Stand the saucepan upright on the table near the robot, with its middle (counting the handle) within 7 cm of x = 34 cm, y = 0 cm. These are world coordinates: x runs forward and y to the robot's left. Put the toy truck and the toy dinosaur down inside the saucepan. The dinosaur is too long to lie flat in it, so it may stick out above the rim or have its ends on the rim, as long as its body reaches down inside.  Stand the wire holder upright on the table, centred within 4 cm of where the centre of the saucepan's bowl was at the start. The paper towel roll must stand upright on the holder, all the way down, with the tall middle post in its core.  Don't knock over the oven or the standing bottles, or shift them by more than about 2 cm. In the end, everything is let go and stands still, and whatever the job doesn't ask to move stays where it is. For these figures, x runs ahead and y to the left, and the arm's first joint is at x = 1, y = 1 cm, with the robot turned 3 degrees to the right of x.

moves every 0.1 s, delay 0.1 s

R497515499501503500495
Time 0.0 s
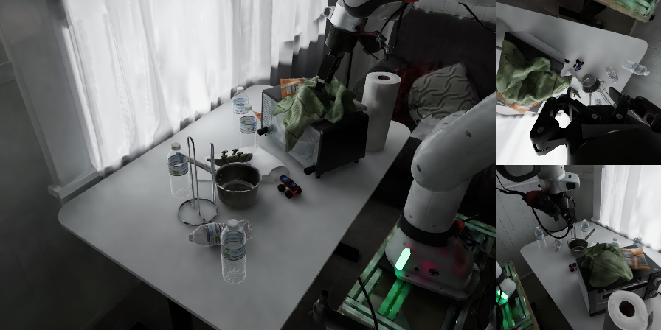C536 R553623509475597497459486410087e639542414

R494529499502507499495
R493533499502508499500
R492541498503510498492
R492544498504513498492
R492548499504515498494
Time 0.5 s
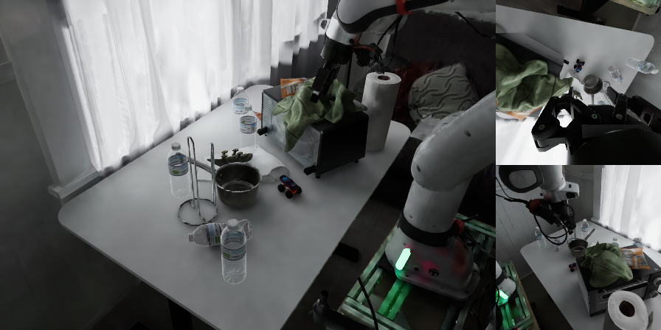C536 R550632508476597499453487413077e637541415

R495537499504512498500
R495538499504512498491
R495539499504513497491
R494545499505515497494
R496537499504512497500
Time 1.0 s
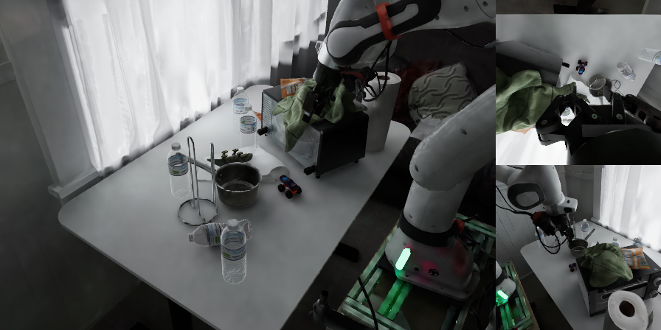C536 R547647507478597505440491420065e631539417

R496539499504512497493
R496540499504513497492
R495545499504515497494
R494550498504515497493
R494552498504515496493
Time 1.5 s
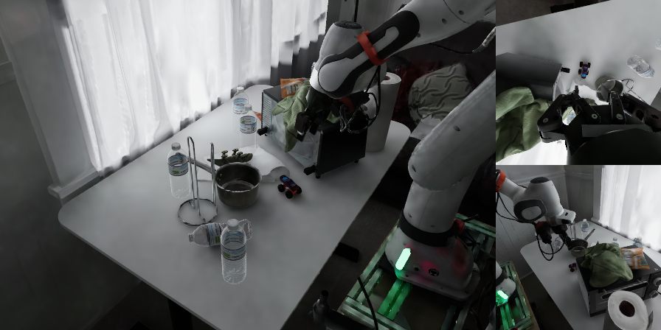C536 R544663505483598512427496432056e620537423

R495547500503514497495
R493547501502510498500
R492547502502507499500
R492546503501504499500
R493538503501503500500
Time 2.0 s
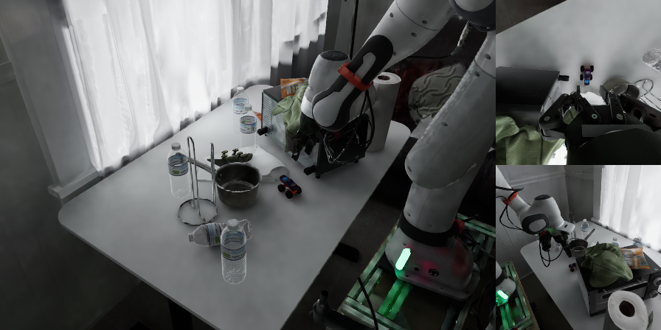C536 R543678505488598516420500440051e607536433

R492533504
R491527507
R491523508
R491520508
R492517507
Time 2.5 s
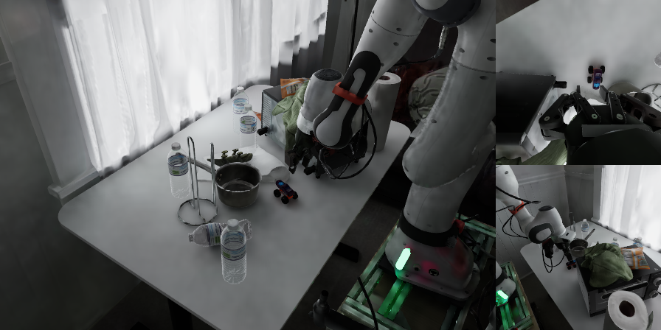C536 R541690505489598517420501441051e596539445

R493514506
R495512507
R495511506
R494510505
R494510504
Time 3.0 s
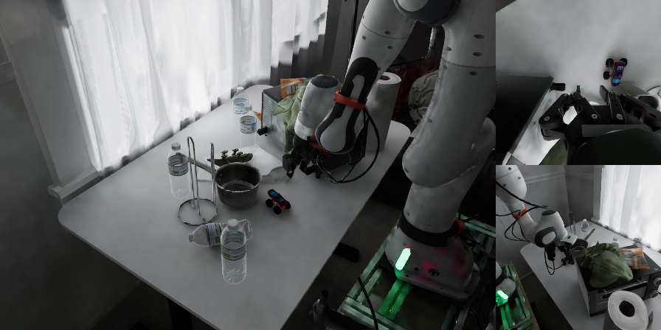C536 R540695506489598517419501441051e593541451

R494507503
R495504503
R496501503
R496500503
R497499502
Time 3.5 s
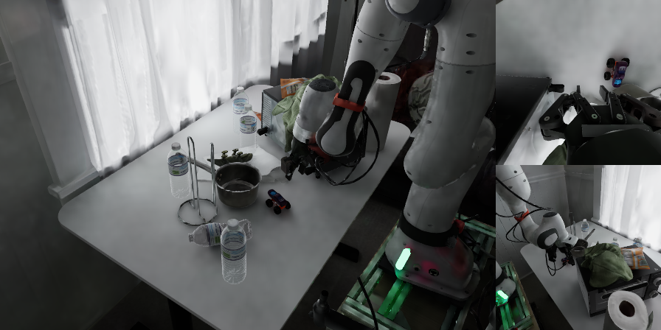C536 R539697506489598517419501441051e590542453

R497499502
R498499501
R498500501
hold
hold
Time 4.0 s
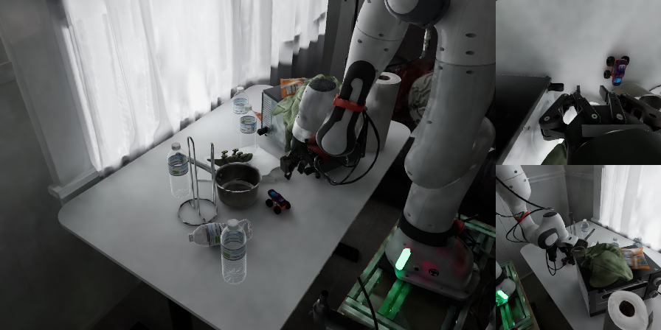C536 R539697507488598517419500442051e590542453

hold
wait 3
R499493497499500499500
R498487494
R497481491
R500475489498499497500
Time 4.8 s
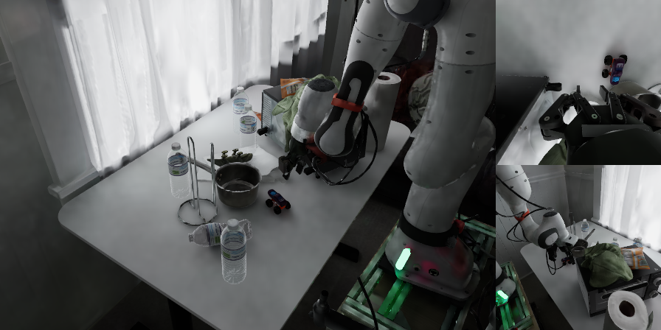C536 R536696506487598517418499442051e590542452

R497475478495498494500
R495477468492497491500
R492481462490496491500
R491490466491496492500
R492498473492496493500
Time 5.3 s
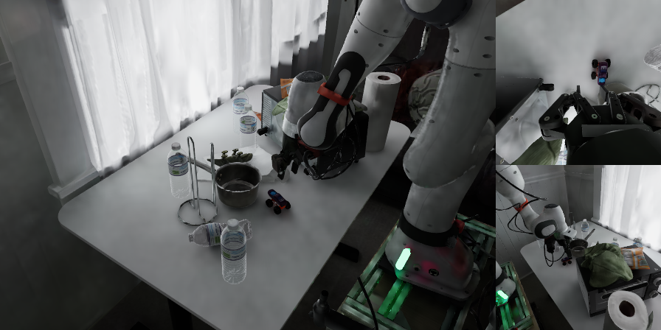C536 R532691499493599510418500442051e592540446

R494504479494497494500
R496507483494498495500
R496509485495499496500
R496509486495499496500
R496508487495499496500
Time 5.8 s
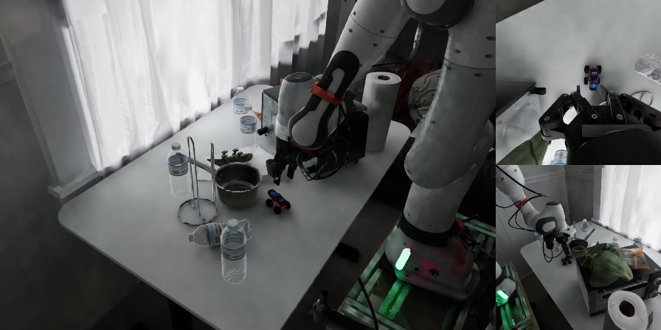C536 R529692493497600506420501440051e591540445

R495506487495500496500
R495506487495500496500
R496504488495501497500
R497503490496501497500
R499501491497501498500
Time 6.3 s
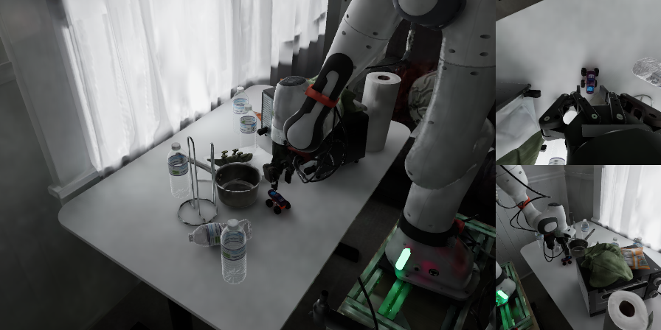C536 R527695491499600503421501439051e588541447

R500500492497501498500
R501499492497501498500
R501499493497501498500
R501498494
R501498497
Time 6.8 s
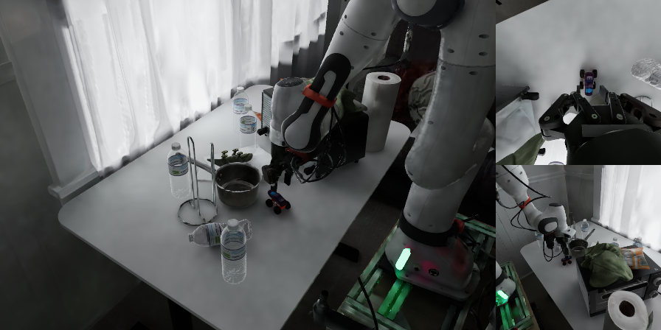C536 R527696489500600501420500440051e587541448

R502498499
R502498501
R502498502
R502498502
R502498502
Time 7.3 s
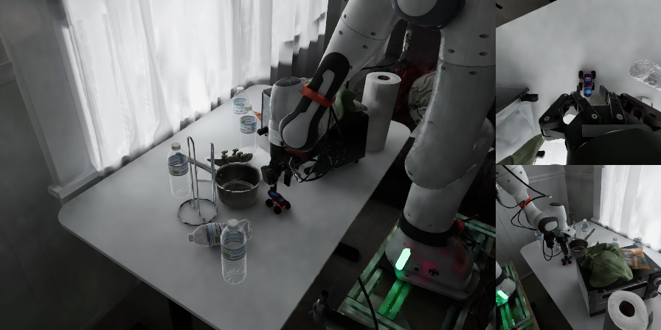C536 R527696489501600500420500440051e587541447

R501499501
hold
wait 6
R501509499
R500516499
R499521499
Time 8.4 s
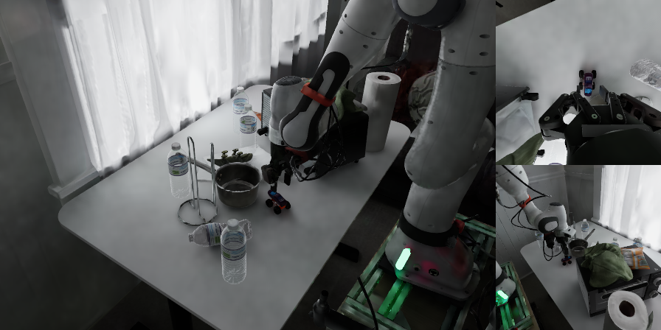C536 R527695489500600500420500439051e587541448

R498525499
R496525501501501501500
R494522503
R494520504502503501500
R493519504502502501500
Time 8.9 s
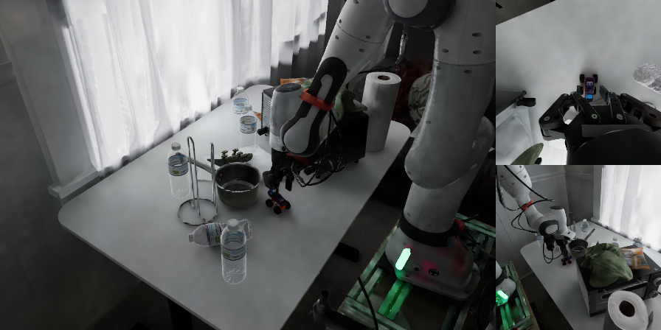C536 R528700488502600498421500439051e585543450

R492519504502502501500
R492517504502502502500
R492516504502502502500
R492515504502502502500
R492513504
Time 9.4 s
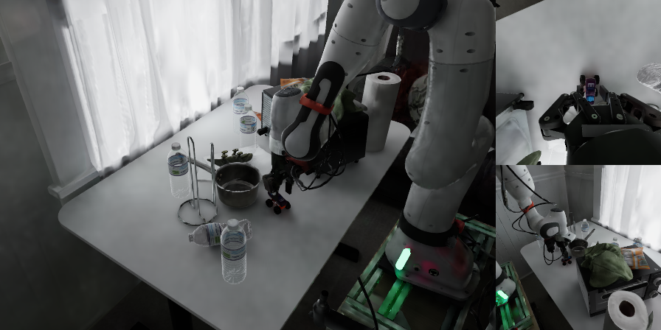C536 R528703488502600499421501439051e582545453

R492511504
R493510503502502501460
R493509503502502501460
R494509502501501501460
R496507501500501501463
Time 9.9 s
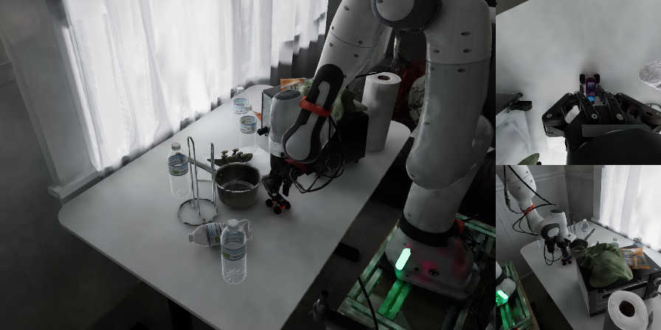C536 R527705488501600500420501440033e581546454

R498504502500500500472
R501503500500500500476
R502503499500500500476
R503503498499500500476
R503503498
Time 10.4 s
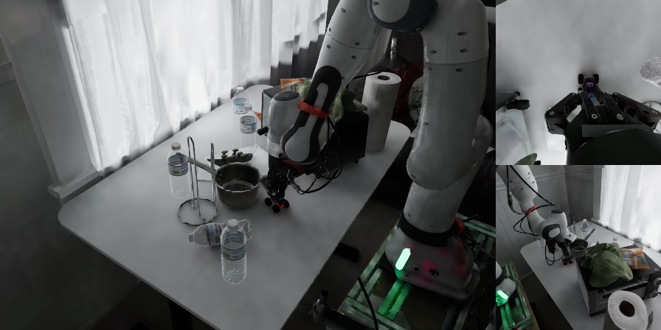C536 R526705489500600501420500440024e580546454

R503503497
R503503497
R503503497
R503503497
R503503497
R503503497
R503503497
R503503497
R503503497
R503503497
R503503497
R503503497
R503503497
R503503497
R503503497
R503503497
R504491497499498499490
R506480497499496499490
R510471495499492499490
R514463494499489499490
R519453494500486499490
R523447494500484499490
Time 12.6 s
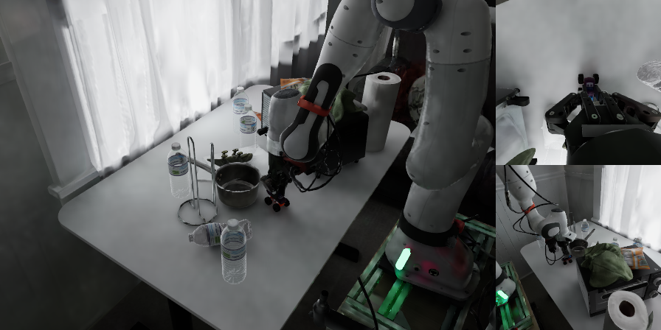C536 R526703489500600500423500436024e582545453

R518442497500481499490
R512439499500480500490
R499444504500479500490
R490450508500479500490
R480459511499480499490
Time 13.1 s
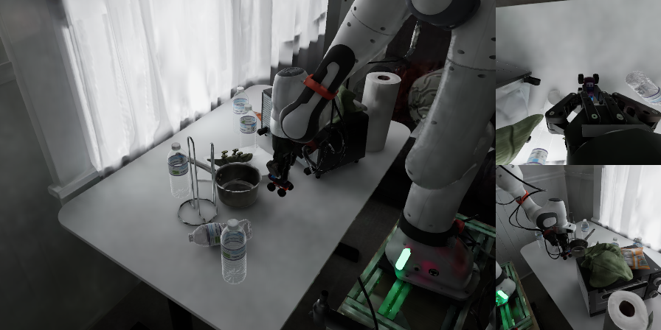C536 R527688491500600501439501421024e592539443

R473466512499480499490
R467472513498480499490
R463477514498479499490
R460484516498478499490
R458488518498478499490
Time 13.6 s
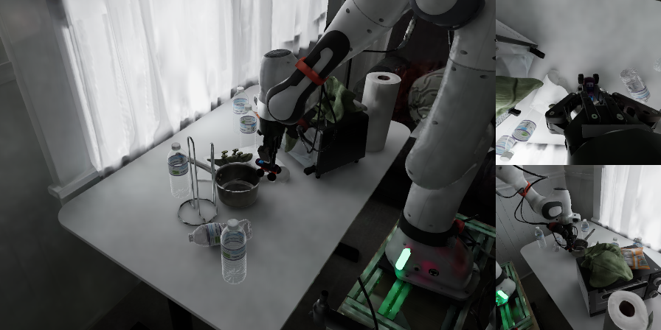C536 R517679497499600502458502409024e592539442

R469492514498483498490
R471496513498484498490
R474498512498485498490
R475497511498485498490
R480495507498488498490
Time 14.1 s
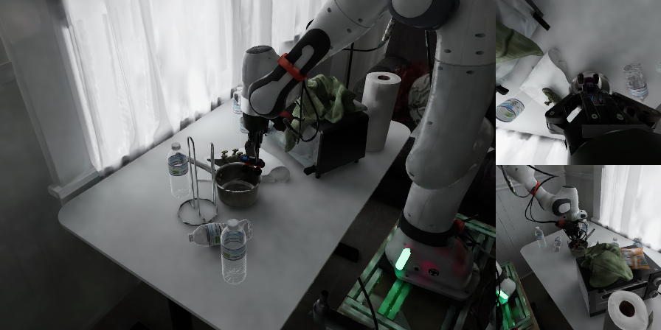C536 R505679503499600502474502403024e585543449

R483495506498489498490
R486494504499490498490
R488494504499490499490
R489493503499491499490
R490492503499492499490
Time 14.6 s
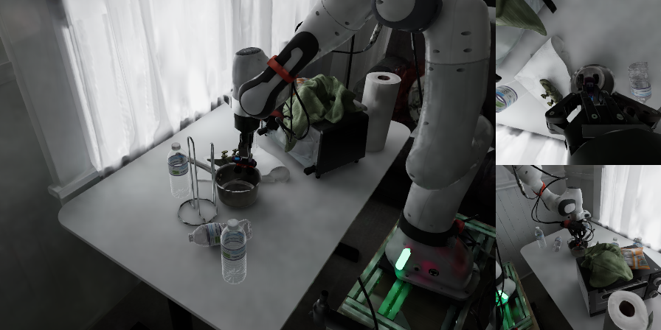C536 R500682507499600502484501401024e580546454

R491492502499492499490
R491492502499492499490
R492491501498493499490
R494490500498494499490
R496488499498495499490
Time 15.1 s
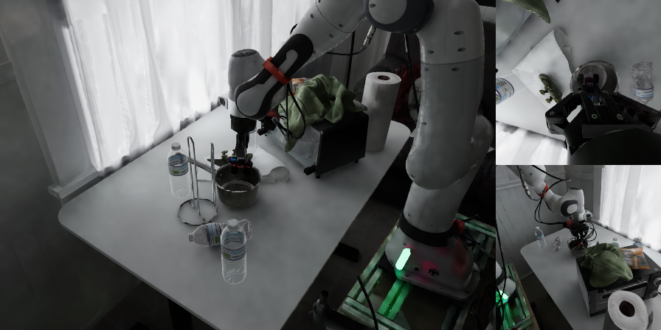C536 R497684509499600502489501401024e578548456

R498487498499496499490
R499486497499496499490
R500486497499496499490
R500486496499496499490
R500487497499497499490
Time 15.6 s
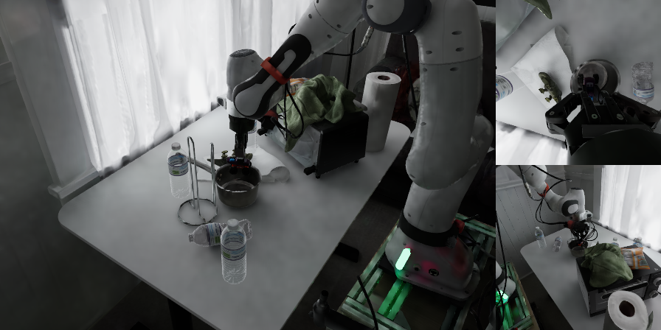C536 R496684508500600501491501400024e577548456

R502489498
R503491499
R504495500
R503498499
R502501498
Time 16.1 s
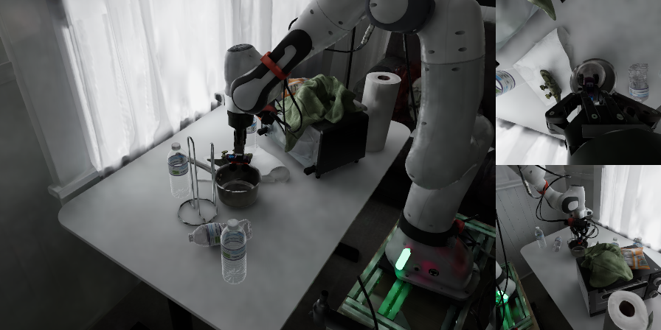C536 R496680509501600501493501400024e578548456

R502502497
R501502497
R501502497
hold
hold
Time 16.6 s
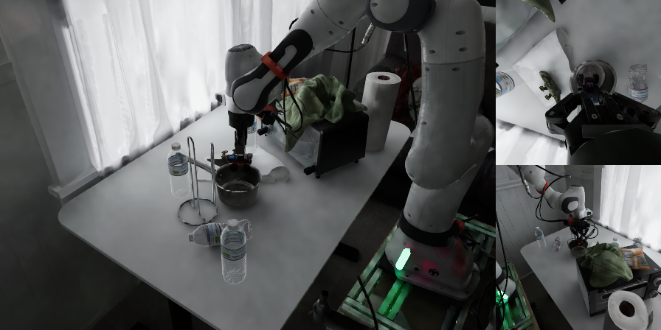C536 R496681508501600500493500400024e578547455

hold
hold
hold
hold
hold
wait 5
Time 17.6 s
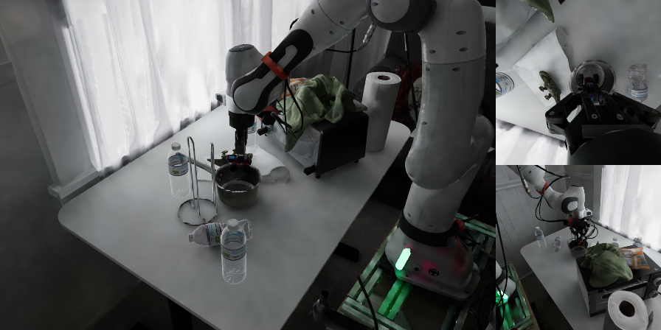C536 R496681508501600500493500400024e578547455

hold
R499511501
R499523501
R499536501
R499544502
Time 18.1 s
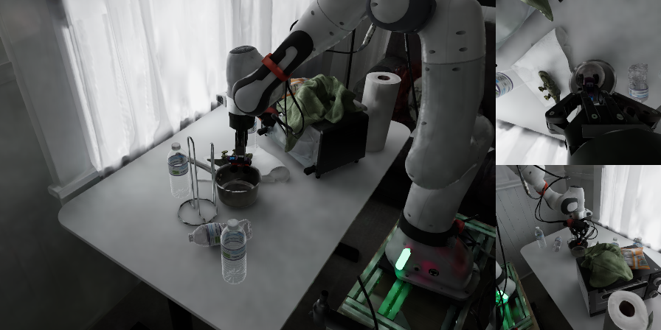C536 R496682507500600500493500400024e578548456

R499540504
R498537505
R498531506
R497527506
R497524506
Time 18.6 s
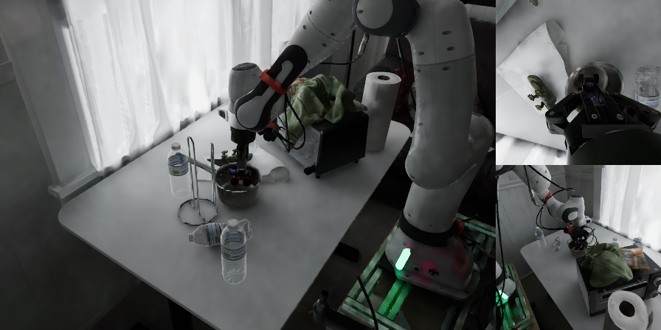C536 R497694506499600499493499400024e574552460

R496522506
R496519507
R496518507
R495517507
R495515507
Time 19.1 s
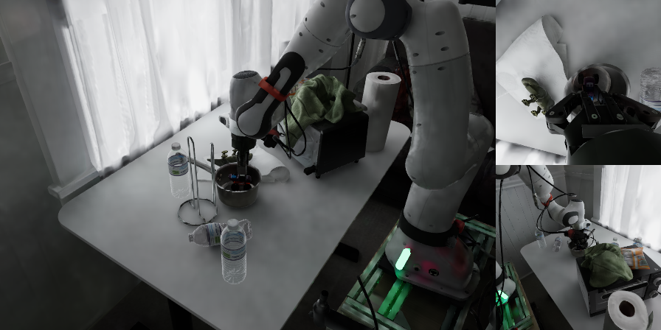C536 R497699506499600499493499400024e572554462

R495515507
R495514507
R495512507502501498514
R494510507502501498510
R494509507502501498510
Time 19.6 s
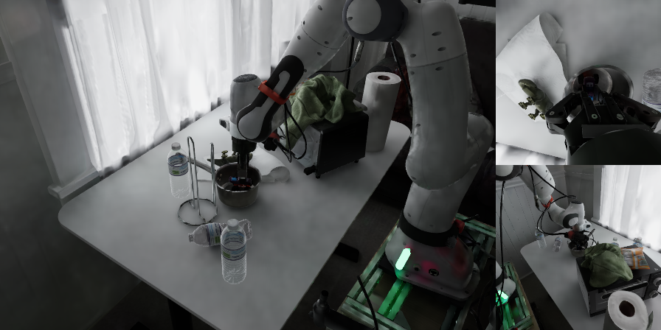C536 R498702506499600499494499400027e570555463

R494508507
R495508507
R496508506
R497507504
R499504502
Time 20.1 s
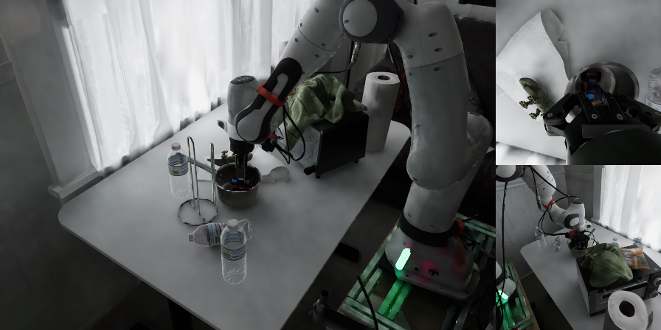C536 R496703508500600501493501400034e569557464

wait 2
R502497500
R502497499
R503497499
R503498499
R503498499
R503498499
R503498499
R503498499
R502498499
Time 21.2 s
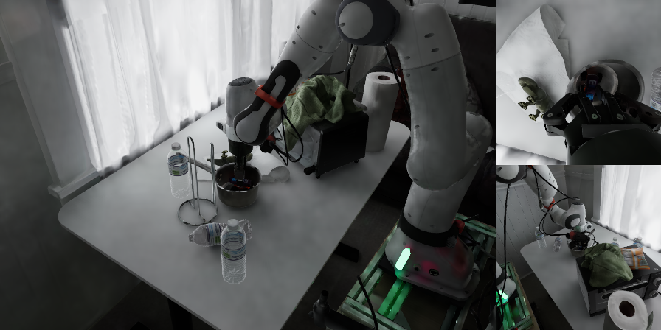C536 R496704508500600501493501400034e568558464

R502497499
R501498499
R501498499
hold
hold
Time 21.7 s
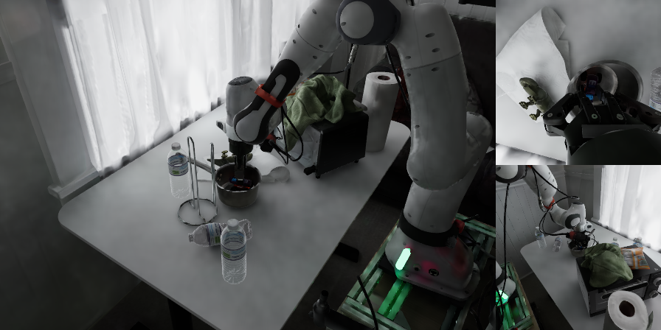C536 R496704508501600501493501400034e568558464

R501500498
hold
hold
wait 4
R499485500
R499470500
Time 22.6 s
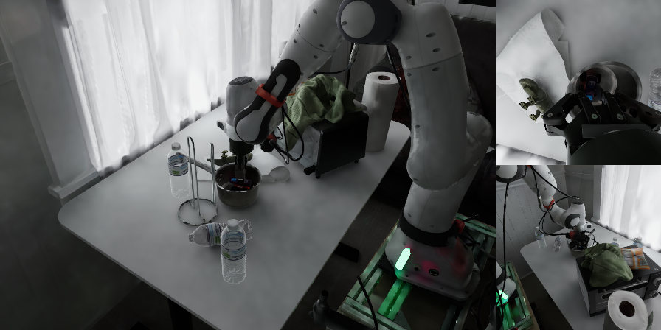C536 R496703508501600501493501400034e569556463

R497455504
R496445507
R493452512497497498507
R490463518495493496507
R485478526493489493513
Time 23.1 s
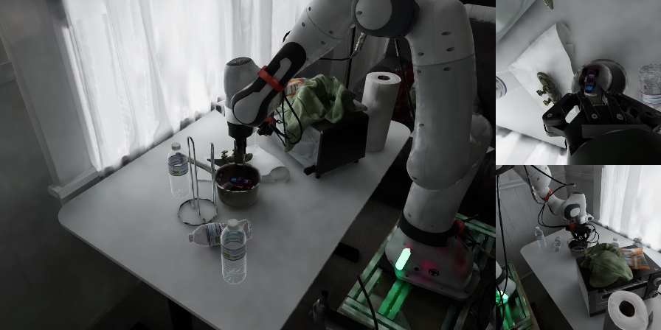C536 R496688511503600502494502400038e573552460

R481489532491487491508
R476500539490485489516
R471509545490484488510
R470518548491483488516
R471525549492483487508
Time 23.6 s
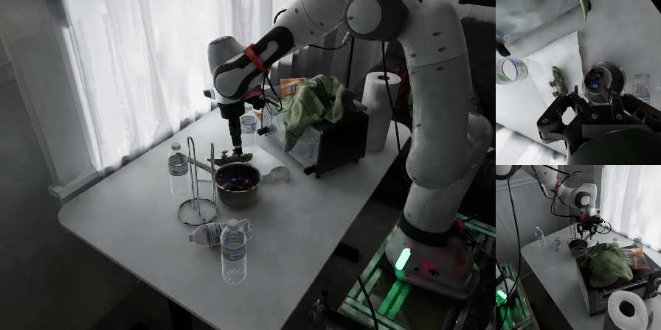C536 R493680522518598495511493401061e569558465

R473529546494485488514
R476530541495486489507
R478527532496489492505
R481526526497492494500
R484523522498495496500
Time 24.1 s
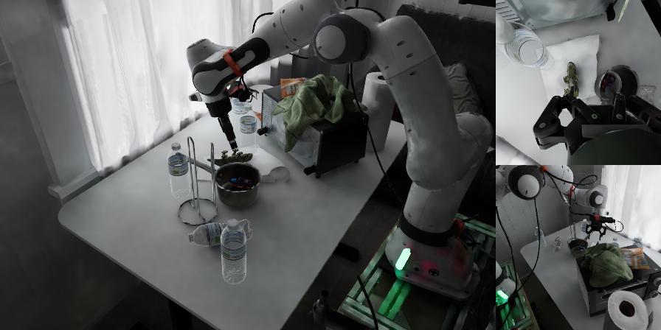C536 R488686534531595493525485404075e558574474

R487521520499496497500
R490520518499497498500
R491519516499497498500
R493518514499497498500
R493518513499497498500
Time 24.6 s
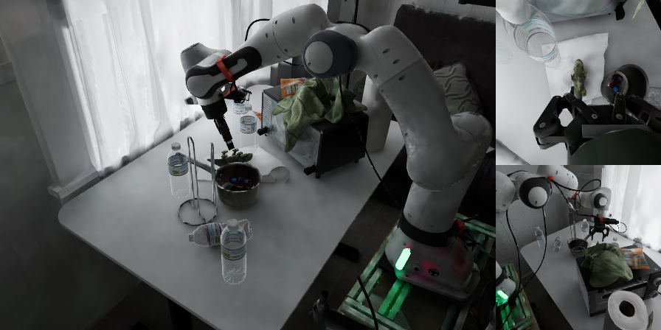C536 R486689538533594493526484405074e555583476

R493518513499497498500
R494516511499497499500
R495514509
R496512506
R497511505
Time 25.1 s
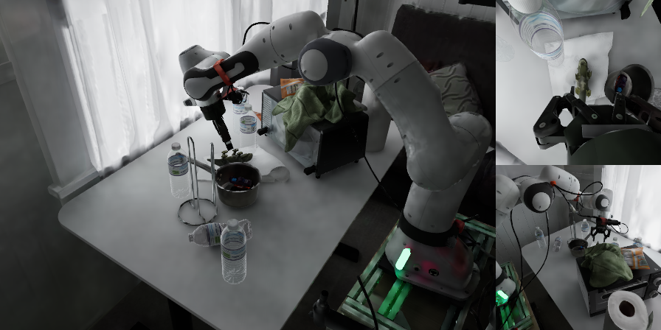C536 R485691540534594493527483405074e553587478

R497510505
R497510504
R497507504
R498503502
hold
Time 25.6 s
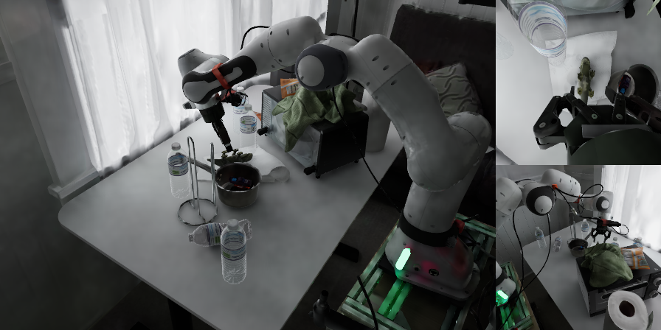C536 R484694541535594493529482406074e552590478

R500498500
R501497500
R501498499
R502499499
R502499498
R502499498
R502499498
R502499498
R502499498
R502504500500499500500
R502508502500498500500
R504516501
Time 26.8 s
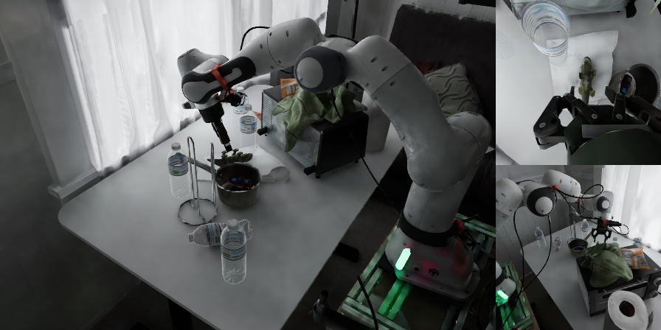C536 R484694542535594493529482406074e551591478

R506523501
R506527502
R505529503
R503527503
R501523504
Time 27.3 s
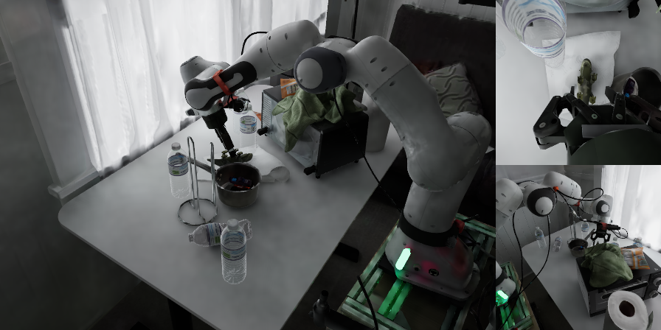C536 R488701540537593492530481406074e552592478

R499518504502499502500
R498515505502499502500
R498515505502499503500
R498516505502499503500
R498514505502499503500
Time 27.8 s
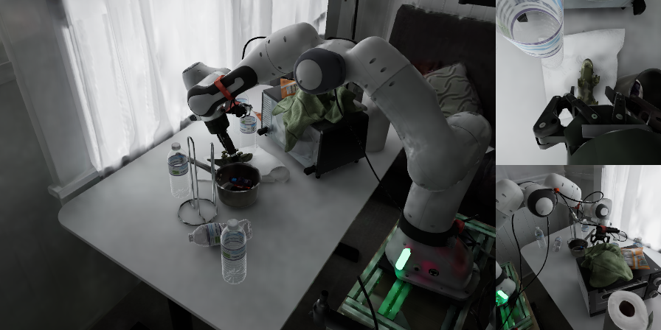C536 R489705540537593493530481407074e552592479

R498513505
R497512505
R497510505
R496509505
R496508505501500502460
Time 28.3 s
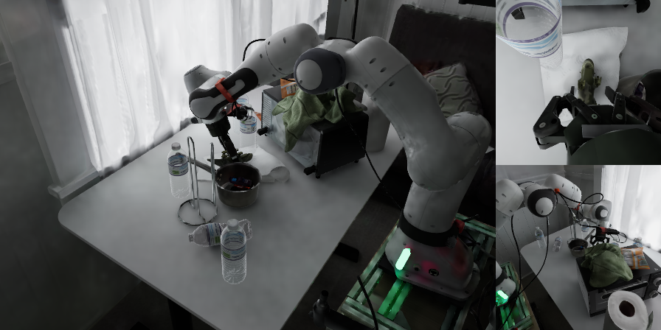C536 R490707540537593493530481407074e552592479

R495508505502500502460
R495507505502500502460
R495507505501500502460
R497505503501500502460
R497504502500500501460
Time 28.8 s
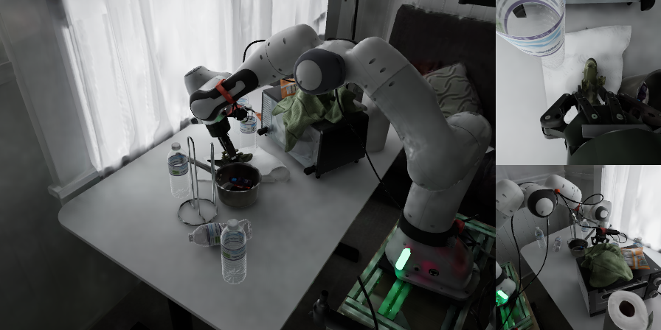C536 R489707541536593494531482407045e552592479

R498504501500500501460
R498504500500500501460
R498504500
R498504500
R498504500
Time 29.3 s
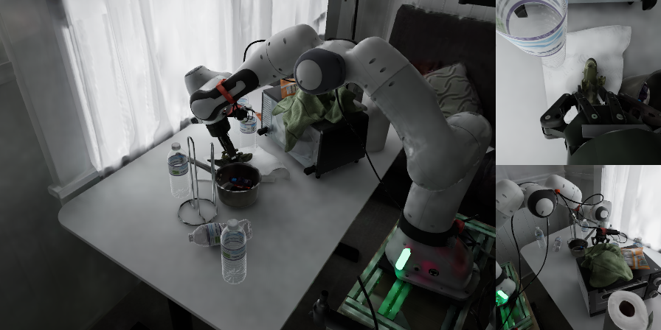C536 R489708541535593494531483407045e552592479

R498503500
R498503500
R498503500
R498503500
R498503500
R498503500
R498503500
R498503500
R498503500
R498503500
R498503500
R498503500
R498503500
R498503500
R498503500
R498503500
R498503500
R498503500
R499486498
R499469497
R499456490500502503490
R502443482499504504490
R505442475499507508490
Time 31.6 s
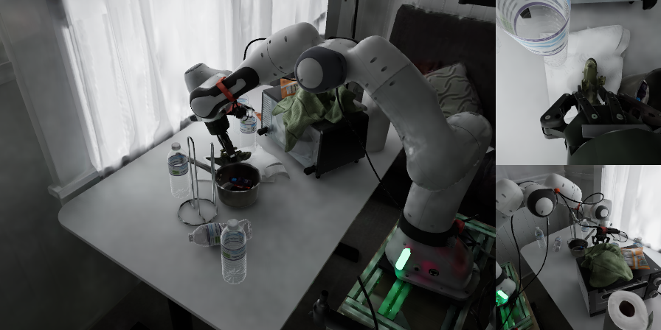C536 R487705542533594495532484406045e553590479

R509445469498509510490
R514453465498511512490
R518458462497512512490
R519463460498512512490
R519464459498512512490
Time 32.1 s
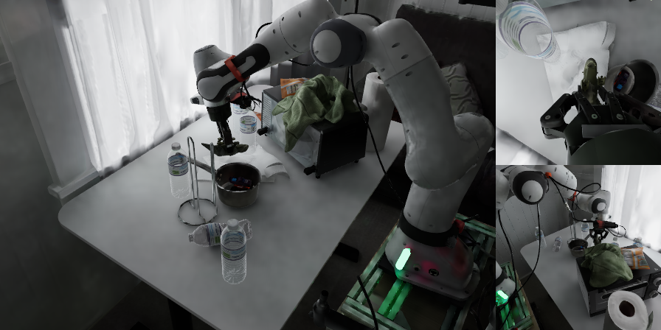C536 R485692536518598493526488404045e560575476

R519467457499512513490
R519469456499512513490
R520472455500512513490
R521475455500512512490
R520478455501512512490
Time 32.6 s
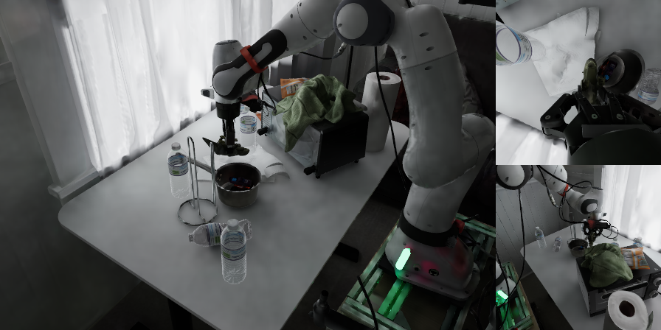C536 R485686526499600492516492402045e570560470

R519481455501512512490
R518483456502512512490
R517484457502512512490
R517485460502512512490
R516486465502510510490
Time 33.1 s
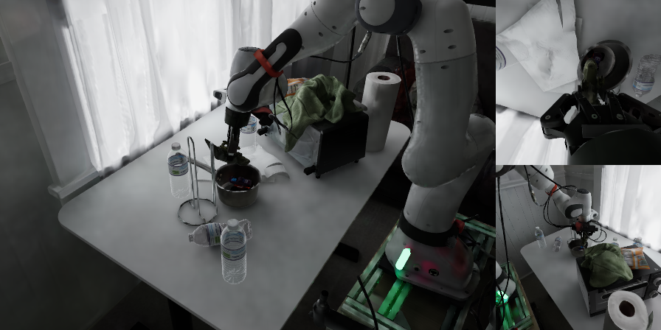C536 R486684513480598496504497400045e576551462

R516486471502508508490
R514487477502506506490
R513487481501504504490
R512487484501503503490
R510487486501502502490
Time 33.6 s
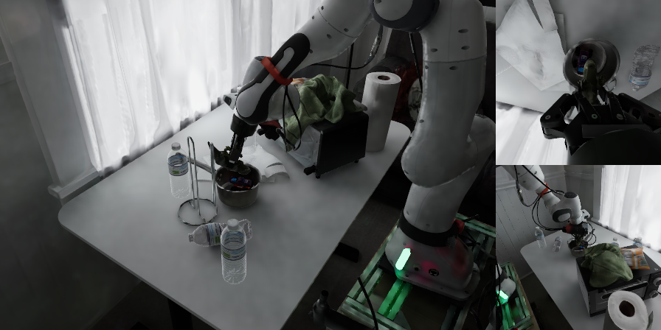C536 R487683504470595501495500400045e580547456

R509487486501502502490
R509488486
R509488487500501502490
R508488490
R508488493
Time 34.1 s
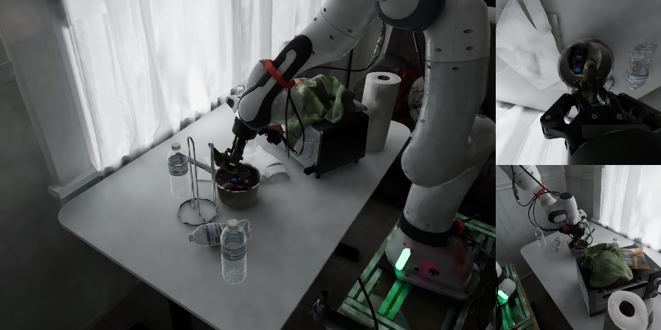C536 R488683501468595503493500400045e581546455

R508489496
R508489497
R508490497
R507490496
R506493496
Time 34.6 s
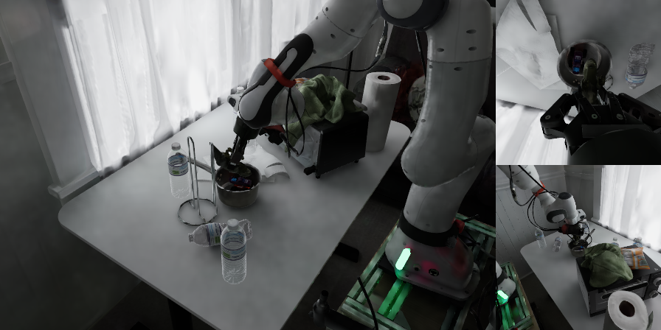C536 R488681501467594503492501400045e581545453

R504496496
R502499497
R501501498
R499502499
R499502500
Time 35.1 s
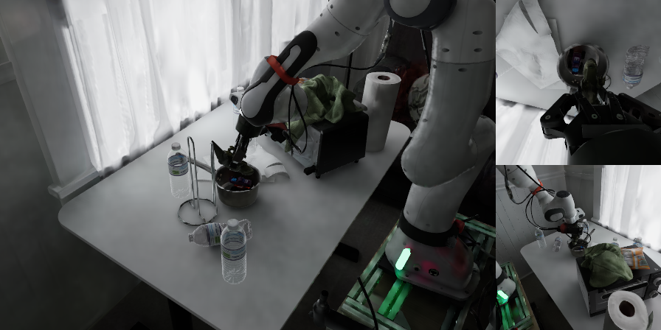C536 R490679500467594503493501400045e583544451

R498501501
R498501502
R498501502
R498501502
R498501502
R497501501
R497501501
R498501501
R498501501
R499502501
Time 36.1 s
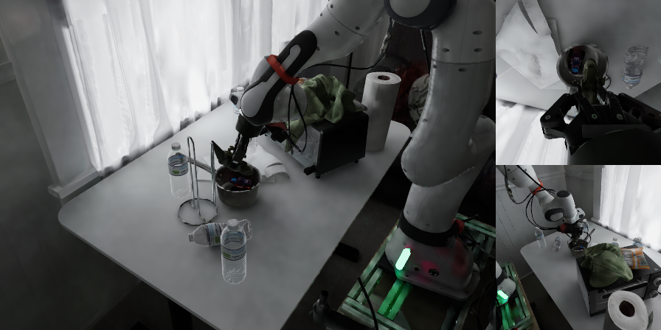C536 R490679500468595503493500400045e583544451

R499502500
R499502500
hold
hold
hold
hold
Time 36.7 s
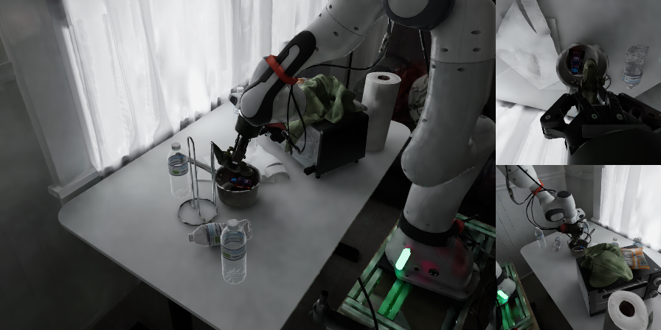C536 R490680500468595502493500400045e582544452

hold
R500513501
R500525501
R500525501
R499528503
R497527504
R496524504
R496522504
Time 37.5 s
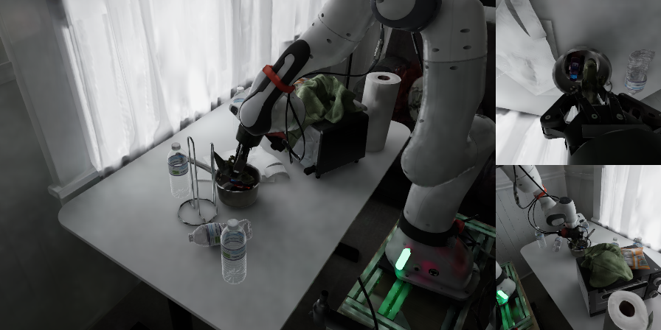C536 R491689499469595501494499400045e579547456

R496518504
R497512504
R497510504
R497508504
R498509504
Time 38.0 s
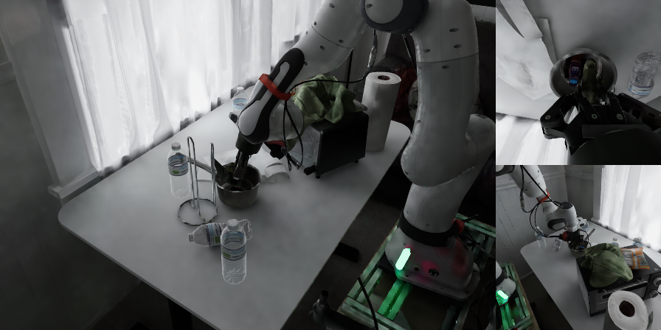C536 R490695499469595500494498400045e576551461

R498508503
R498507503
R498507503
R498504503502501501515
R498503503502501501515
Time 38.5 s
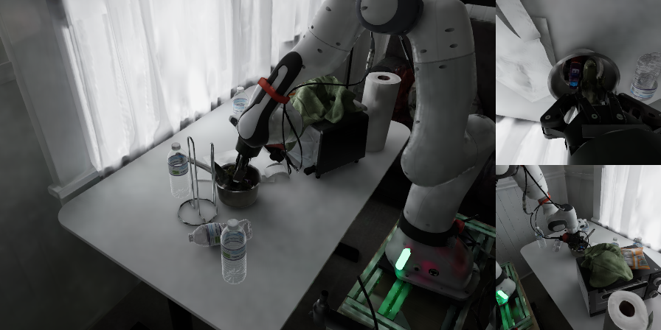C536 R490698499469595500494498400045e575552462

R498501504502501501515
R498501503502501501509
R498501502
R498501501
hold
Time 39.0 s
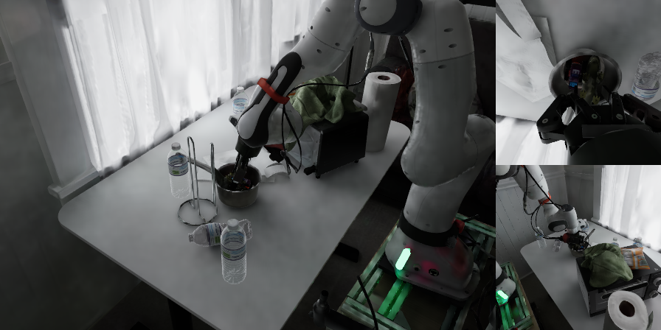C536 R490698500468595501493499400060e574553463

hold
hold
hold
hold
hold
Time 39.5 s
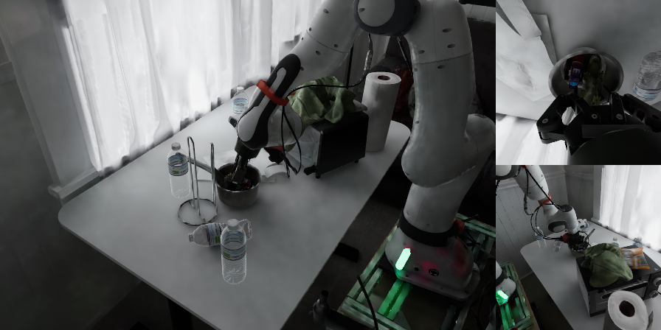C536 R489698500468595502493500400060e574553463

hold
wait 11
R501486500
R501474500
R501462500
R503455498
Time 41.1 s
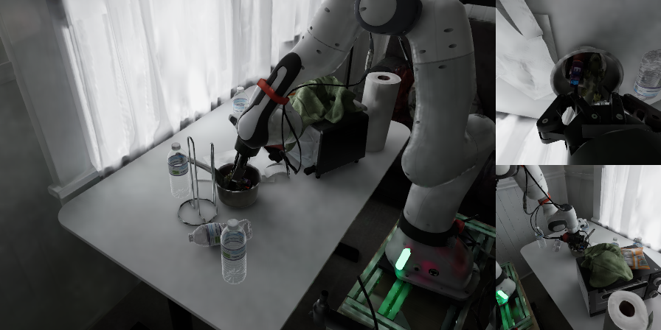C536 R489696501467594503492501400060e575552461

R507454497498498497500
R511456498496497495500
R514465507494495492493
R515472515493494490493
R511483527491492488489
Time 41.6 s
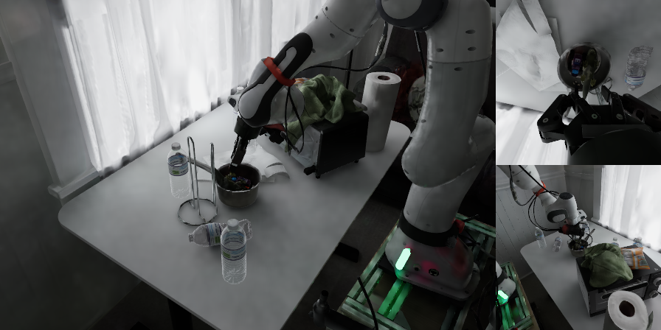C536 R490681501470595500494499400055e581546454

R507492536490491487494
R503504540489490486489
R499514542489490486494
R496518533491492490495
R494524528492493491495
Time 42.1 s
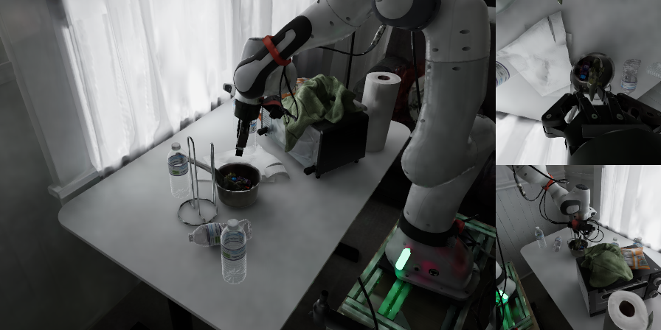C536 R494678512485598489502489401040e581547457

R495524523493493491495
R496522521493492491500
R496516519494493493500
R496514517495494494495
R498513515495494495495
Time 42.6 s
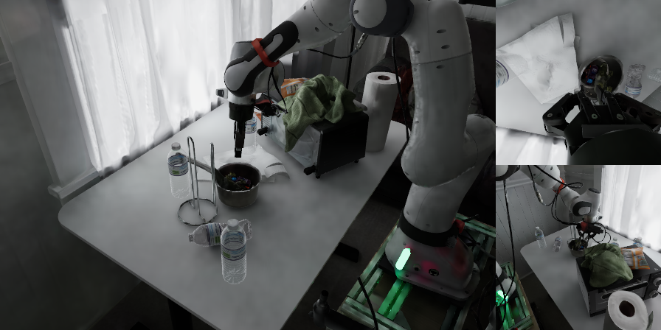C536 R493684518494598482506483402034e575554466

R499512513496494495500
R499512512496494495500
R500512511496494495500
R500512511496494495500
R500511510496495496500
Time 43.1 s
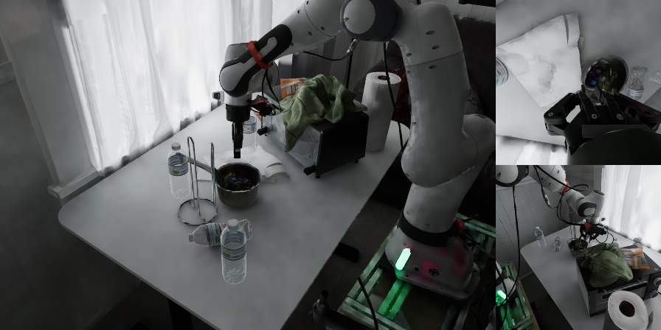C536 R492688520499598479508479402030e572559470

R501508509497495497500
R501506507497496497500
R502504506498496498500
R502503506498496498500
R503502505498496498500
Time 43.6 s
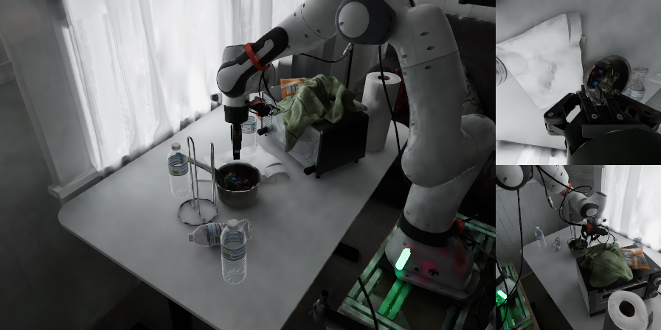C536 R492689521501597478509478403030e571561472

R502503505498497498500
R501503504
R500502502
hold
hold
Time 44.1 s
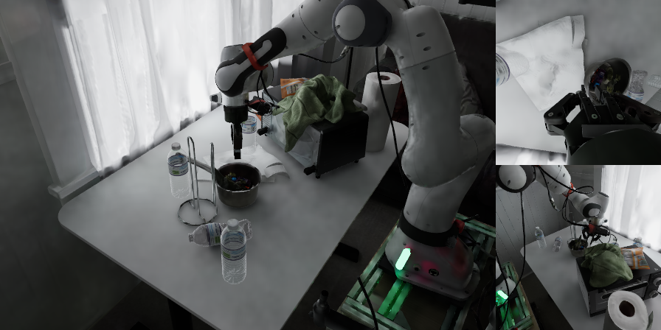C536 R492690523503597476511476404030e570563473

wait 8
R501507498
R502515496501499500500
R502522495
R501526495
R499527496
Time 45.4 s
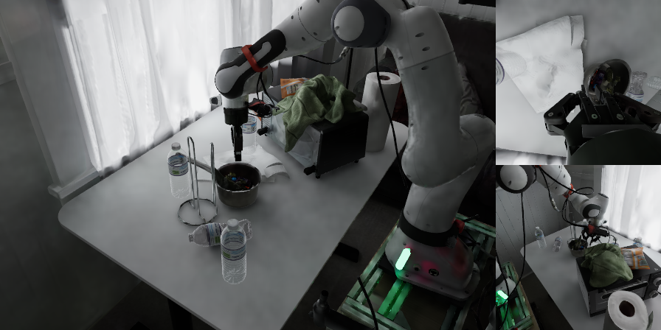C536 R493692521505597475512475404030e569564474

R498525498
R497520500
R497517501
R497515501502500502500
R497516501502500502500
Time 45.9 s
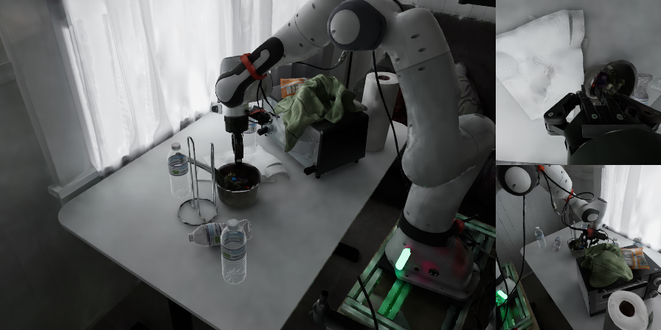C536 R494698520505597475512474404030e568566475

R497514501502500502500
R497514501502500502500
R497513501502500502500
R497511501502500502500
R497510502502500502500
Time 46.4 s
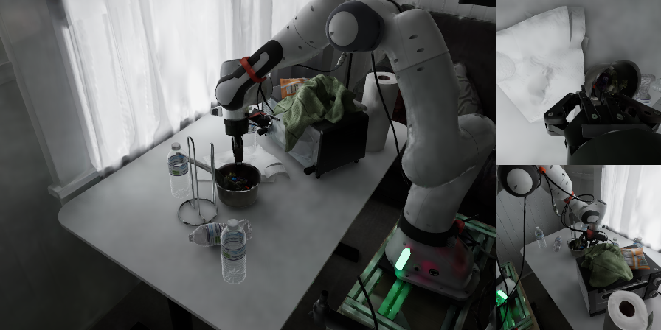C536 R494700519505597474512474404030e567567475

R497509502502500502470
R497508502502500503470
R497508502502500503473
R497508502502500502483
R498507501502500502490
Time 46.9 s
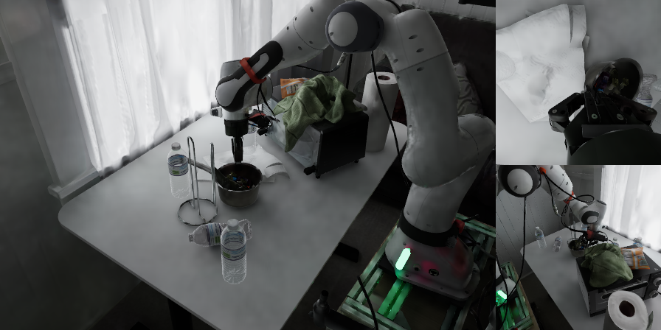C536 R493701519505597475512475404010e567567475

R499507501501500502490
R499507501501500501490
R499507500
R499507500
R499507500
R499507500
R499507500
R499507500
R499507500
R499507500
R499507500
R499507500
R499507500
R499507500
R499507500
R499507500
R499507500
R499507500
R499507500
R504494503
R509481505
R516467505
R523452505
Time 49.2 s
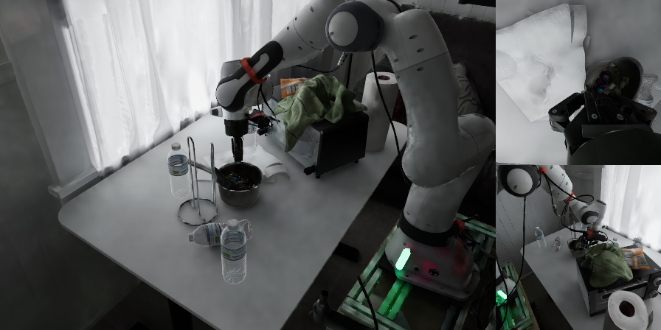C536 R494701520504597476512475404010e568566475

R534438496
R543429485
R537440480
R537448471
R537456465497501501490
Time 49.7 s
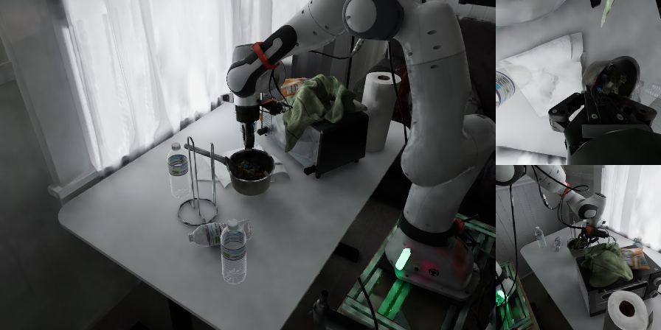C536 R503688522504598479513478403010e575557469

R539460461497501501490
R531466468
R531467468498502501490
R531469467499504502490
R528472470499504502490
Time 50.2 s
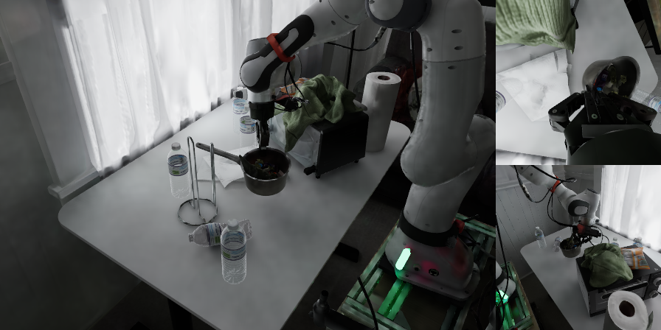C536 R514681512505597477512477404010e583548460

R527474471499509502490
R526475473500513503490
R527478472500518503490
R529479471501521502490
R533481467501525501490
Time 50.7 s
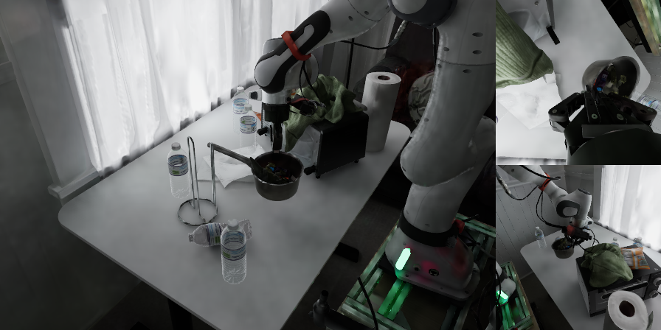C536 R524678502502597475502475403010e590542450

R535483465501527501490
R537484464501528501490
R539486465502529501490
R529485475502522502490
R530486476502521502490
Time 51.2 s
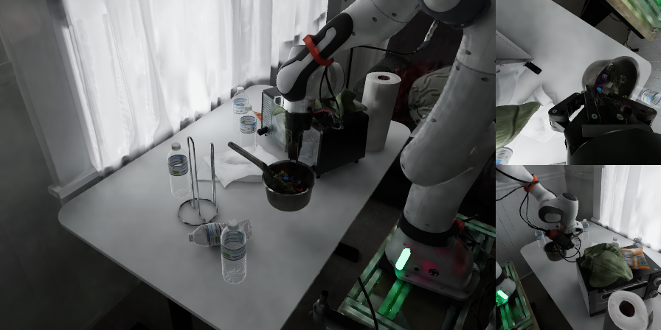C536 R538679490495597476471475407010e599537438

R529486478502520502490
R525487481502518502490
R524487482502513502490
R520486485502509502490
R517486488502506502490
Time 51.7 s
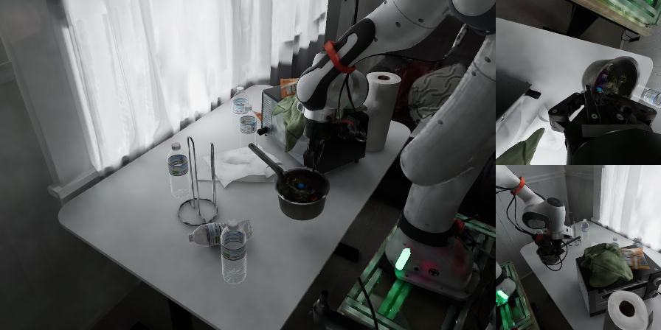C536 R549680482492597477458476413010e607536428

R513485491502505502490
R510486493501505503490
R507486496501504503490
R505486497501504503490
R504486498501503503490
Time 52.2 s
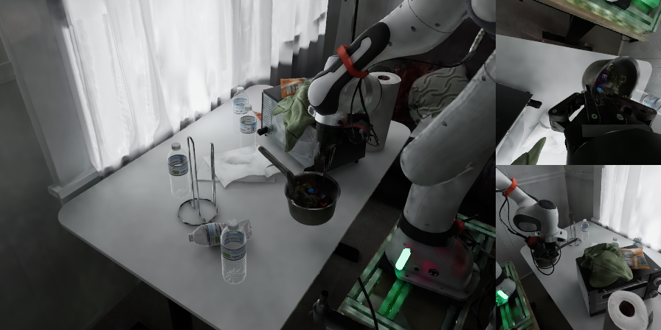C536 R555680478492597478456476413010e611536422

R503487498501503503490
R503487498501503503490
R501487499501502503490
R498486501501502503490
R496486503501502503490
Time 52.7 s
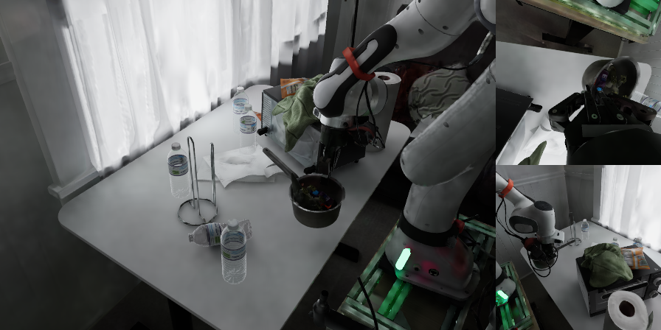C536 R557680476492597478455477414010e613536419

R495486504501502503490
R495487504501502503490
R495487504500502503490
R496488503
R497490501
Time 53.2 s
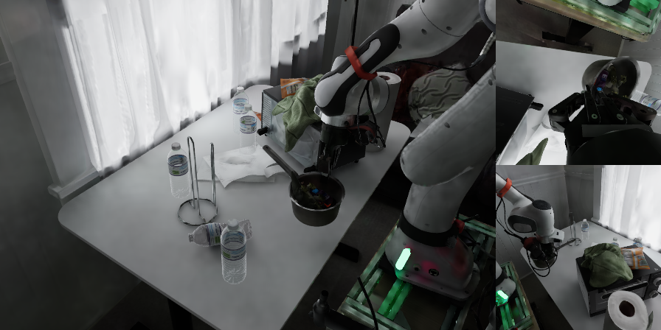C536 R557679477490597480454477414010e615536417

R498494499
R499497498
hold
hold
hold
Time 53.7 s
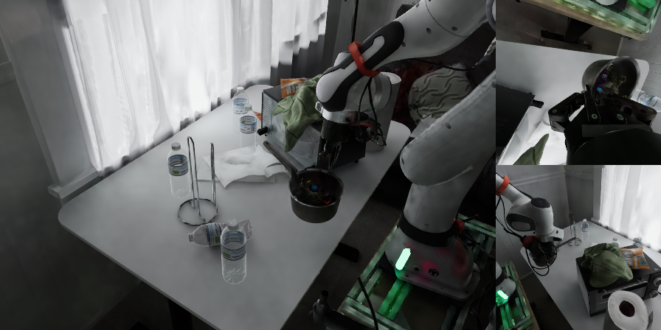C536 R556677476488597479454476414010e616537415

hold
R498501501
R498501501
R499501501
hold
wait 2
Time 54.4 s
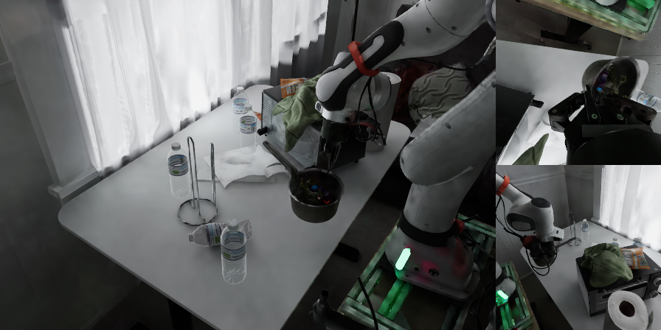C536 R556676477488597479454476414010e616537415

hold
hold
hold
hold
hold
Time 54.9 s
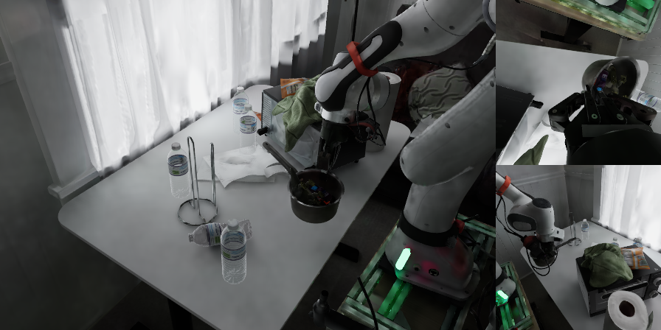C536 R556677477489597478454475415010e614536418

hold
R500511500
R500523500
R500537501
R500545501
R501540499
R501537498
R501532500
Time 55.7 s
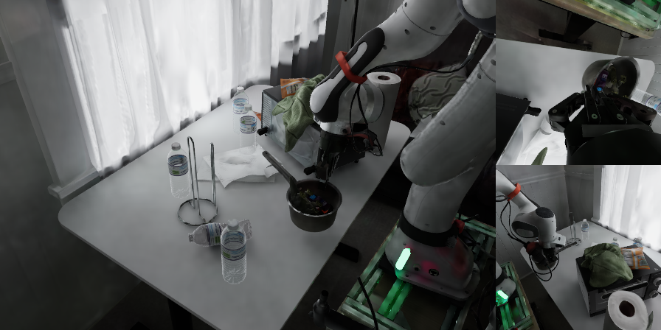C536 R556687477488597477454474415010e608536426

R499528502
R499524503
R500519503
R501516503
R502514503
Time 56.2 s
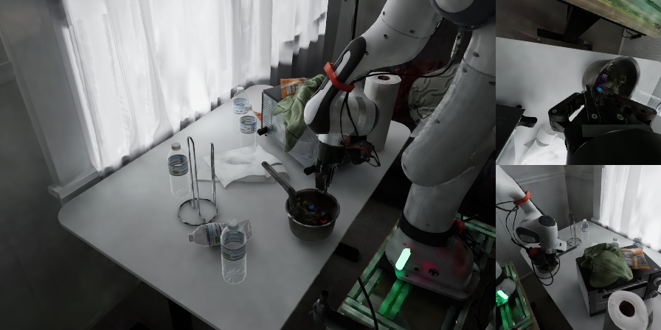C536 R556695476488597477454474415010e601537436

R502513503
R502512503
R503511502503500499490
R503511502503500499490
R504509502503500499490
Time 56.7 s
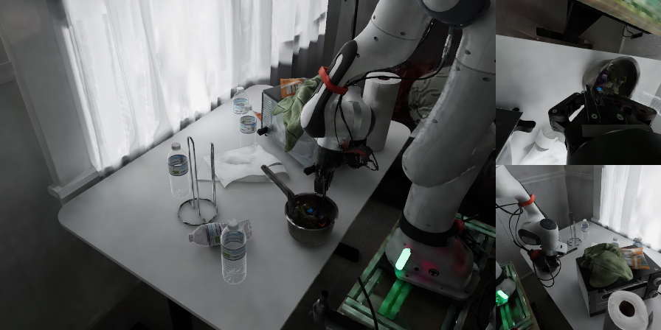C536 R555699476488596477454474415010e597538440

R504507502
R505506502503500499517
R505506501503500498517
R506506501503500498517
R506506500503499498508
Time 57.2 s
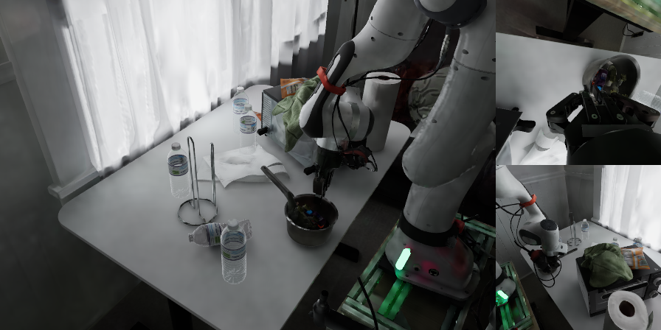C536 R554699477487596477454474415023e596538442

R507507499
R508506498
R507504497
R505502498
R502500499
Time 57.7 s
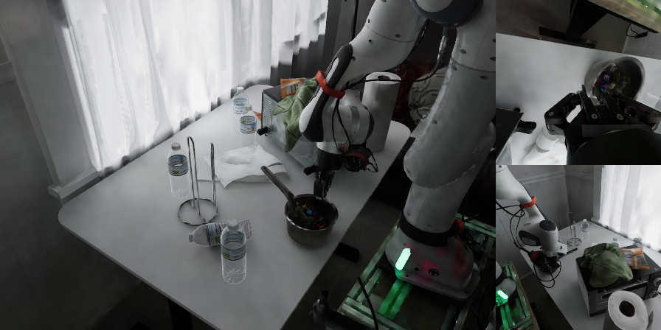C536 R556701477489597479454476414027e595538443

hold
hold
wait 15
R501485500
R502470502
R497454503
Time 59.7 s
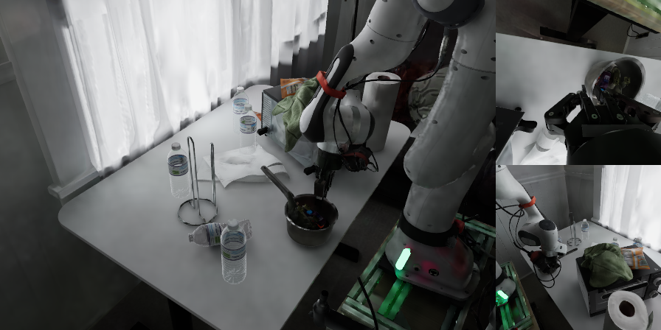C536 R556700477490597480455477414027e597538441

R493443503
R479438502
R465438501
R452442500500503499500
R443447499500504498500
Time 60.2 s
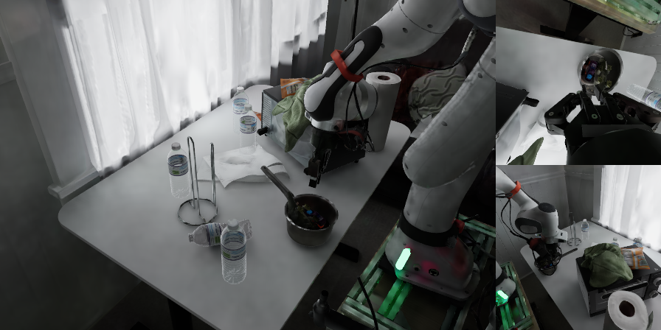C536 R548681479488597480455477414027e609536426

R438452498501506497500
R436456497502508496500
R435458497502509495505
R434460496502510494505
R433461497502510494505
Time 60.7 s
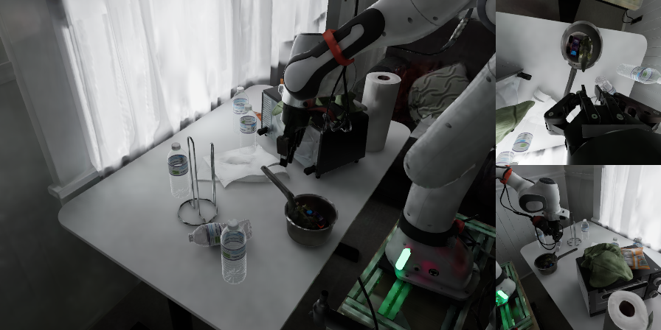C536 R526663478488598487448482416030e610536420

R431464497502511494500
R436471498501510494500
R442478499500509494500
R447482500499508494500
R461491501498506495500
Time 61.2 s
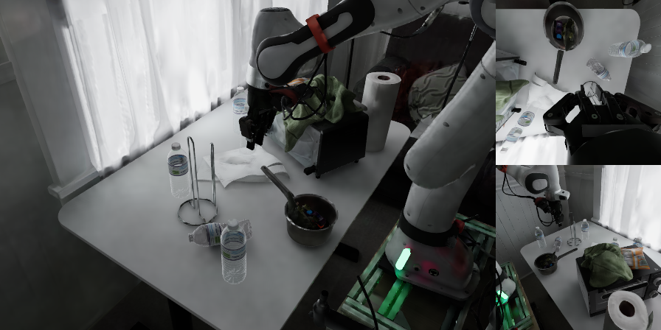C536 R503647476490599495438490422033e605536423

R461491502498505495505
R460491502498506494505
R454487501499506494500
R461491500498505495500
R459493501498505495500
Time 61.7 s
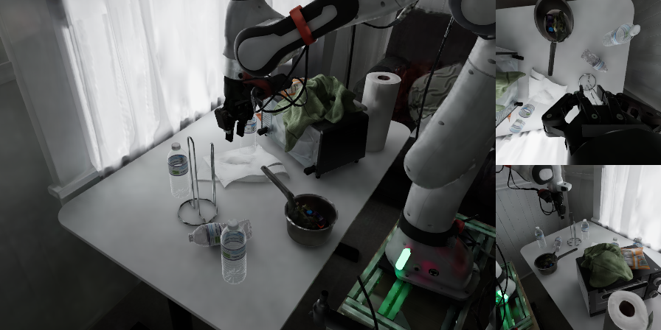C536 R491641476493600498433494426038e598536428

R457494504499506495500
R455494505499507494500
R460496504498506495500
R463503507498505495500
R469508510498504495500
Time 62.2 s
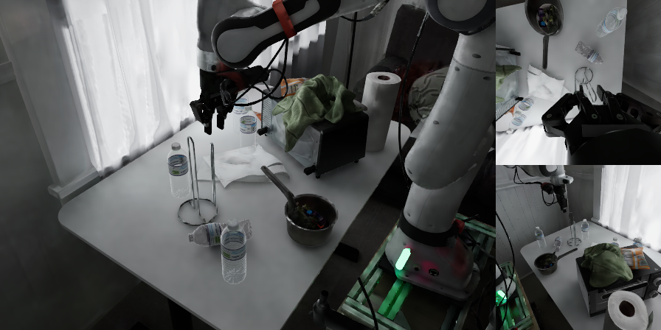C536 R477636476495600501429497430038e590539436

R473511511498504495500
R476512510498504496500
R479511509498504496500
R483510508498503496500
R485509507498503496500
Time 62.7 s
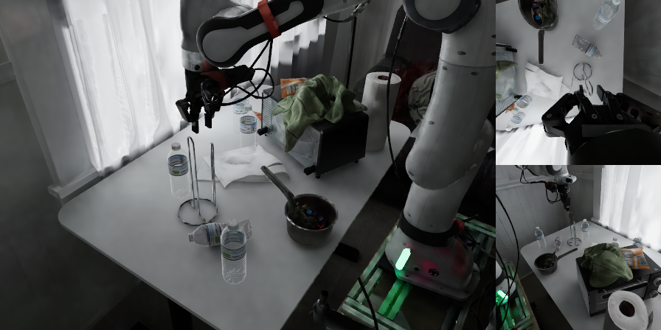C536 R470637479497600502426499432038e584541441

R486509507498503496500
R487509507498503496500
R488510507498502496500
R491509506498502496500
R494509506498502497500
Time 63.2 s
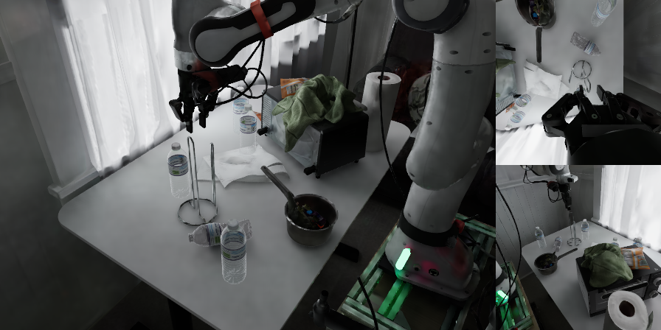C536 R467637480498600502425500433038e581543444

R496509505498502497500
R497508505498502497500
R498508505498502497500
R498508505498501497500
R497508505498501497500
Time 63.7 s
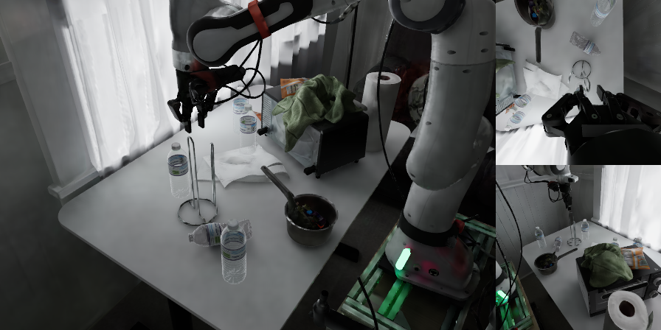C536 R466638480499600501425500434038e580543445

R497506504
R498503502
hold
hold
R502497499
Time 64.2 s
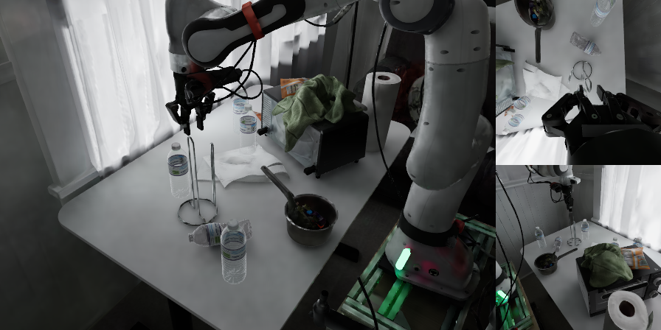C536 R465640481501600499424500435038e577545448

R502498499
R503499500
R503499500
R503499500
R503499500
R503499500
R503499500
R503500500
R503500499
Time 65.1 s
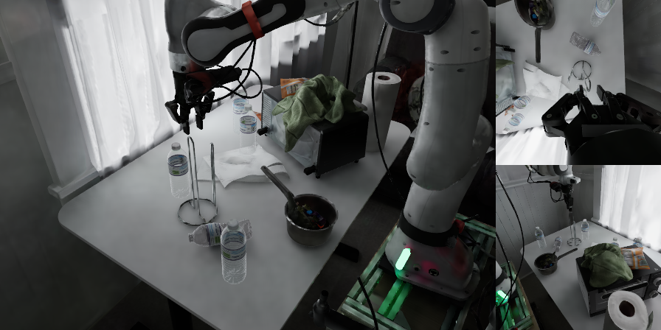C536 R465640481501600500424500435038e577545447

R503501499
R502501499
hold
hold
hold
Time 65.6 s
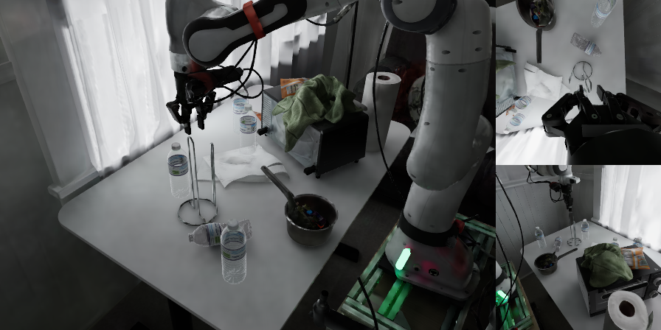C536 R466640481501600500424501435038e577545447

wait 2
R494504499500507501500
R490508498500515501500
R490516498500514501500
R490523499500509501500
R490528501500504501500
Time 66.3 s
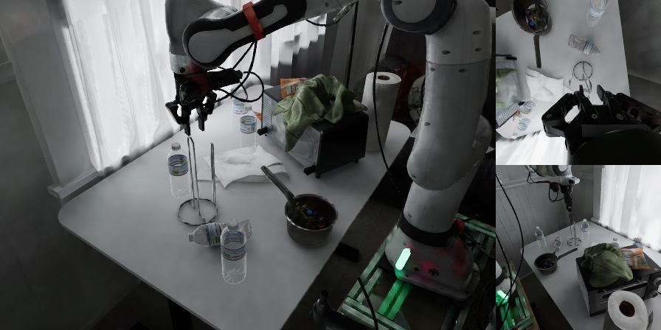C536 R466641480502600500418501443038e577545447

R491529502
R490526502
R490522501
R490515501
R490513501
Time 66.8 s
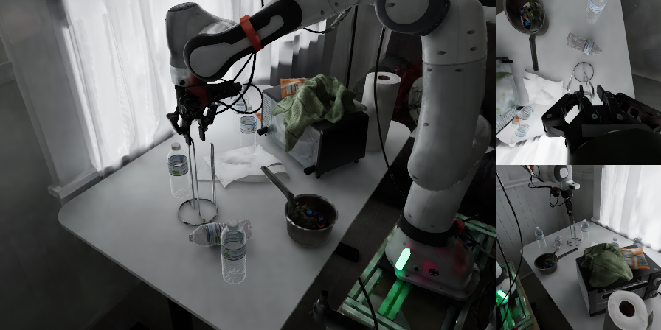C536 R466648480502600500417502445038e575546448

R491513501
R491514501
R491514501
R491513501
R490512501
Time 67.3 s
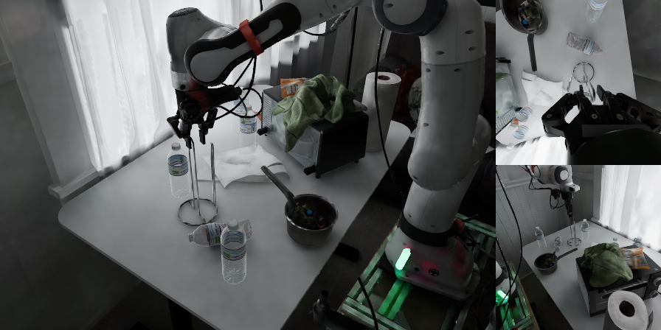C536 R466651480502600500417502445038e575547449

R490510501
R490508501
R491507501500500502462
R491507501500500502462
R492506501500501501465
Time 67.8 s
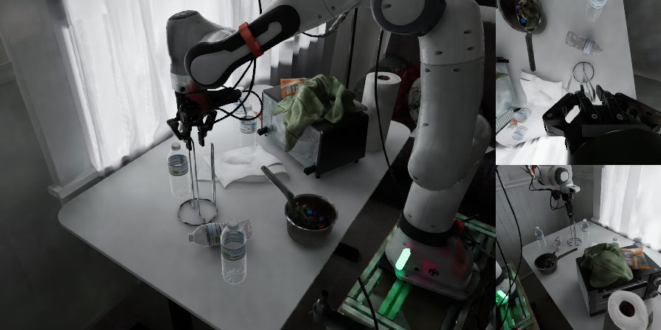C536 R465652480502600500417501445030e574547449

R494505501500501501475
R496502501500500501485
R497499501500500500493
R498499501500500500493
R498499501500500500493
R498499501
hold
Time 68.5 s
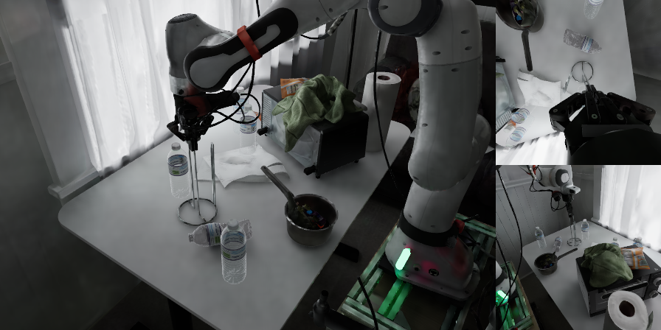C536 R464654481501600500416501445007e573548450

hold
hold
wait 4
R505487496
R508474493
R523465498
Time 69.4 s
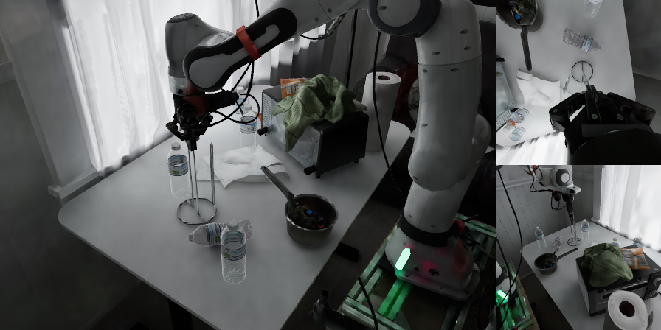C536 R463653481500600500416500445007e574547449

R538459502
R549463511
R556472519
R559481523
R558493524
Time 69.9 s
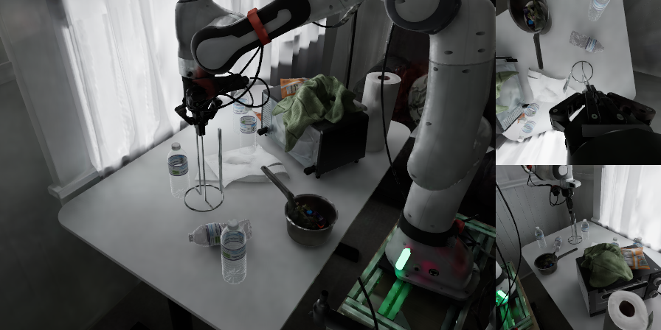C536 R471643486500600501415501447007e580543446

R556501522
R554506521
R540505513
R534508509499498502493
R529510505499498503493
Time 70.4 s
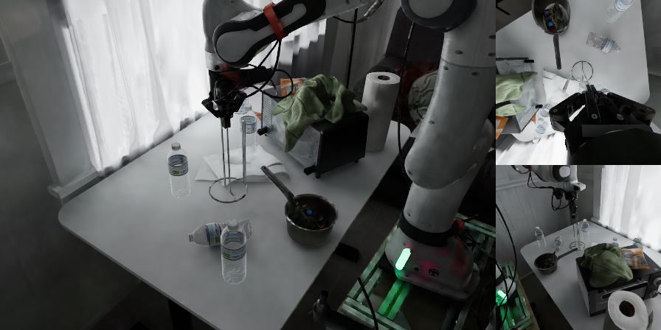C536 R487645496503600500415503447007e587540443

R528512504499498503493
R527511504500498503493
R525508503500498503493
R521505502500498503493
R516504499500498503493
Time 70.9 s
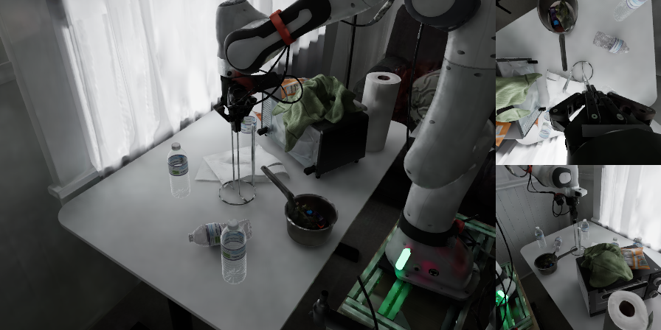C536 R495651500503600500415503447007e589540442

R512504497500498503493
R509504496500498503493
R508504496499498502493
R507503496499498502493
R506504497499498502493
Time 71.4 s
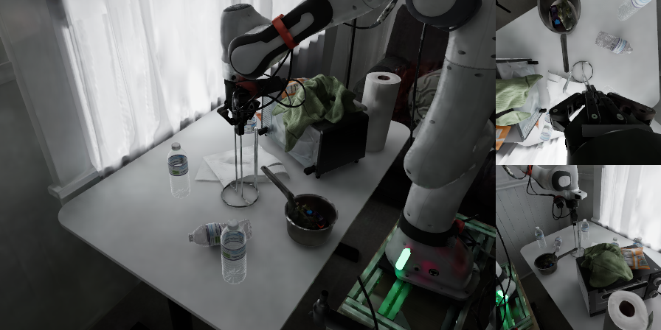C536 R496653499503600500415502447007e589540442

R505503497500498502493
R505503498500498503493
R505502498500498502537
R505501498499498502537
R506501498499498502535
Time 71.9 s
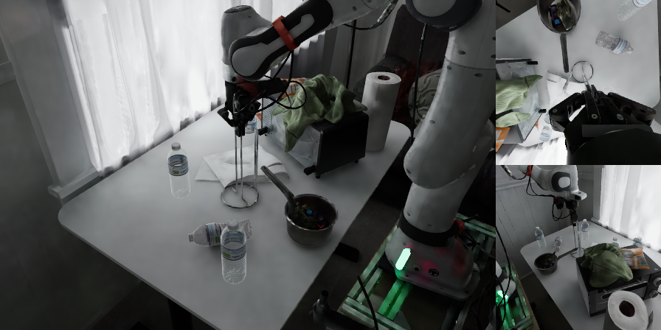C536 R496654499502600501415502447013e589540442

R506501498499498502526
R506501497499498502517
R505500497500499501507
R504498497
R502498497
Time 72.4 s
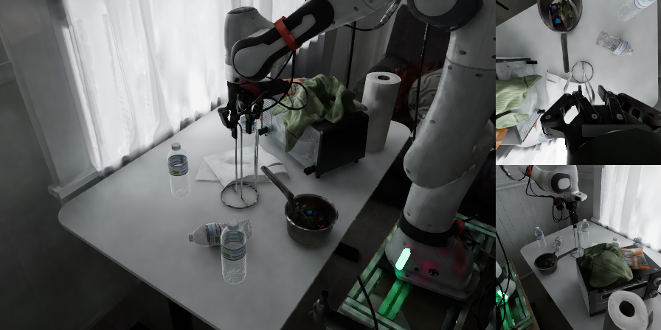C536 R497654499501600500416501445044e590539442

R500498497
hold
hold
hold
R499501501
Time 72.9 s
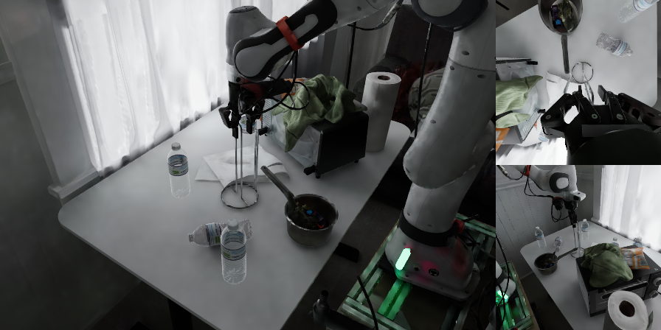C536 R498654498501600501417501445044e591539441

R499501501
R499501501
R498501501
R498501501
R498501501
R498501501
R498501501
R498501501
R498501501
R498501501
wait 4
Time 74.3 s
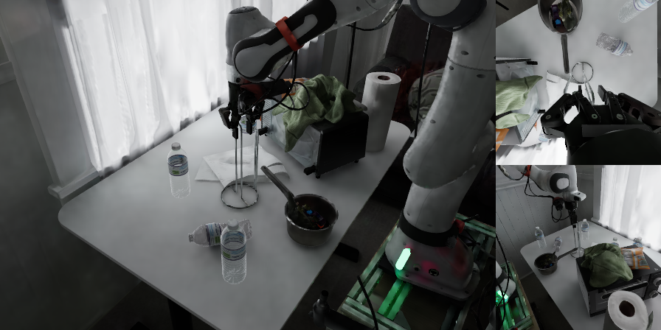C536 R498654499501600500417501445044e591539441

hold
hold
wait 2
R501483499
R501465499
R508448503
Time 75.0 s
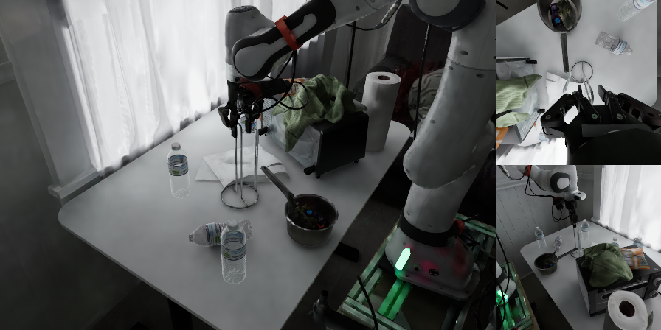C536 R497653499500600501416500445044e591539441

R517435505
R530443511
R540455516
R547468519
R539481514497499499500
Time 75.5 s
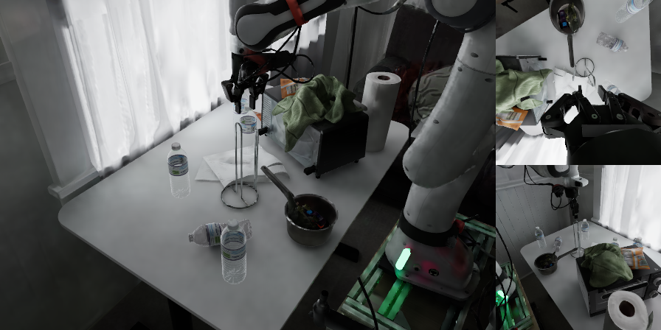C536 R503634506500600503416502446044e596537436

R540487513497500500500
R542490513497502500500
R547490515498503500500
R541491510
R542491510498502500500
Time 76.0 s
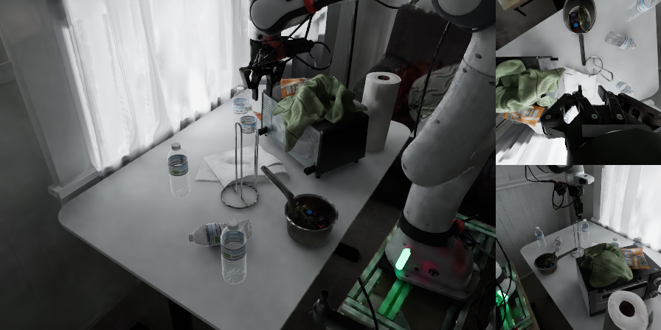C536 R515630515500600502413501450044e600536434

R543491510498502500500
R547491513497503500500
R540492509498502500500
R541492510498502500500
R541492511498502500500
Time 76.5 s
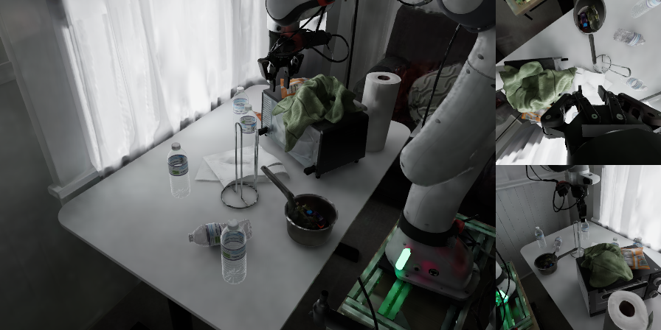C536 R527628523501600502411501455044e604536433

R545491514498503500500
R539492510
R541492511498502500504
R541491512498502500500
R545491515498502500500
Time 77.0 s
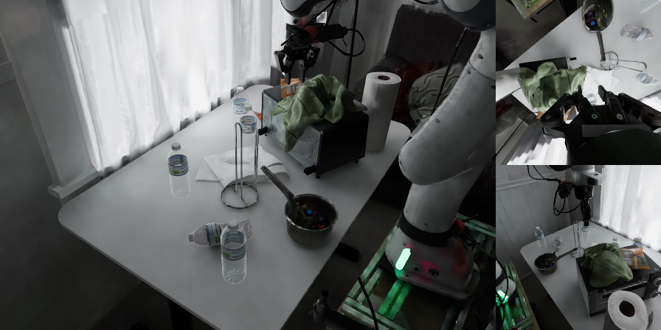C536 R538626531500600502408501460046e605536432

R538491511
R538491513498501499500
R539490514499502499500
R542489518499503499500
R536490514
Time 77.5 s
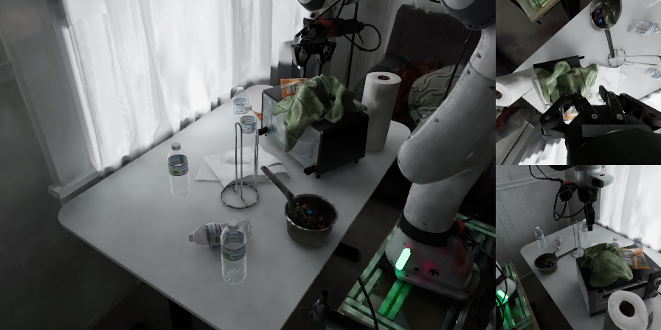C536 R550624538500600501406500465048e607536433

R537491516498501499500
R538492517498501499500
R542493521498502499500
R535495518498501498500
R536497519498502498500
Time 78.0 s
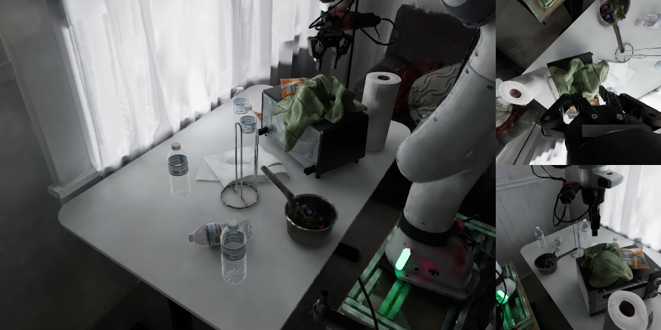C536 R563622546499600502404500471048e608536434

R536498521497502498500
R540499524497502499500
R534499520497501499500
R535501521498501499500
R535503521498502499500
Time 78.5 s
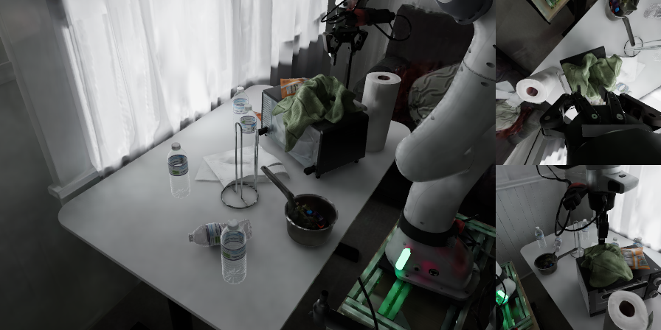C536 R576621554500600502403500476048e608536438

R538504524498502499500
R532503520
R532507521498502499505
R532509523498502500505
R535512526498503500500
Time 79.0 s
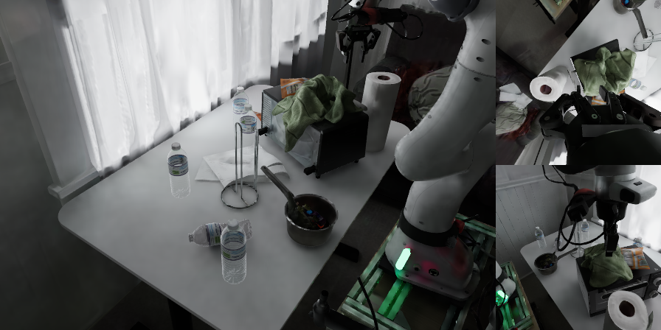C536 R588623562501600502402501482051e608537444

R529510522
R529514523499502501500
R528516525499502501500
R529518526500502502500
R525516524500502502500
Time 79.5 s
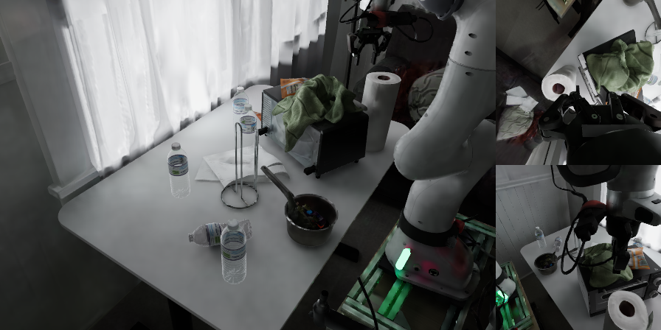C536 R600628569502600500401502487053e607539451

R521516521
R517515518
R514513516
R512511514
R511509512501499502500
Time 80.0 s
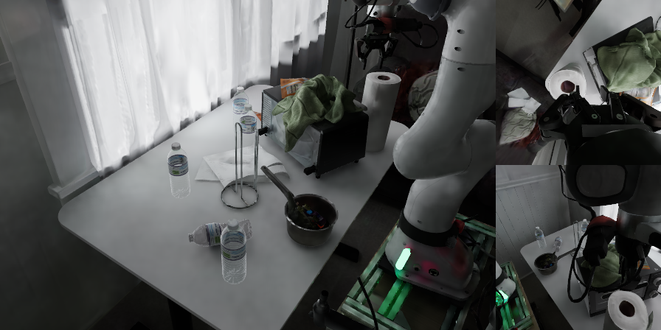C536 R608634575502600499401502490053e606542458

R509507511
R508506509
R507505508
R507505508
R507505508
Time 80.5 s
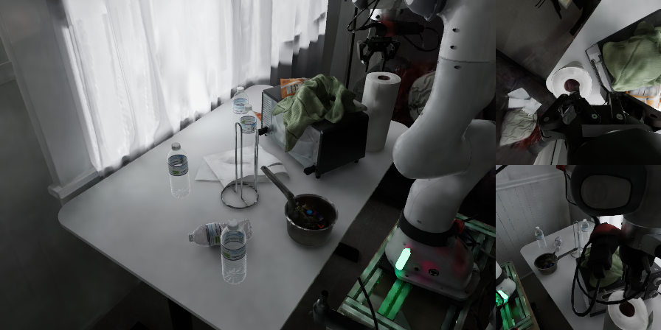C536 R610638578502600499400502491053e606543461

R506504507
R504502505
R503501504
R502499503
R502499503
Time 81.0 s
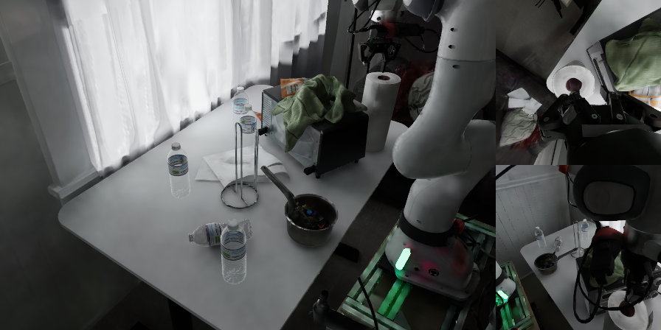C536 R612639579502600499400502491053e606544462

R502499503
R502499502
hold
hold
hold
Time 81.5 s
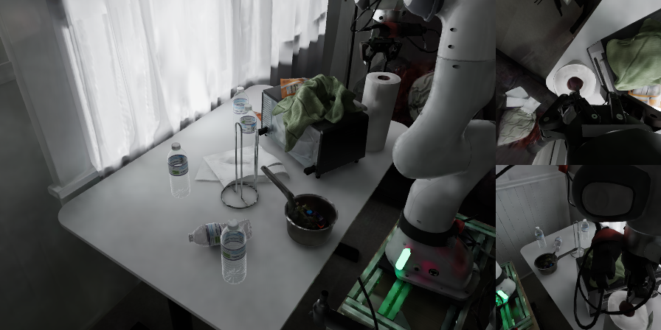C536 R613639580500600500401500489053e606544462

hold
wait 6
R500509499
R501517498
R500524497
R500526496
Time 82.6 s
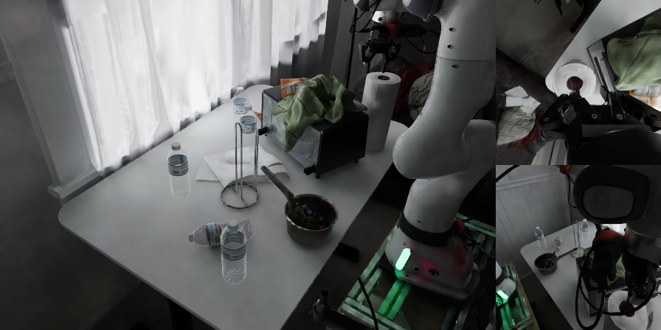C536 R612640580500600500401500489053e606544463

R500524495
R500519495
R499513495
R499511495
R499510495
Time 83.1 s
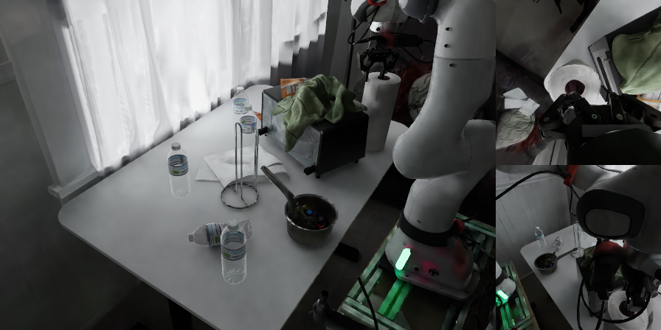C536 R613648581501600500401501490053e605545466

R499511494
R499509494
R499508494
R499507495
R499506495
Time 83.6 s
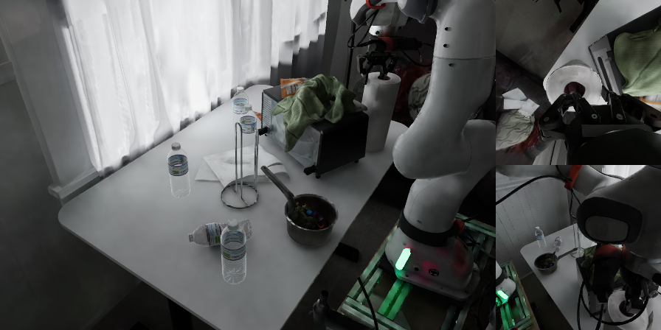C536 R612650580501600500401501490053e605546466

R499505495
R499504495500500500460
R499503495500500500460
R500502495500500500460
R500502495500500500460
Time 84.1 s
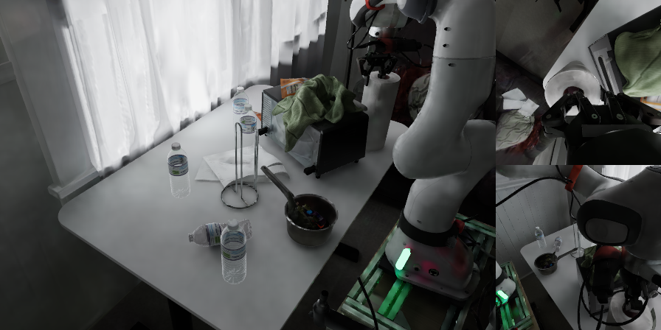C536 R612651581501600500401501490041e605546467

R500502494500500500460
R500502494500500500460
R500502495
R499502495
R499502496
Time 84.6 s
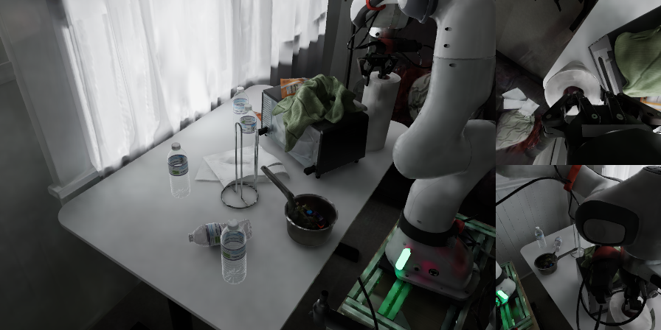C536 R613651580501600501401501490041e605546466

R499502496
R499502497
R499502497
R499502497
R499502497
R500502497
R500502497
R500502497
R500502497
R500502497
R500502497
R500502497
R500502497
R500502497
R500485497
R500467497
R503447496
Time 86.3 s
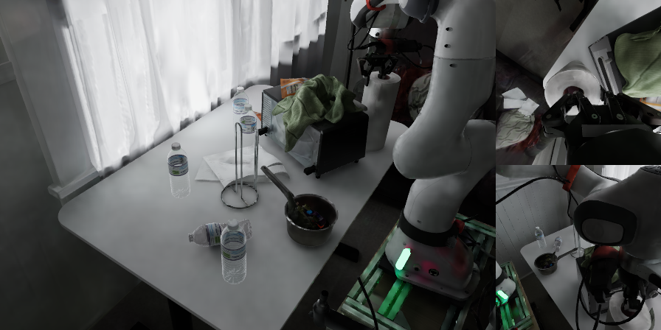C536 R612651579501600500401501489041e606545464

R507428499
R514412501
R514427503
R516427502
R519426498
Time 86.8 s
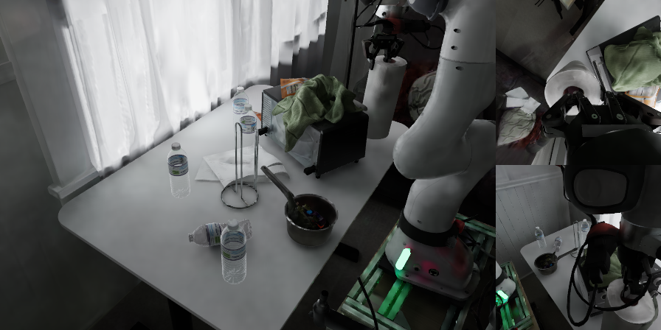C536 R613633577499600500401499489041e607542459

R523419496
R527412491501499499490
R522430493
R523430489501497499490
R520430482500495498490
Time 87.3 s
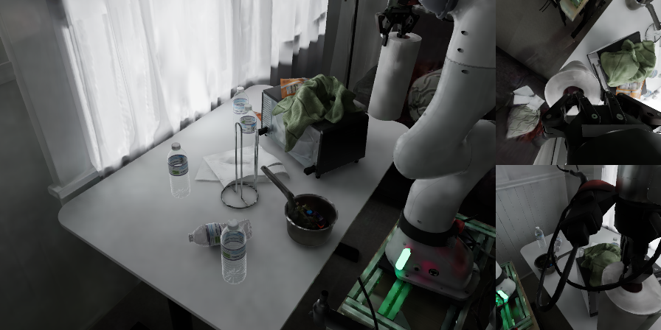C536 R619611573499600500401499489041e610540452

R519424475500494498490
R510420466501494498490
R501419459502494499490
R487426453502494499490
R474432450502494499490
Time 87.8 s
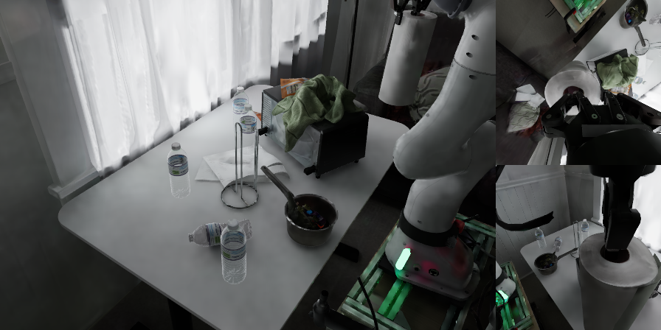C536 R621590561498600498402498482041e612538444

R468445455502495498490
R467455460502497498490
R468464464501499497490
R479473474
R479475476501500498490
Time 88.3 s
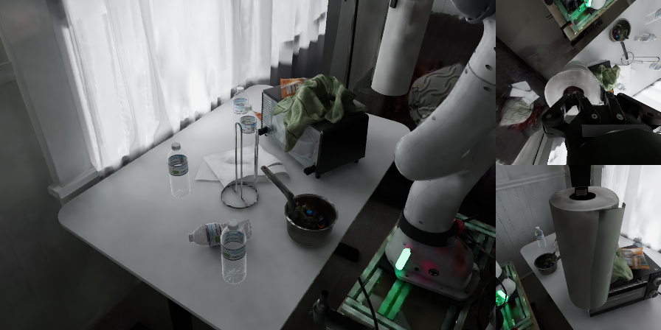C536 R608576546498600499404498473041e615536432

R477475476
R472473472502500498490
R478475477
R476474475502500498490
R474475474
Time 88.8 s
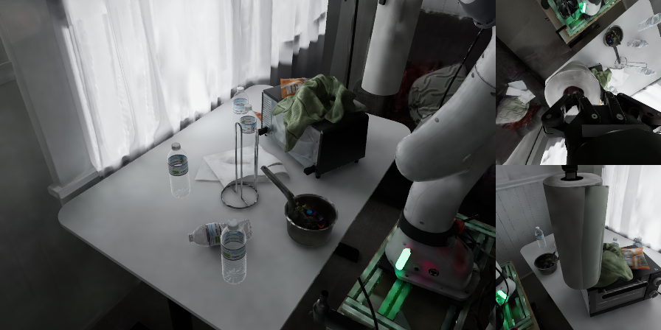C536 R598571538498600498405498470041e615536427

R470474472502500498490
R476477478
R474477477502500499490
R473477476
R468477474502500500490
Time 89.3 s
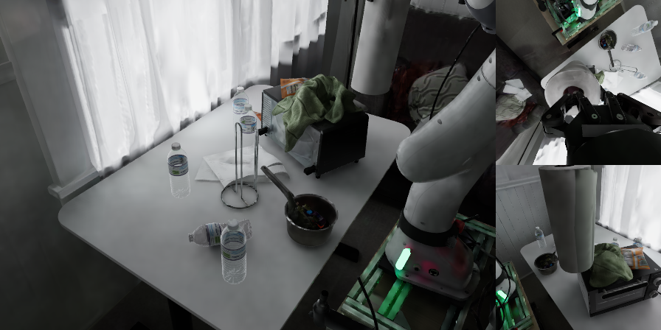C536 R587568531499600498406499466041e616536423

R473479479
R470479477501501500490
R468479476501501501490
R463478474501500501490
R471479479
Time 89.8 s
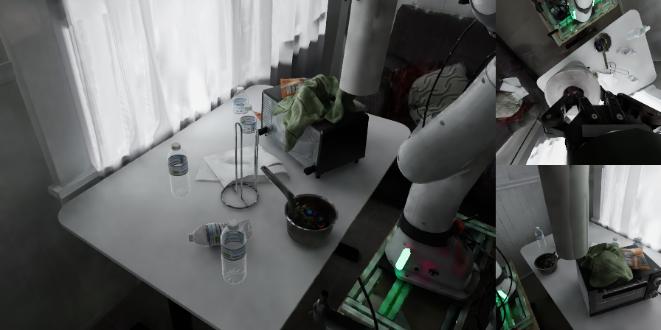C536 R575565523500600499407500463041e616536420

R469479479501501501490
R467479478501501501490
R462478476500500501490
R469479481
R468478481501500501490
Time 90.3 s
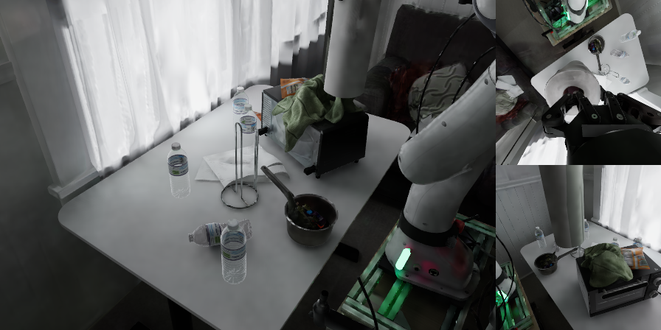C536 R562563515500600499409500459041e615536419

R466478481
R460477479501500501490
R467478484
R465479484500500501490
R463480485
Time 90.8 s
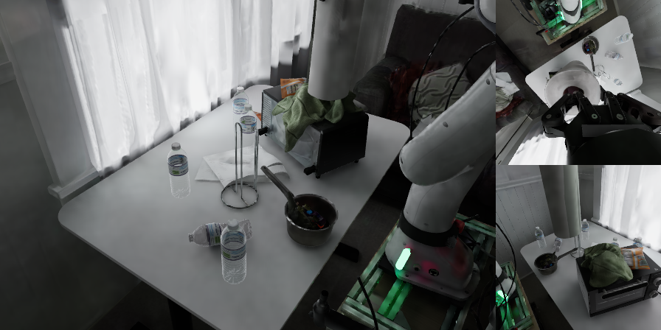C536 R550562508500600500410500456041e614536419

R457481484499500501490
R464481488
R462482488499500500490
R460483488499500501490
R455483486499499501490
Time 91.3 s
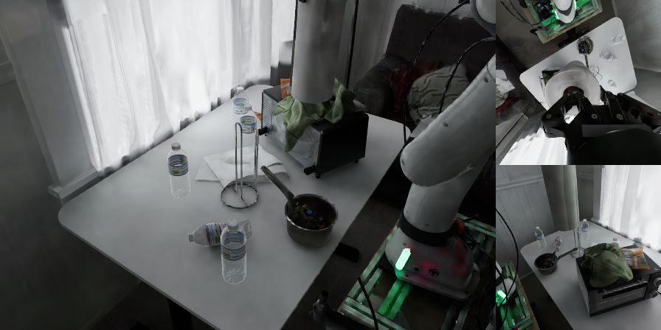C536 R537561502500600500412500453041e612536421

R464483489
R461485490
R459486491499500501490
R453488490499500502490
R461487493
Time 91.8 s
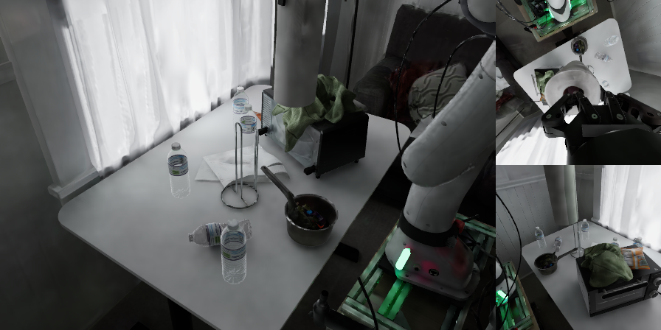C536 R523562496501600500414501449041e607536425

R459490495500500502490
R456492498500500502490
R450495498500499503490
R458493501501500503490
R457498506501501503490
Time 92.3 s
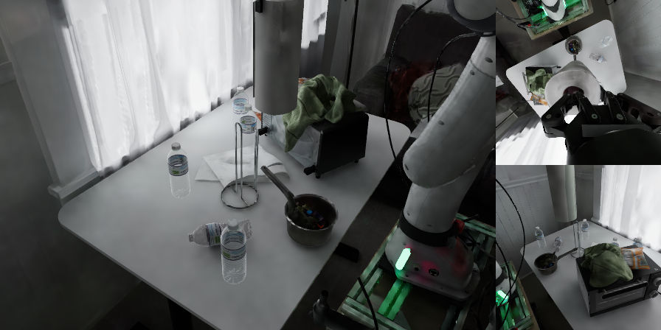C536 R511565491501600498416500446041e601536430

R457501510501501503490
R456504512502501503490
R462501512502501502490
R467502513502502502490
R472500515502503502490
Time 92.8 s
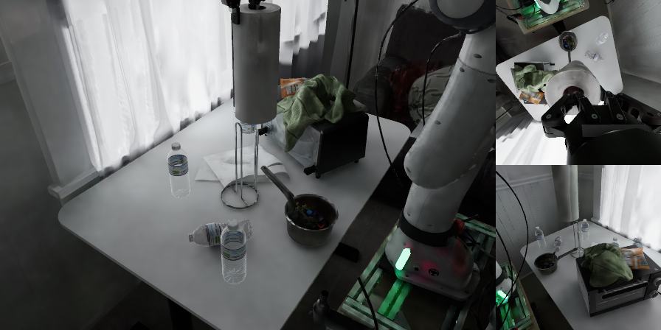C536 R497572491502600497417500444041e595537435

R475498516502503503490
R478497516502503503490
R480495515502503503490
R483493514502503503490
R484491513502503503490
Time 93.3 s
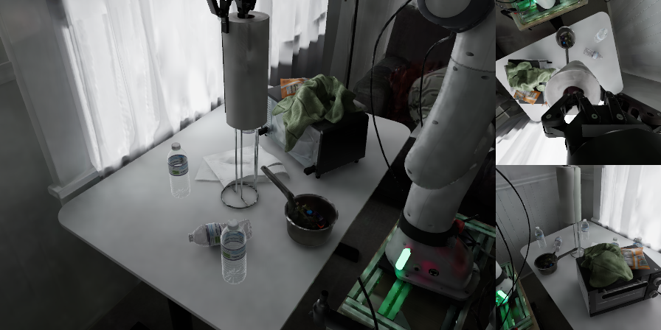C536 R492577493502600497417500444041e591538439

R485490512502503503490
R485490512503503503490
R485491512503503503490
R487489512502504503490
R489488511502504502490
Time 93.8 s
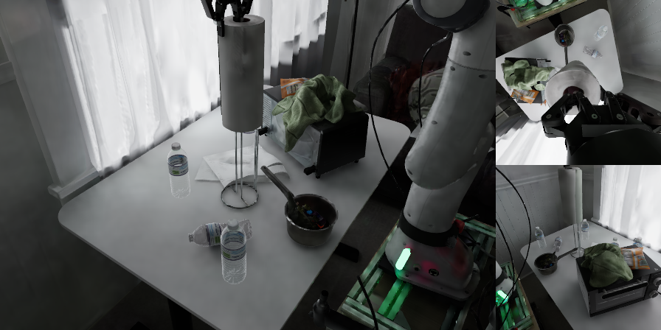C536 R490579494501600497417499444041e590539440

R491486511502503502490
R491485511502503503490
R492485510502503503490
R492484510502503503490
R493485509502503503490
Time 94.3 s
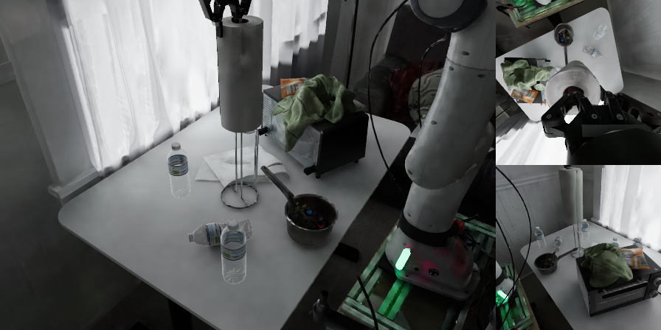C536 R489579495501600498417500445041e589539440

R494487507501502502490
R497491505
R500494502
R503497500
R504499498
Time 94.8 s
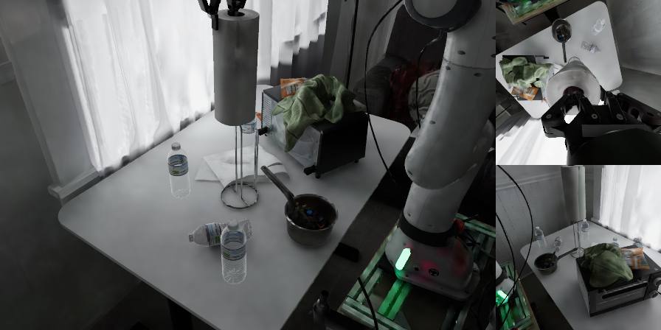C536 R486576497498600499416498447041e588540442

R504500497
R503501498
R502501499
R502501499
hold
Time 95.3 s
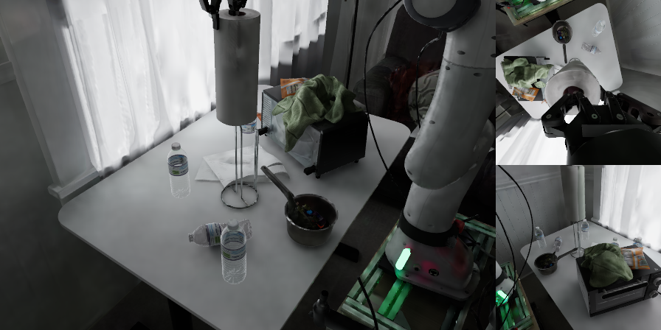C536 R487576497499600499416499446041e588540442

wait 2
R502511500
R502522500
R502528500
R501529500
R501527500
R502524500502500503490
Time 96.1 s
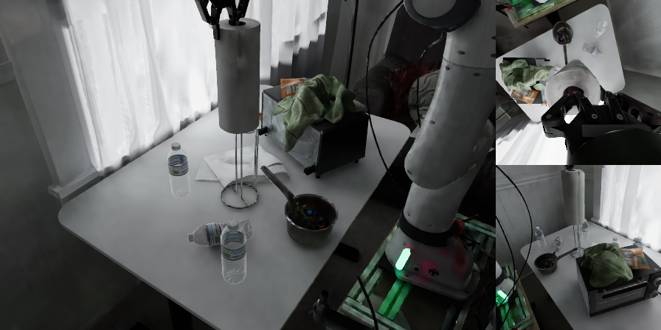C536 R487583497502600497415500447041e588540442

R503531499502500503490
R505540498502500503490
R505538498501500503490
R505542499501500503490
R505543499501500503490
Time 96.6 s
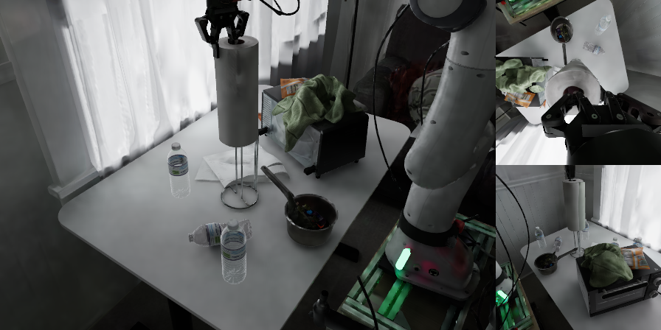C536 R486596497502600498415501447041e590539440

R505541499501500504490
R506543499501500504490
R506545499501500504490
R506542498500499504490
R506544498500499504490
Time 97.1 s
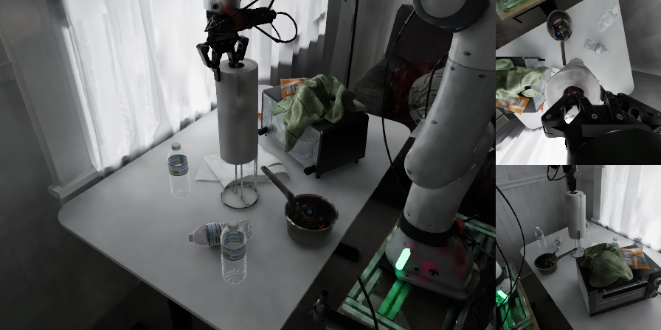C536 R486611497502600499415501447041e590539440

R505546498500499503490
R505543498500499503490
R504545498500499503490
R503547499500499503490
R502545500500499503490
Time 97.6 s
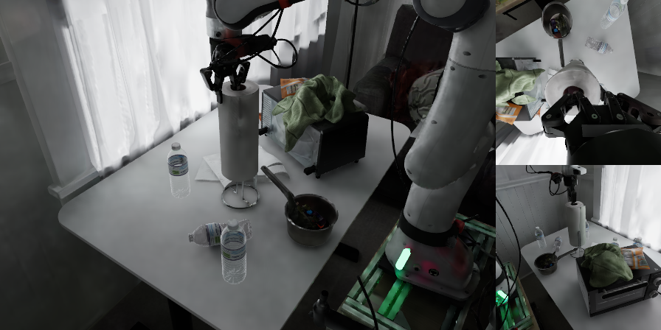C536 R487626497502600499415501447041e590539440

R501543500500499503490
R500539501500499503490
R500533501501499503490
R500528501501499503490
R500523502
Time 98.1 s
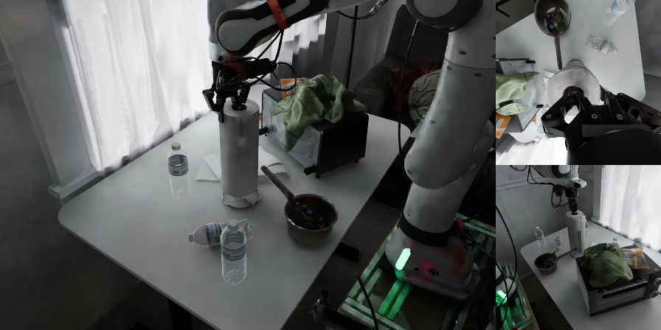C536 R488641496501600498415500447041e588540442

R500517502
R500514502
R500512502
R500512502
R500512502
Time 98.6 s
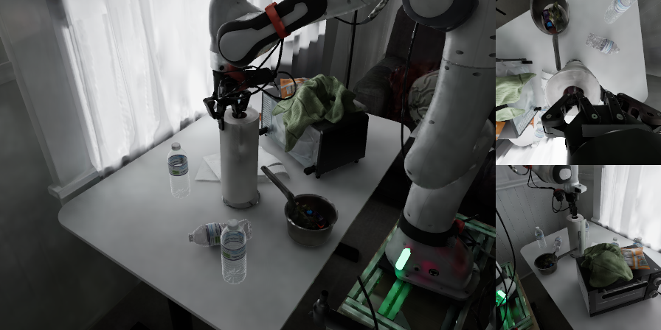C536 R488646496501600497415499447041e587540443

R500512502
R499512502
R499509502
R499507502
R500504502
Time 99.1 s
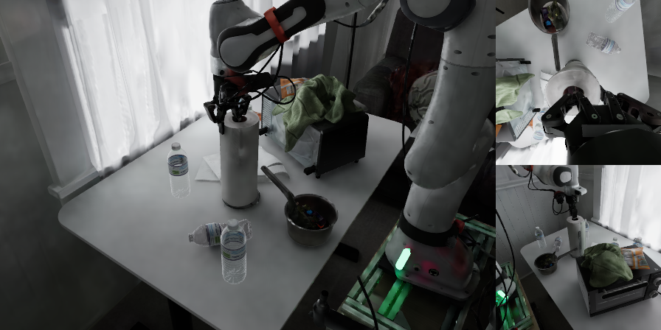C536 R488649496501600497415499447041e587541444

R500503502
R500503502
R500503502
R500502502
hold
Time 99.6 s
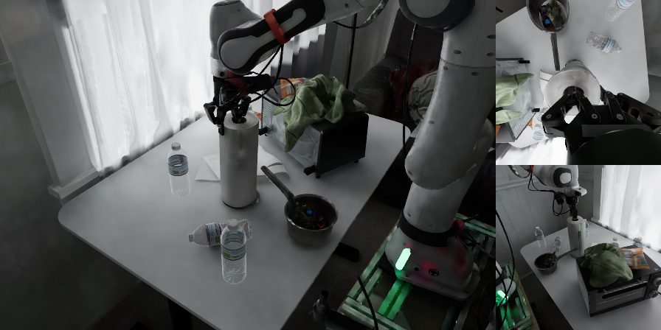C536 R488650496500600498415499447041e587541444

hold
hold
hold
hold
hold
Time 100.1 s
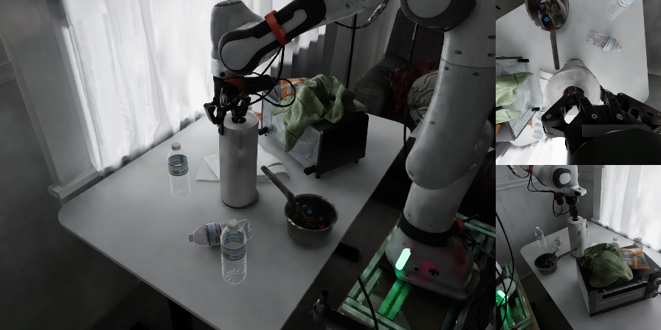C536 R487650497499600499415498447041e587541443

hold
hold
hold
hold
R502500500500500499514
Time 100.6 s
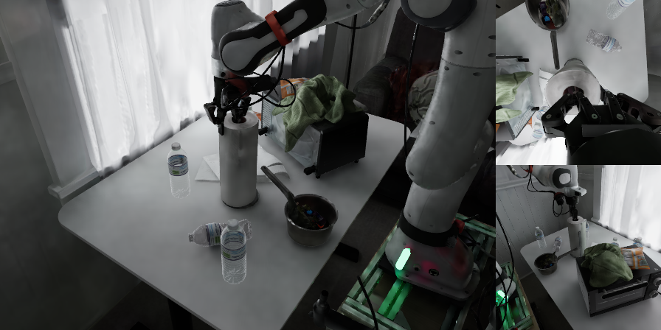C536 R487650497498600499416498446041e587540443

R502500500500500499508
R501500500500500499508
hold
hold
hold
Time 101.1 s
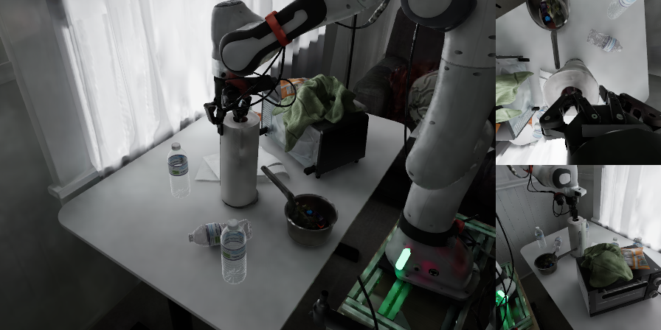C536 R488650497499600500416499446048e587540443

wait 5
R500492499
R500485499
R500471500
R499460500
R498445499
R498435499
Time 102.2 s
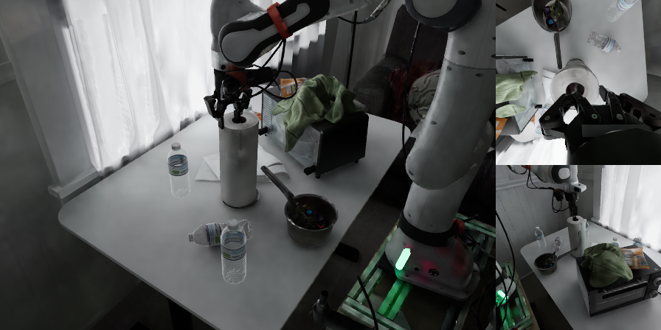C536 R488643497500600500416500446048e589540441

R497450498
R496470497
R495490496497500502500
R495501496496500501500
R495503496496500501500
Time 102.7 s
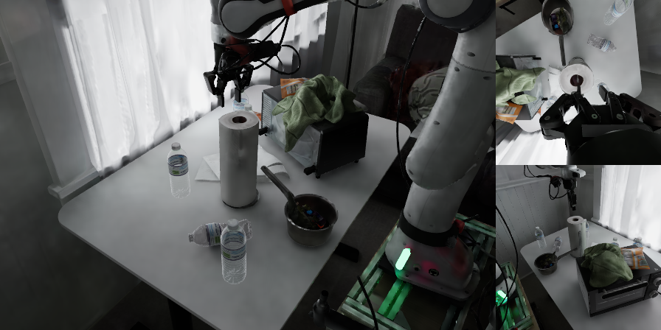C536 R489628498500600502416501446048e592538438

R494503497497500501500
R494503498
R494502499
R495501500
R496500501
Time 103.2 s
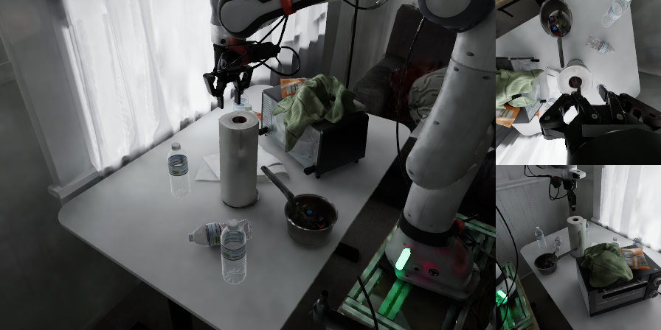C536 R489629497500600500415499447048e592538438

R497499501
hold
hold
hold
hold
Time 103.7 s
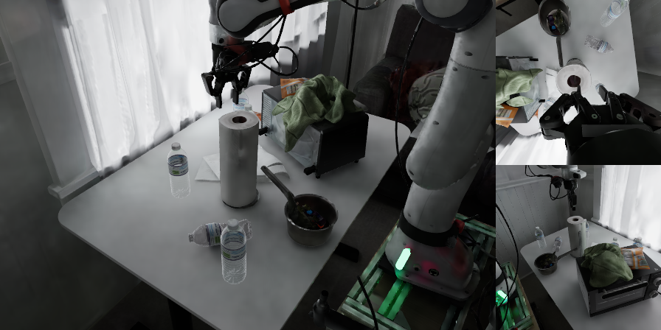C536 R487629497499600499416499446048e591539439

hold
hold
hold
hold
hold
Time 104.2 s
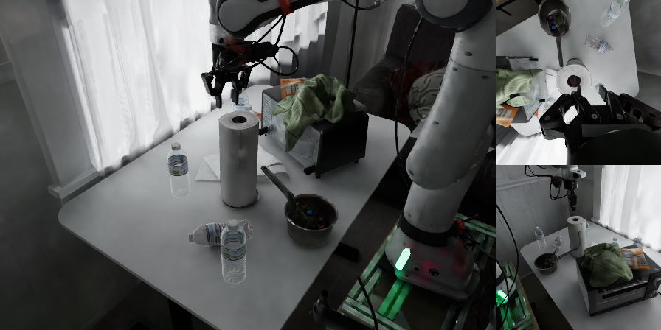C536 R487629497499600499416499446048e591539439

hold
hold
hold
hold
hold
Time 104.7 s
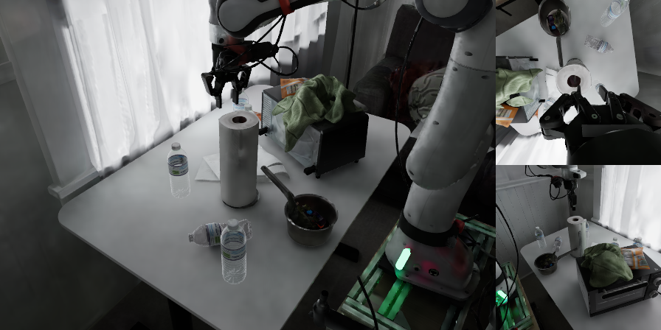C536 R487629497499600499416499446048e591539439

done
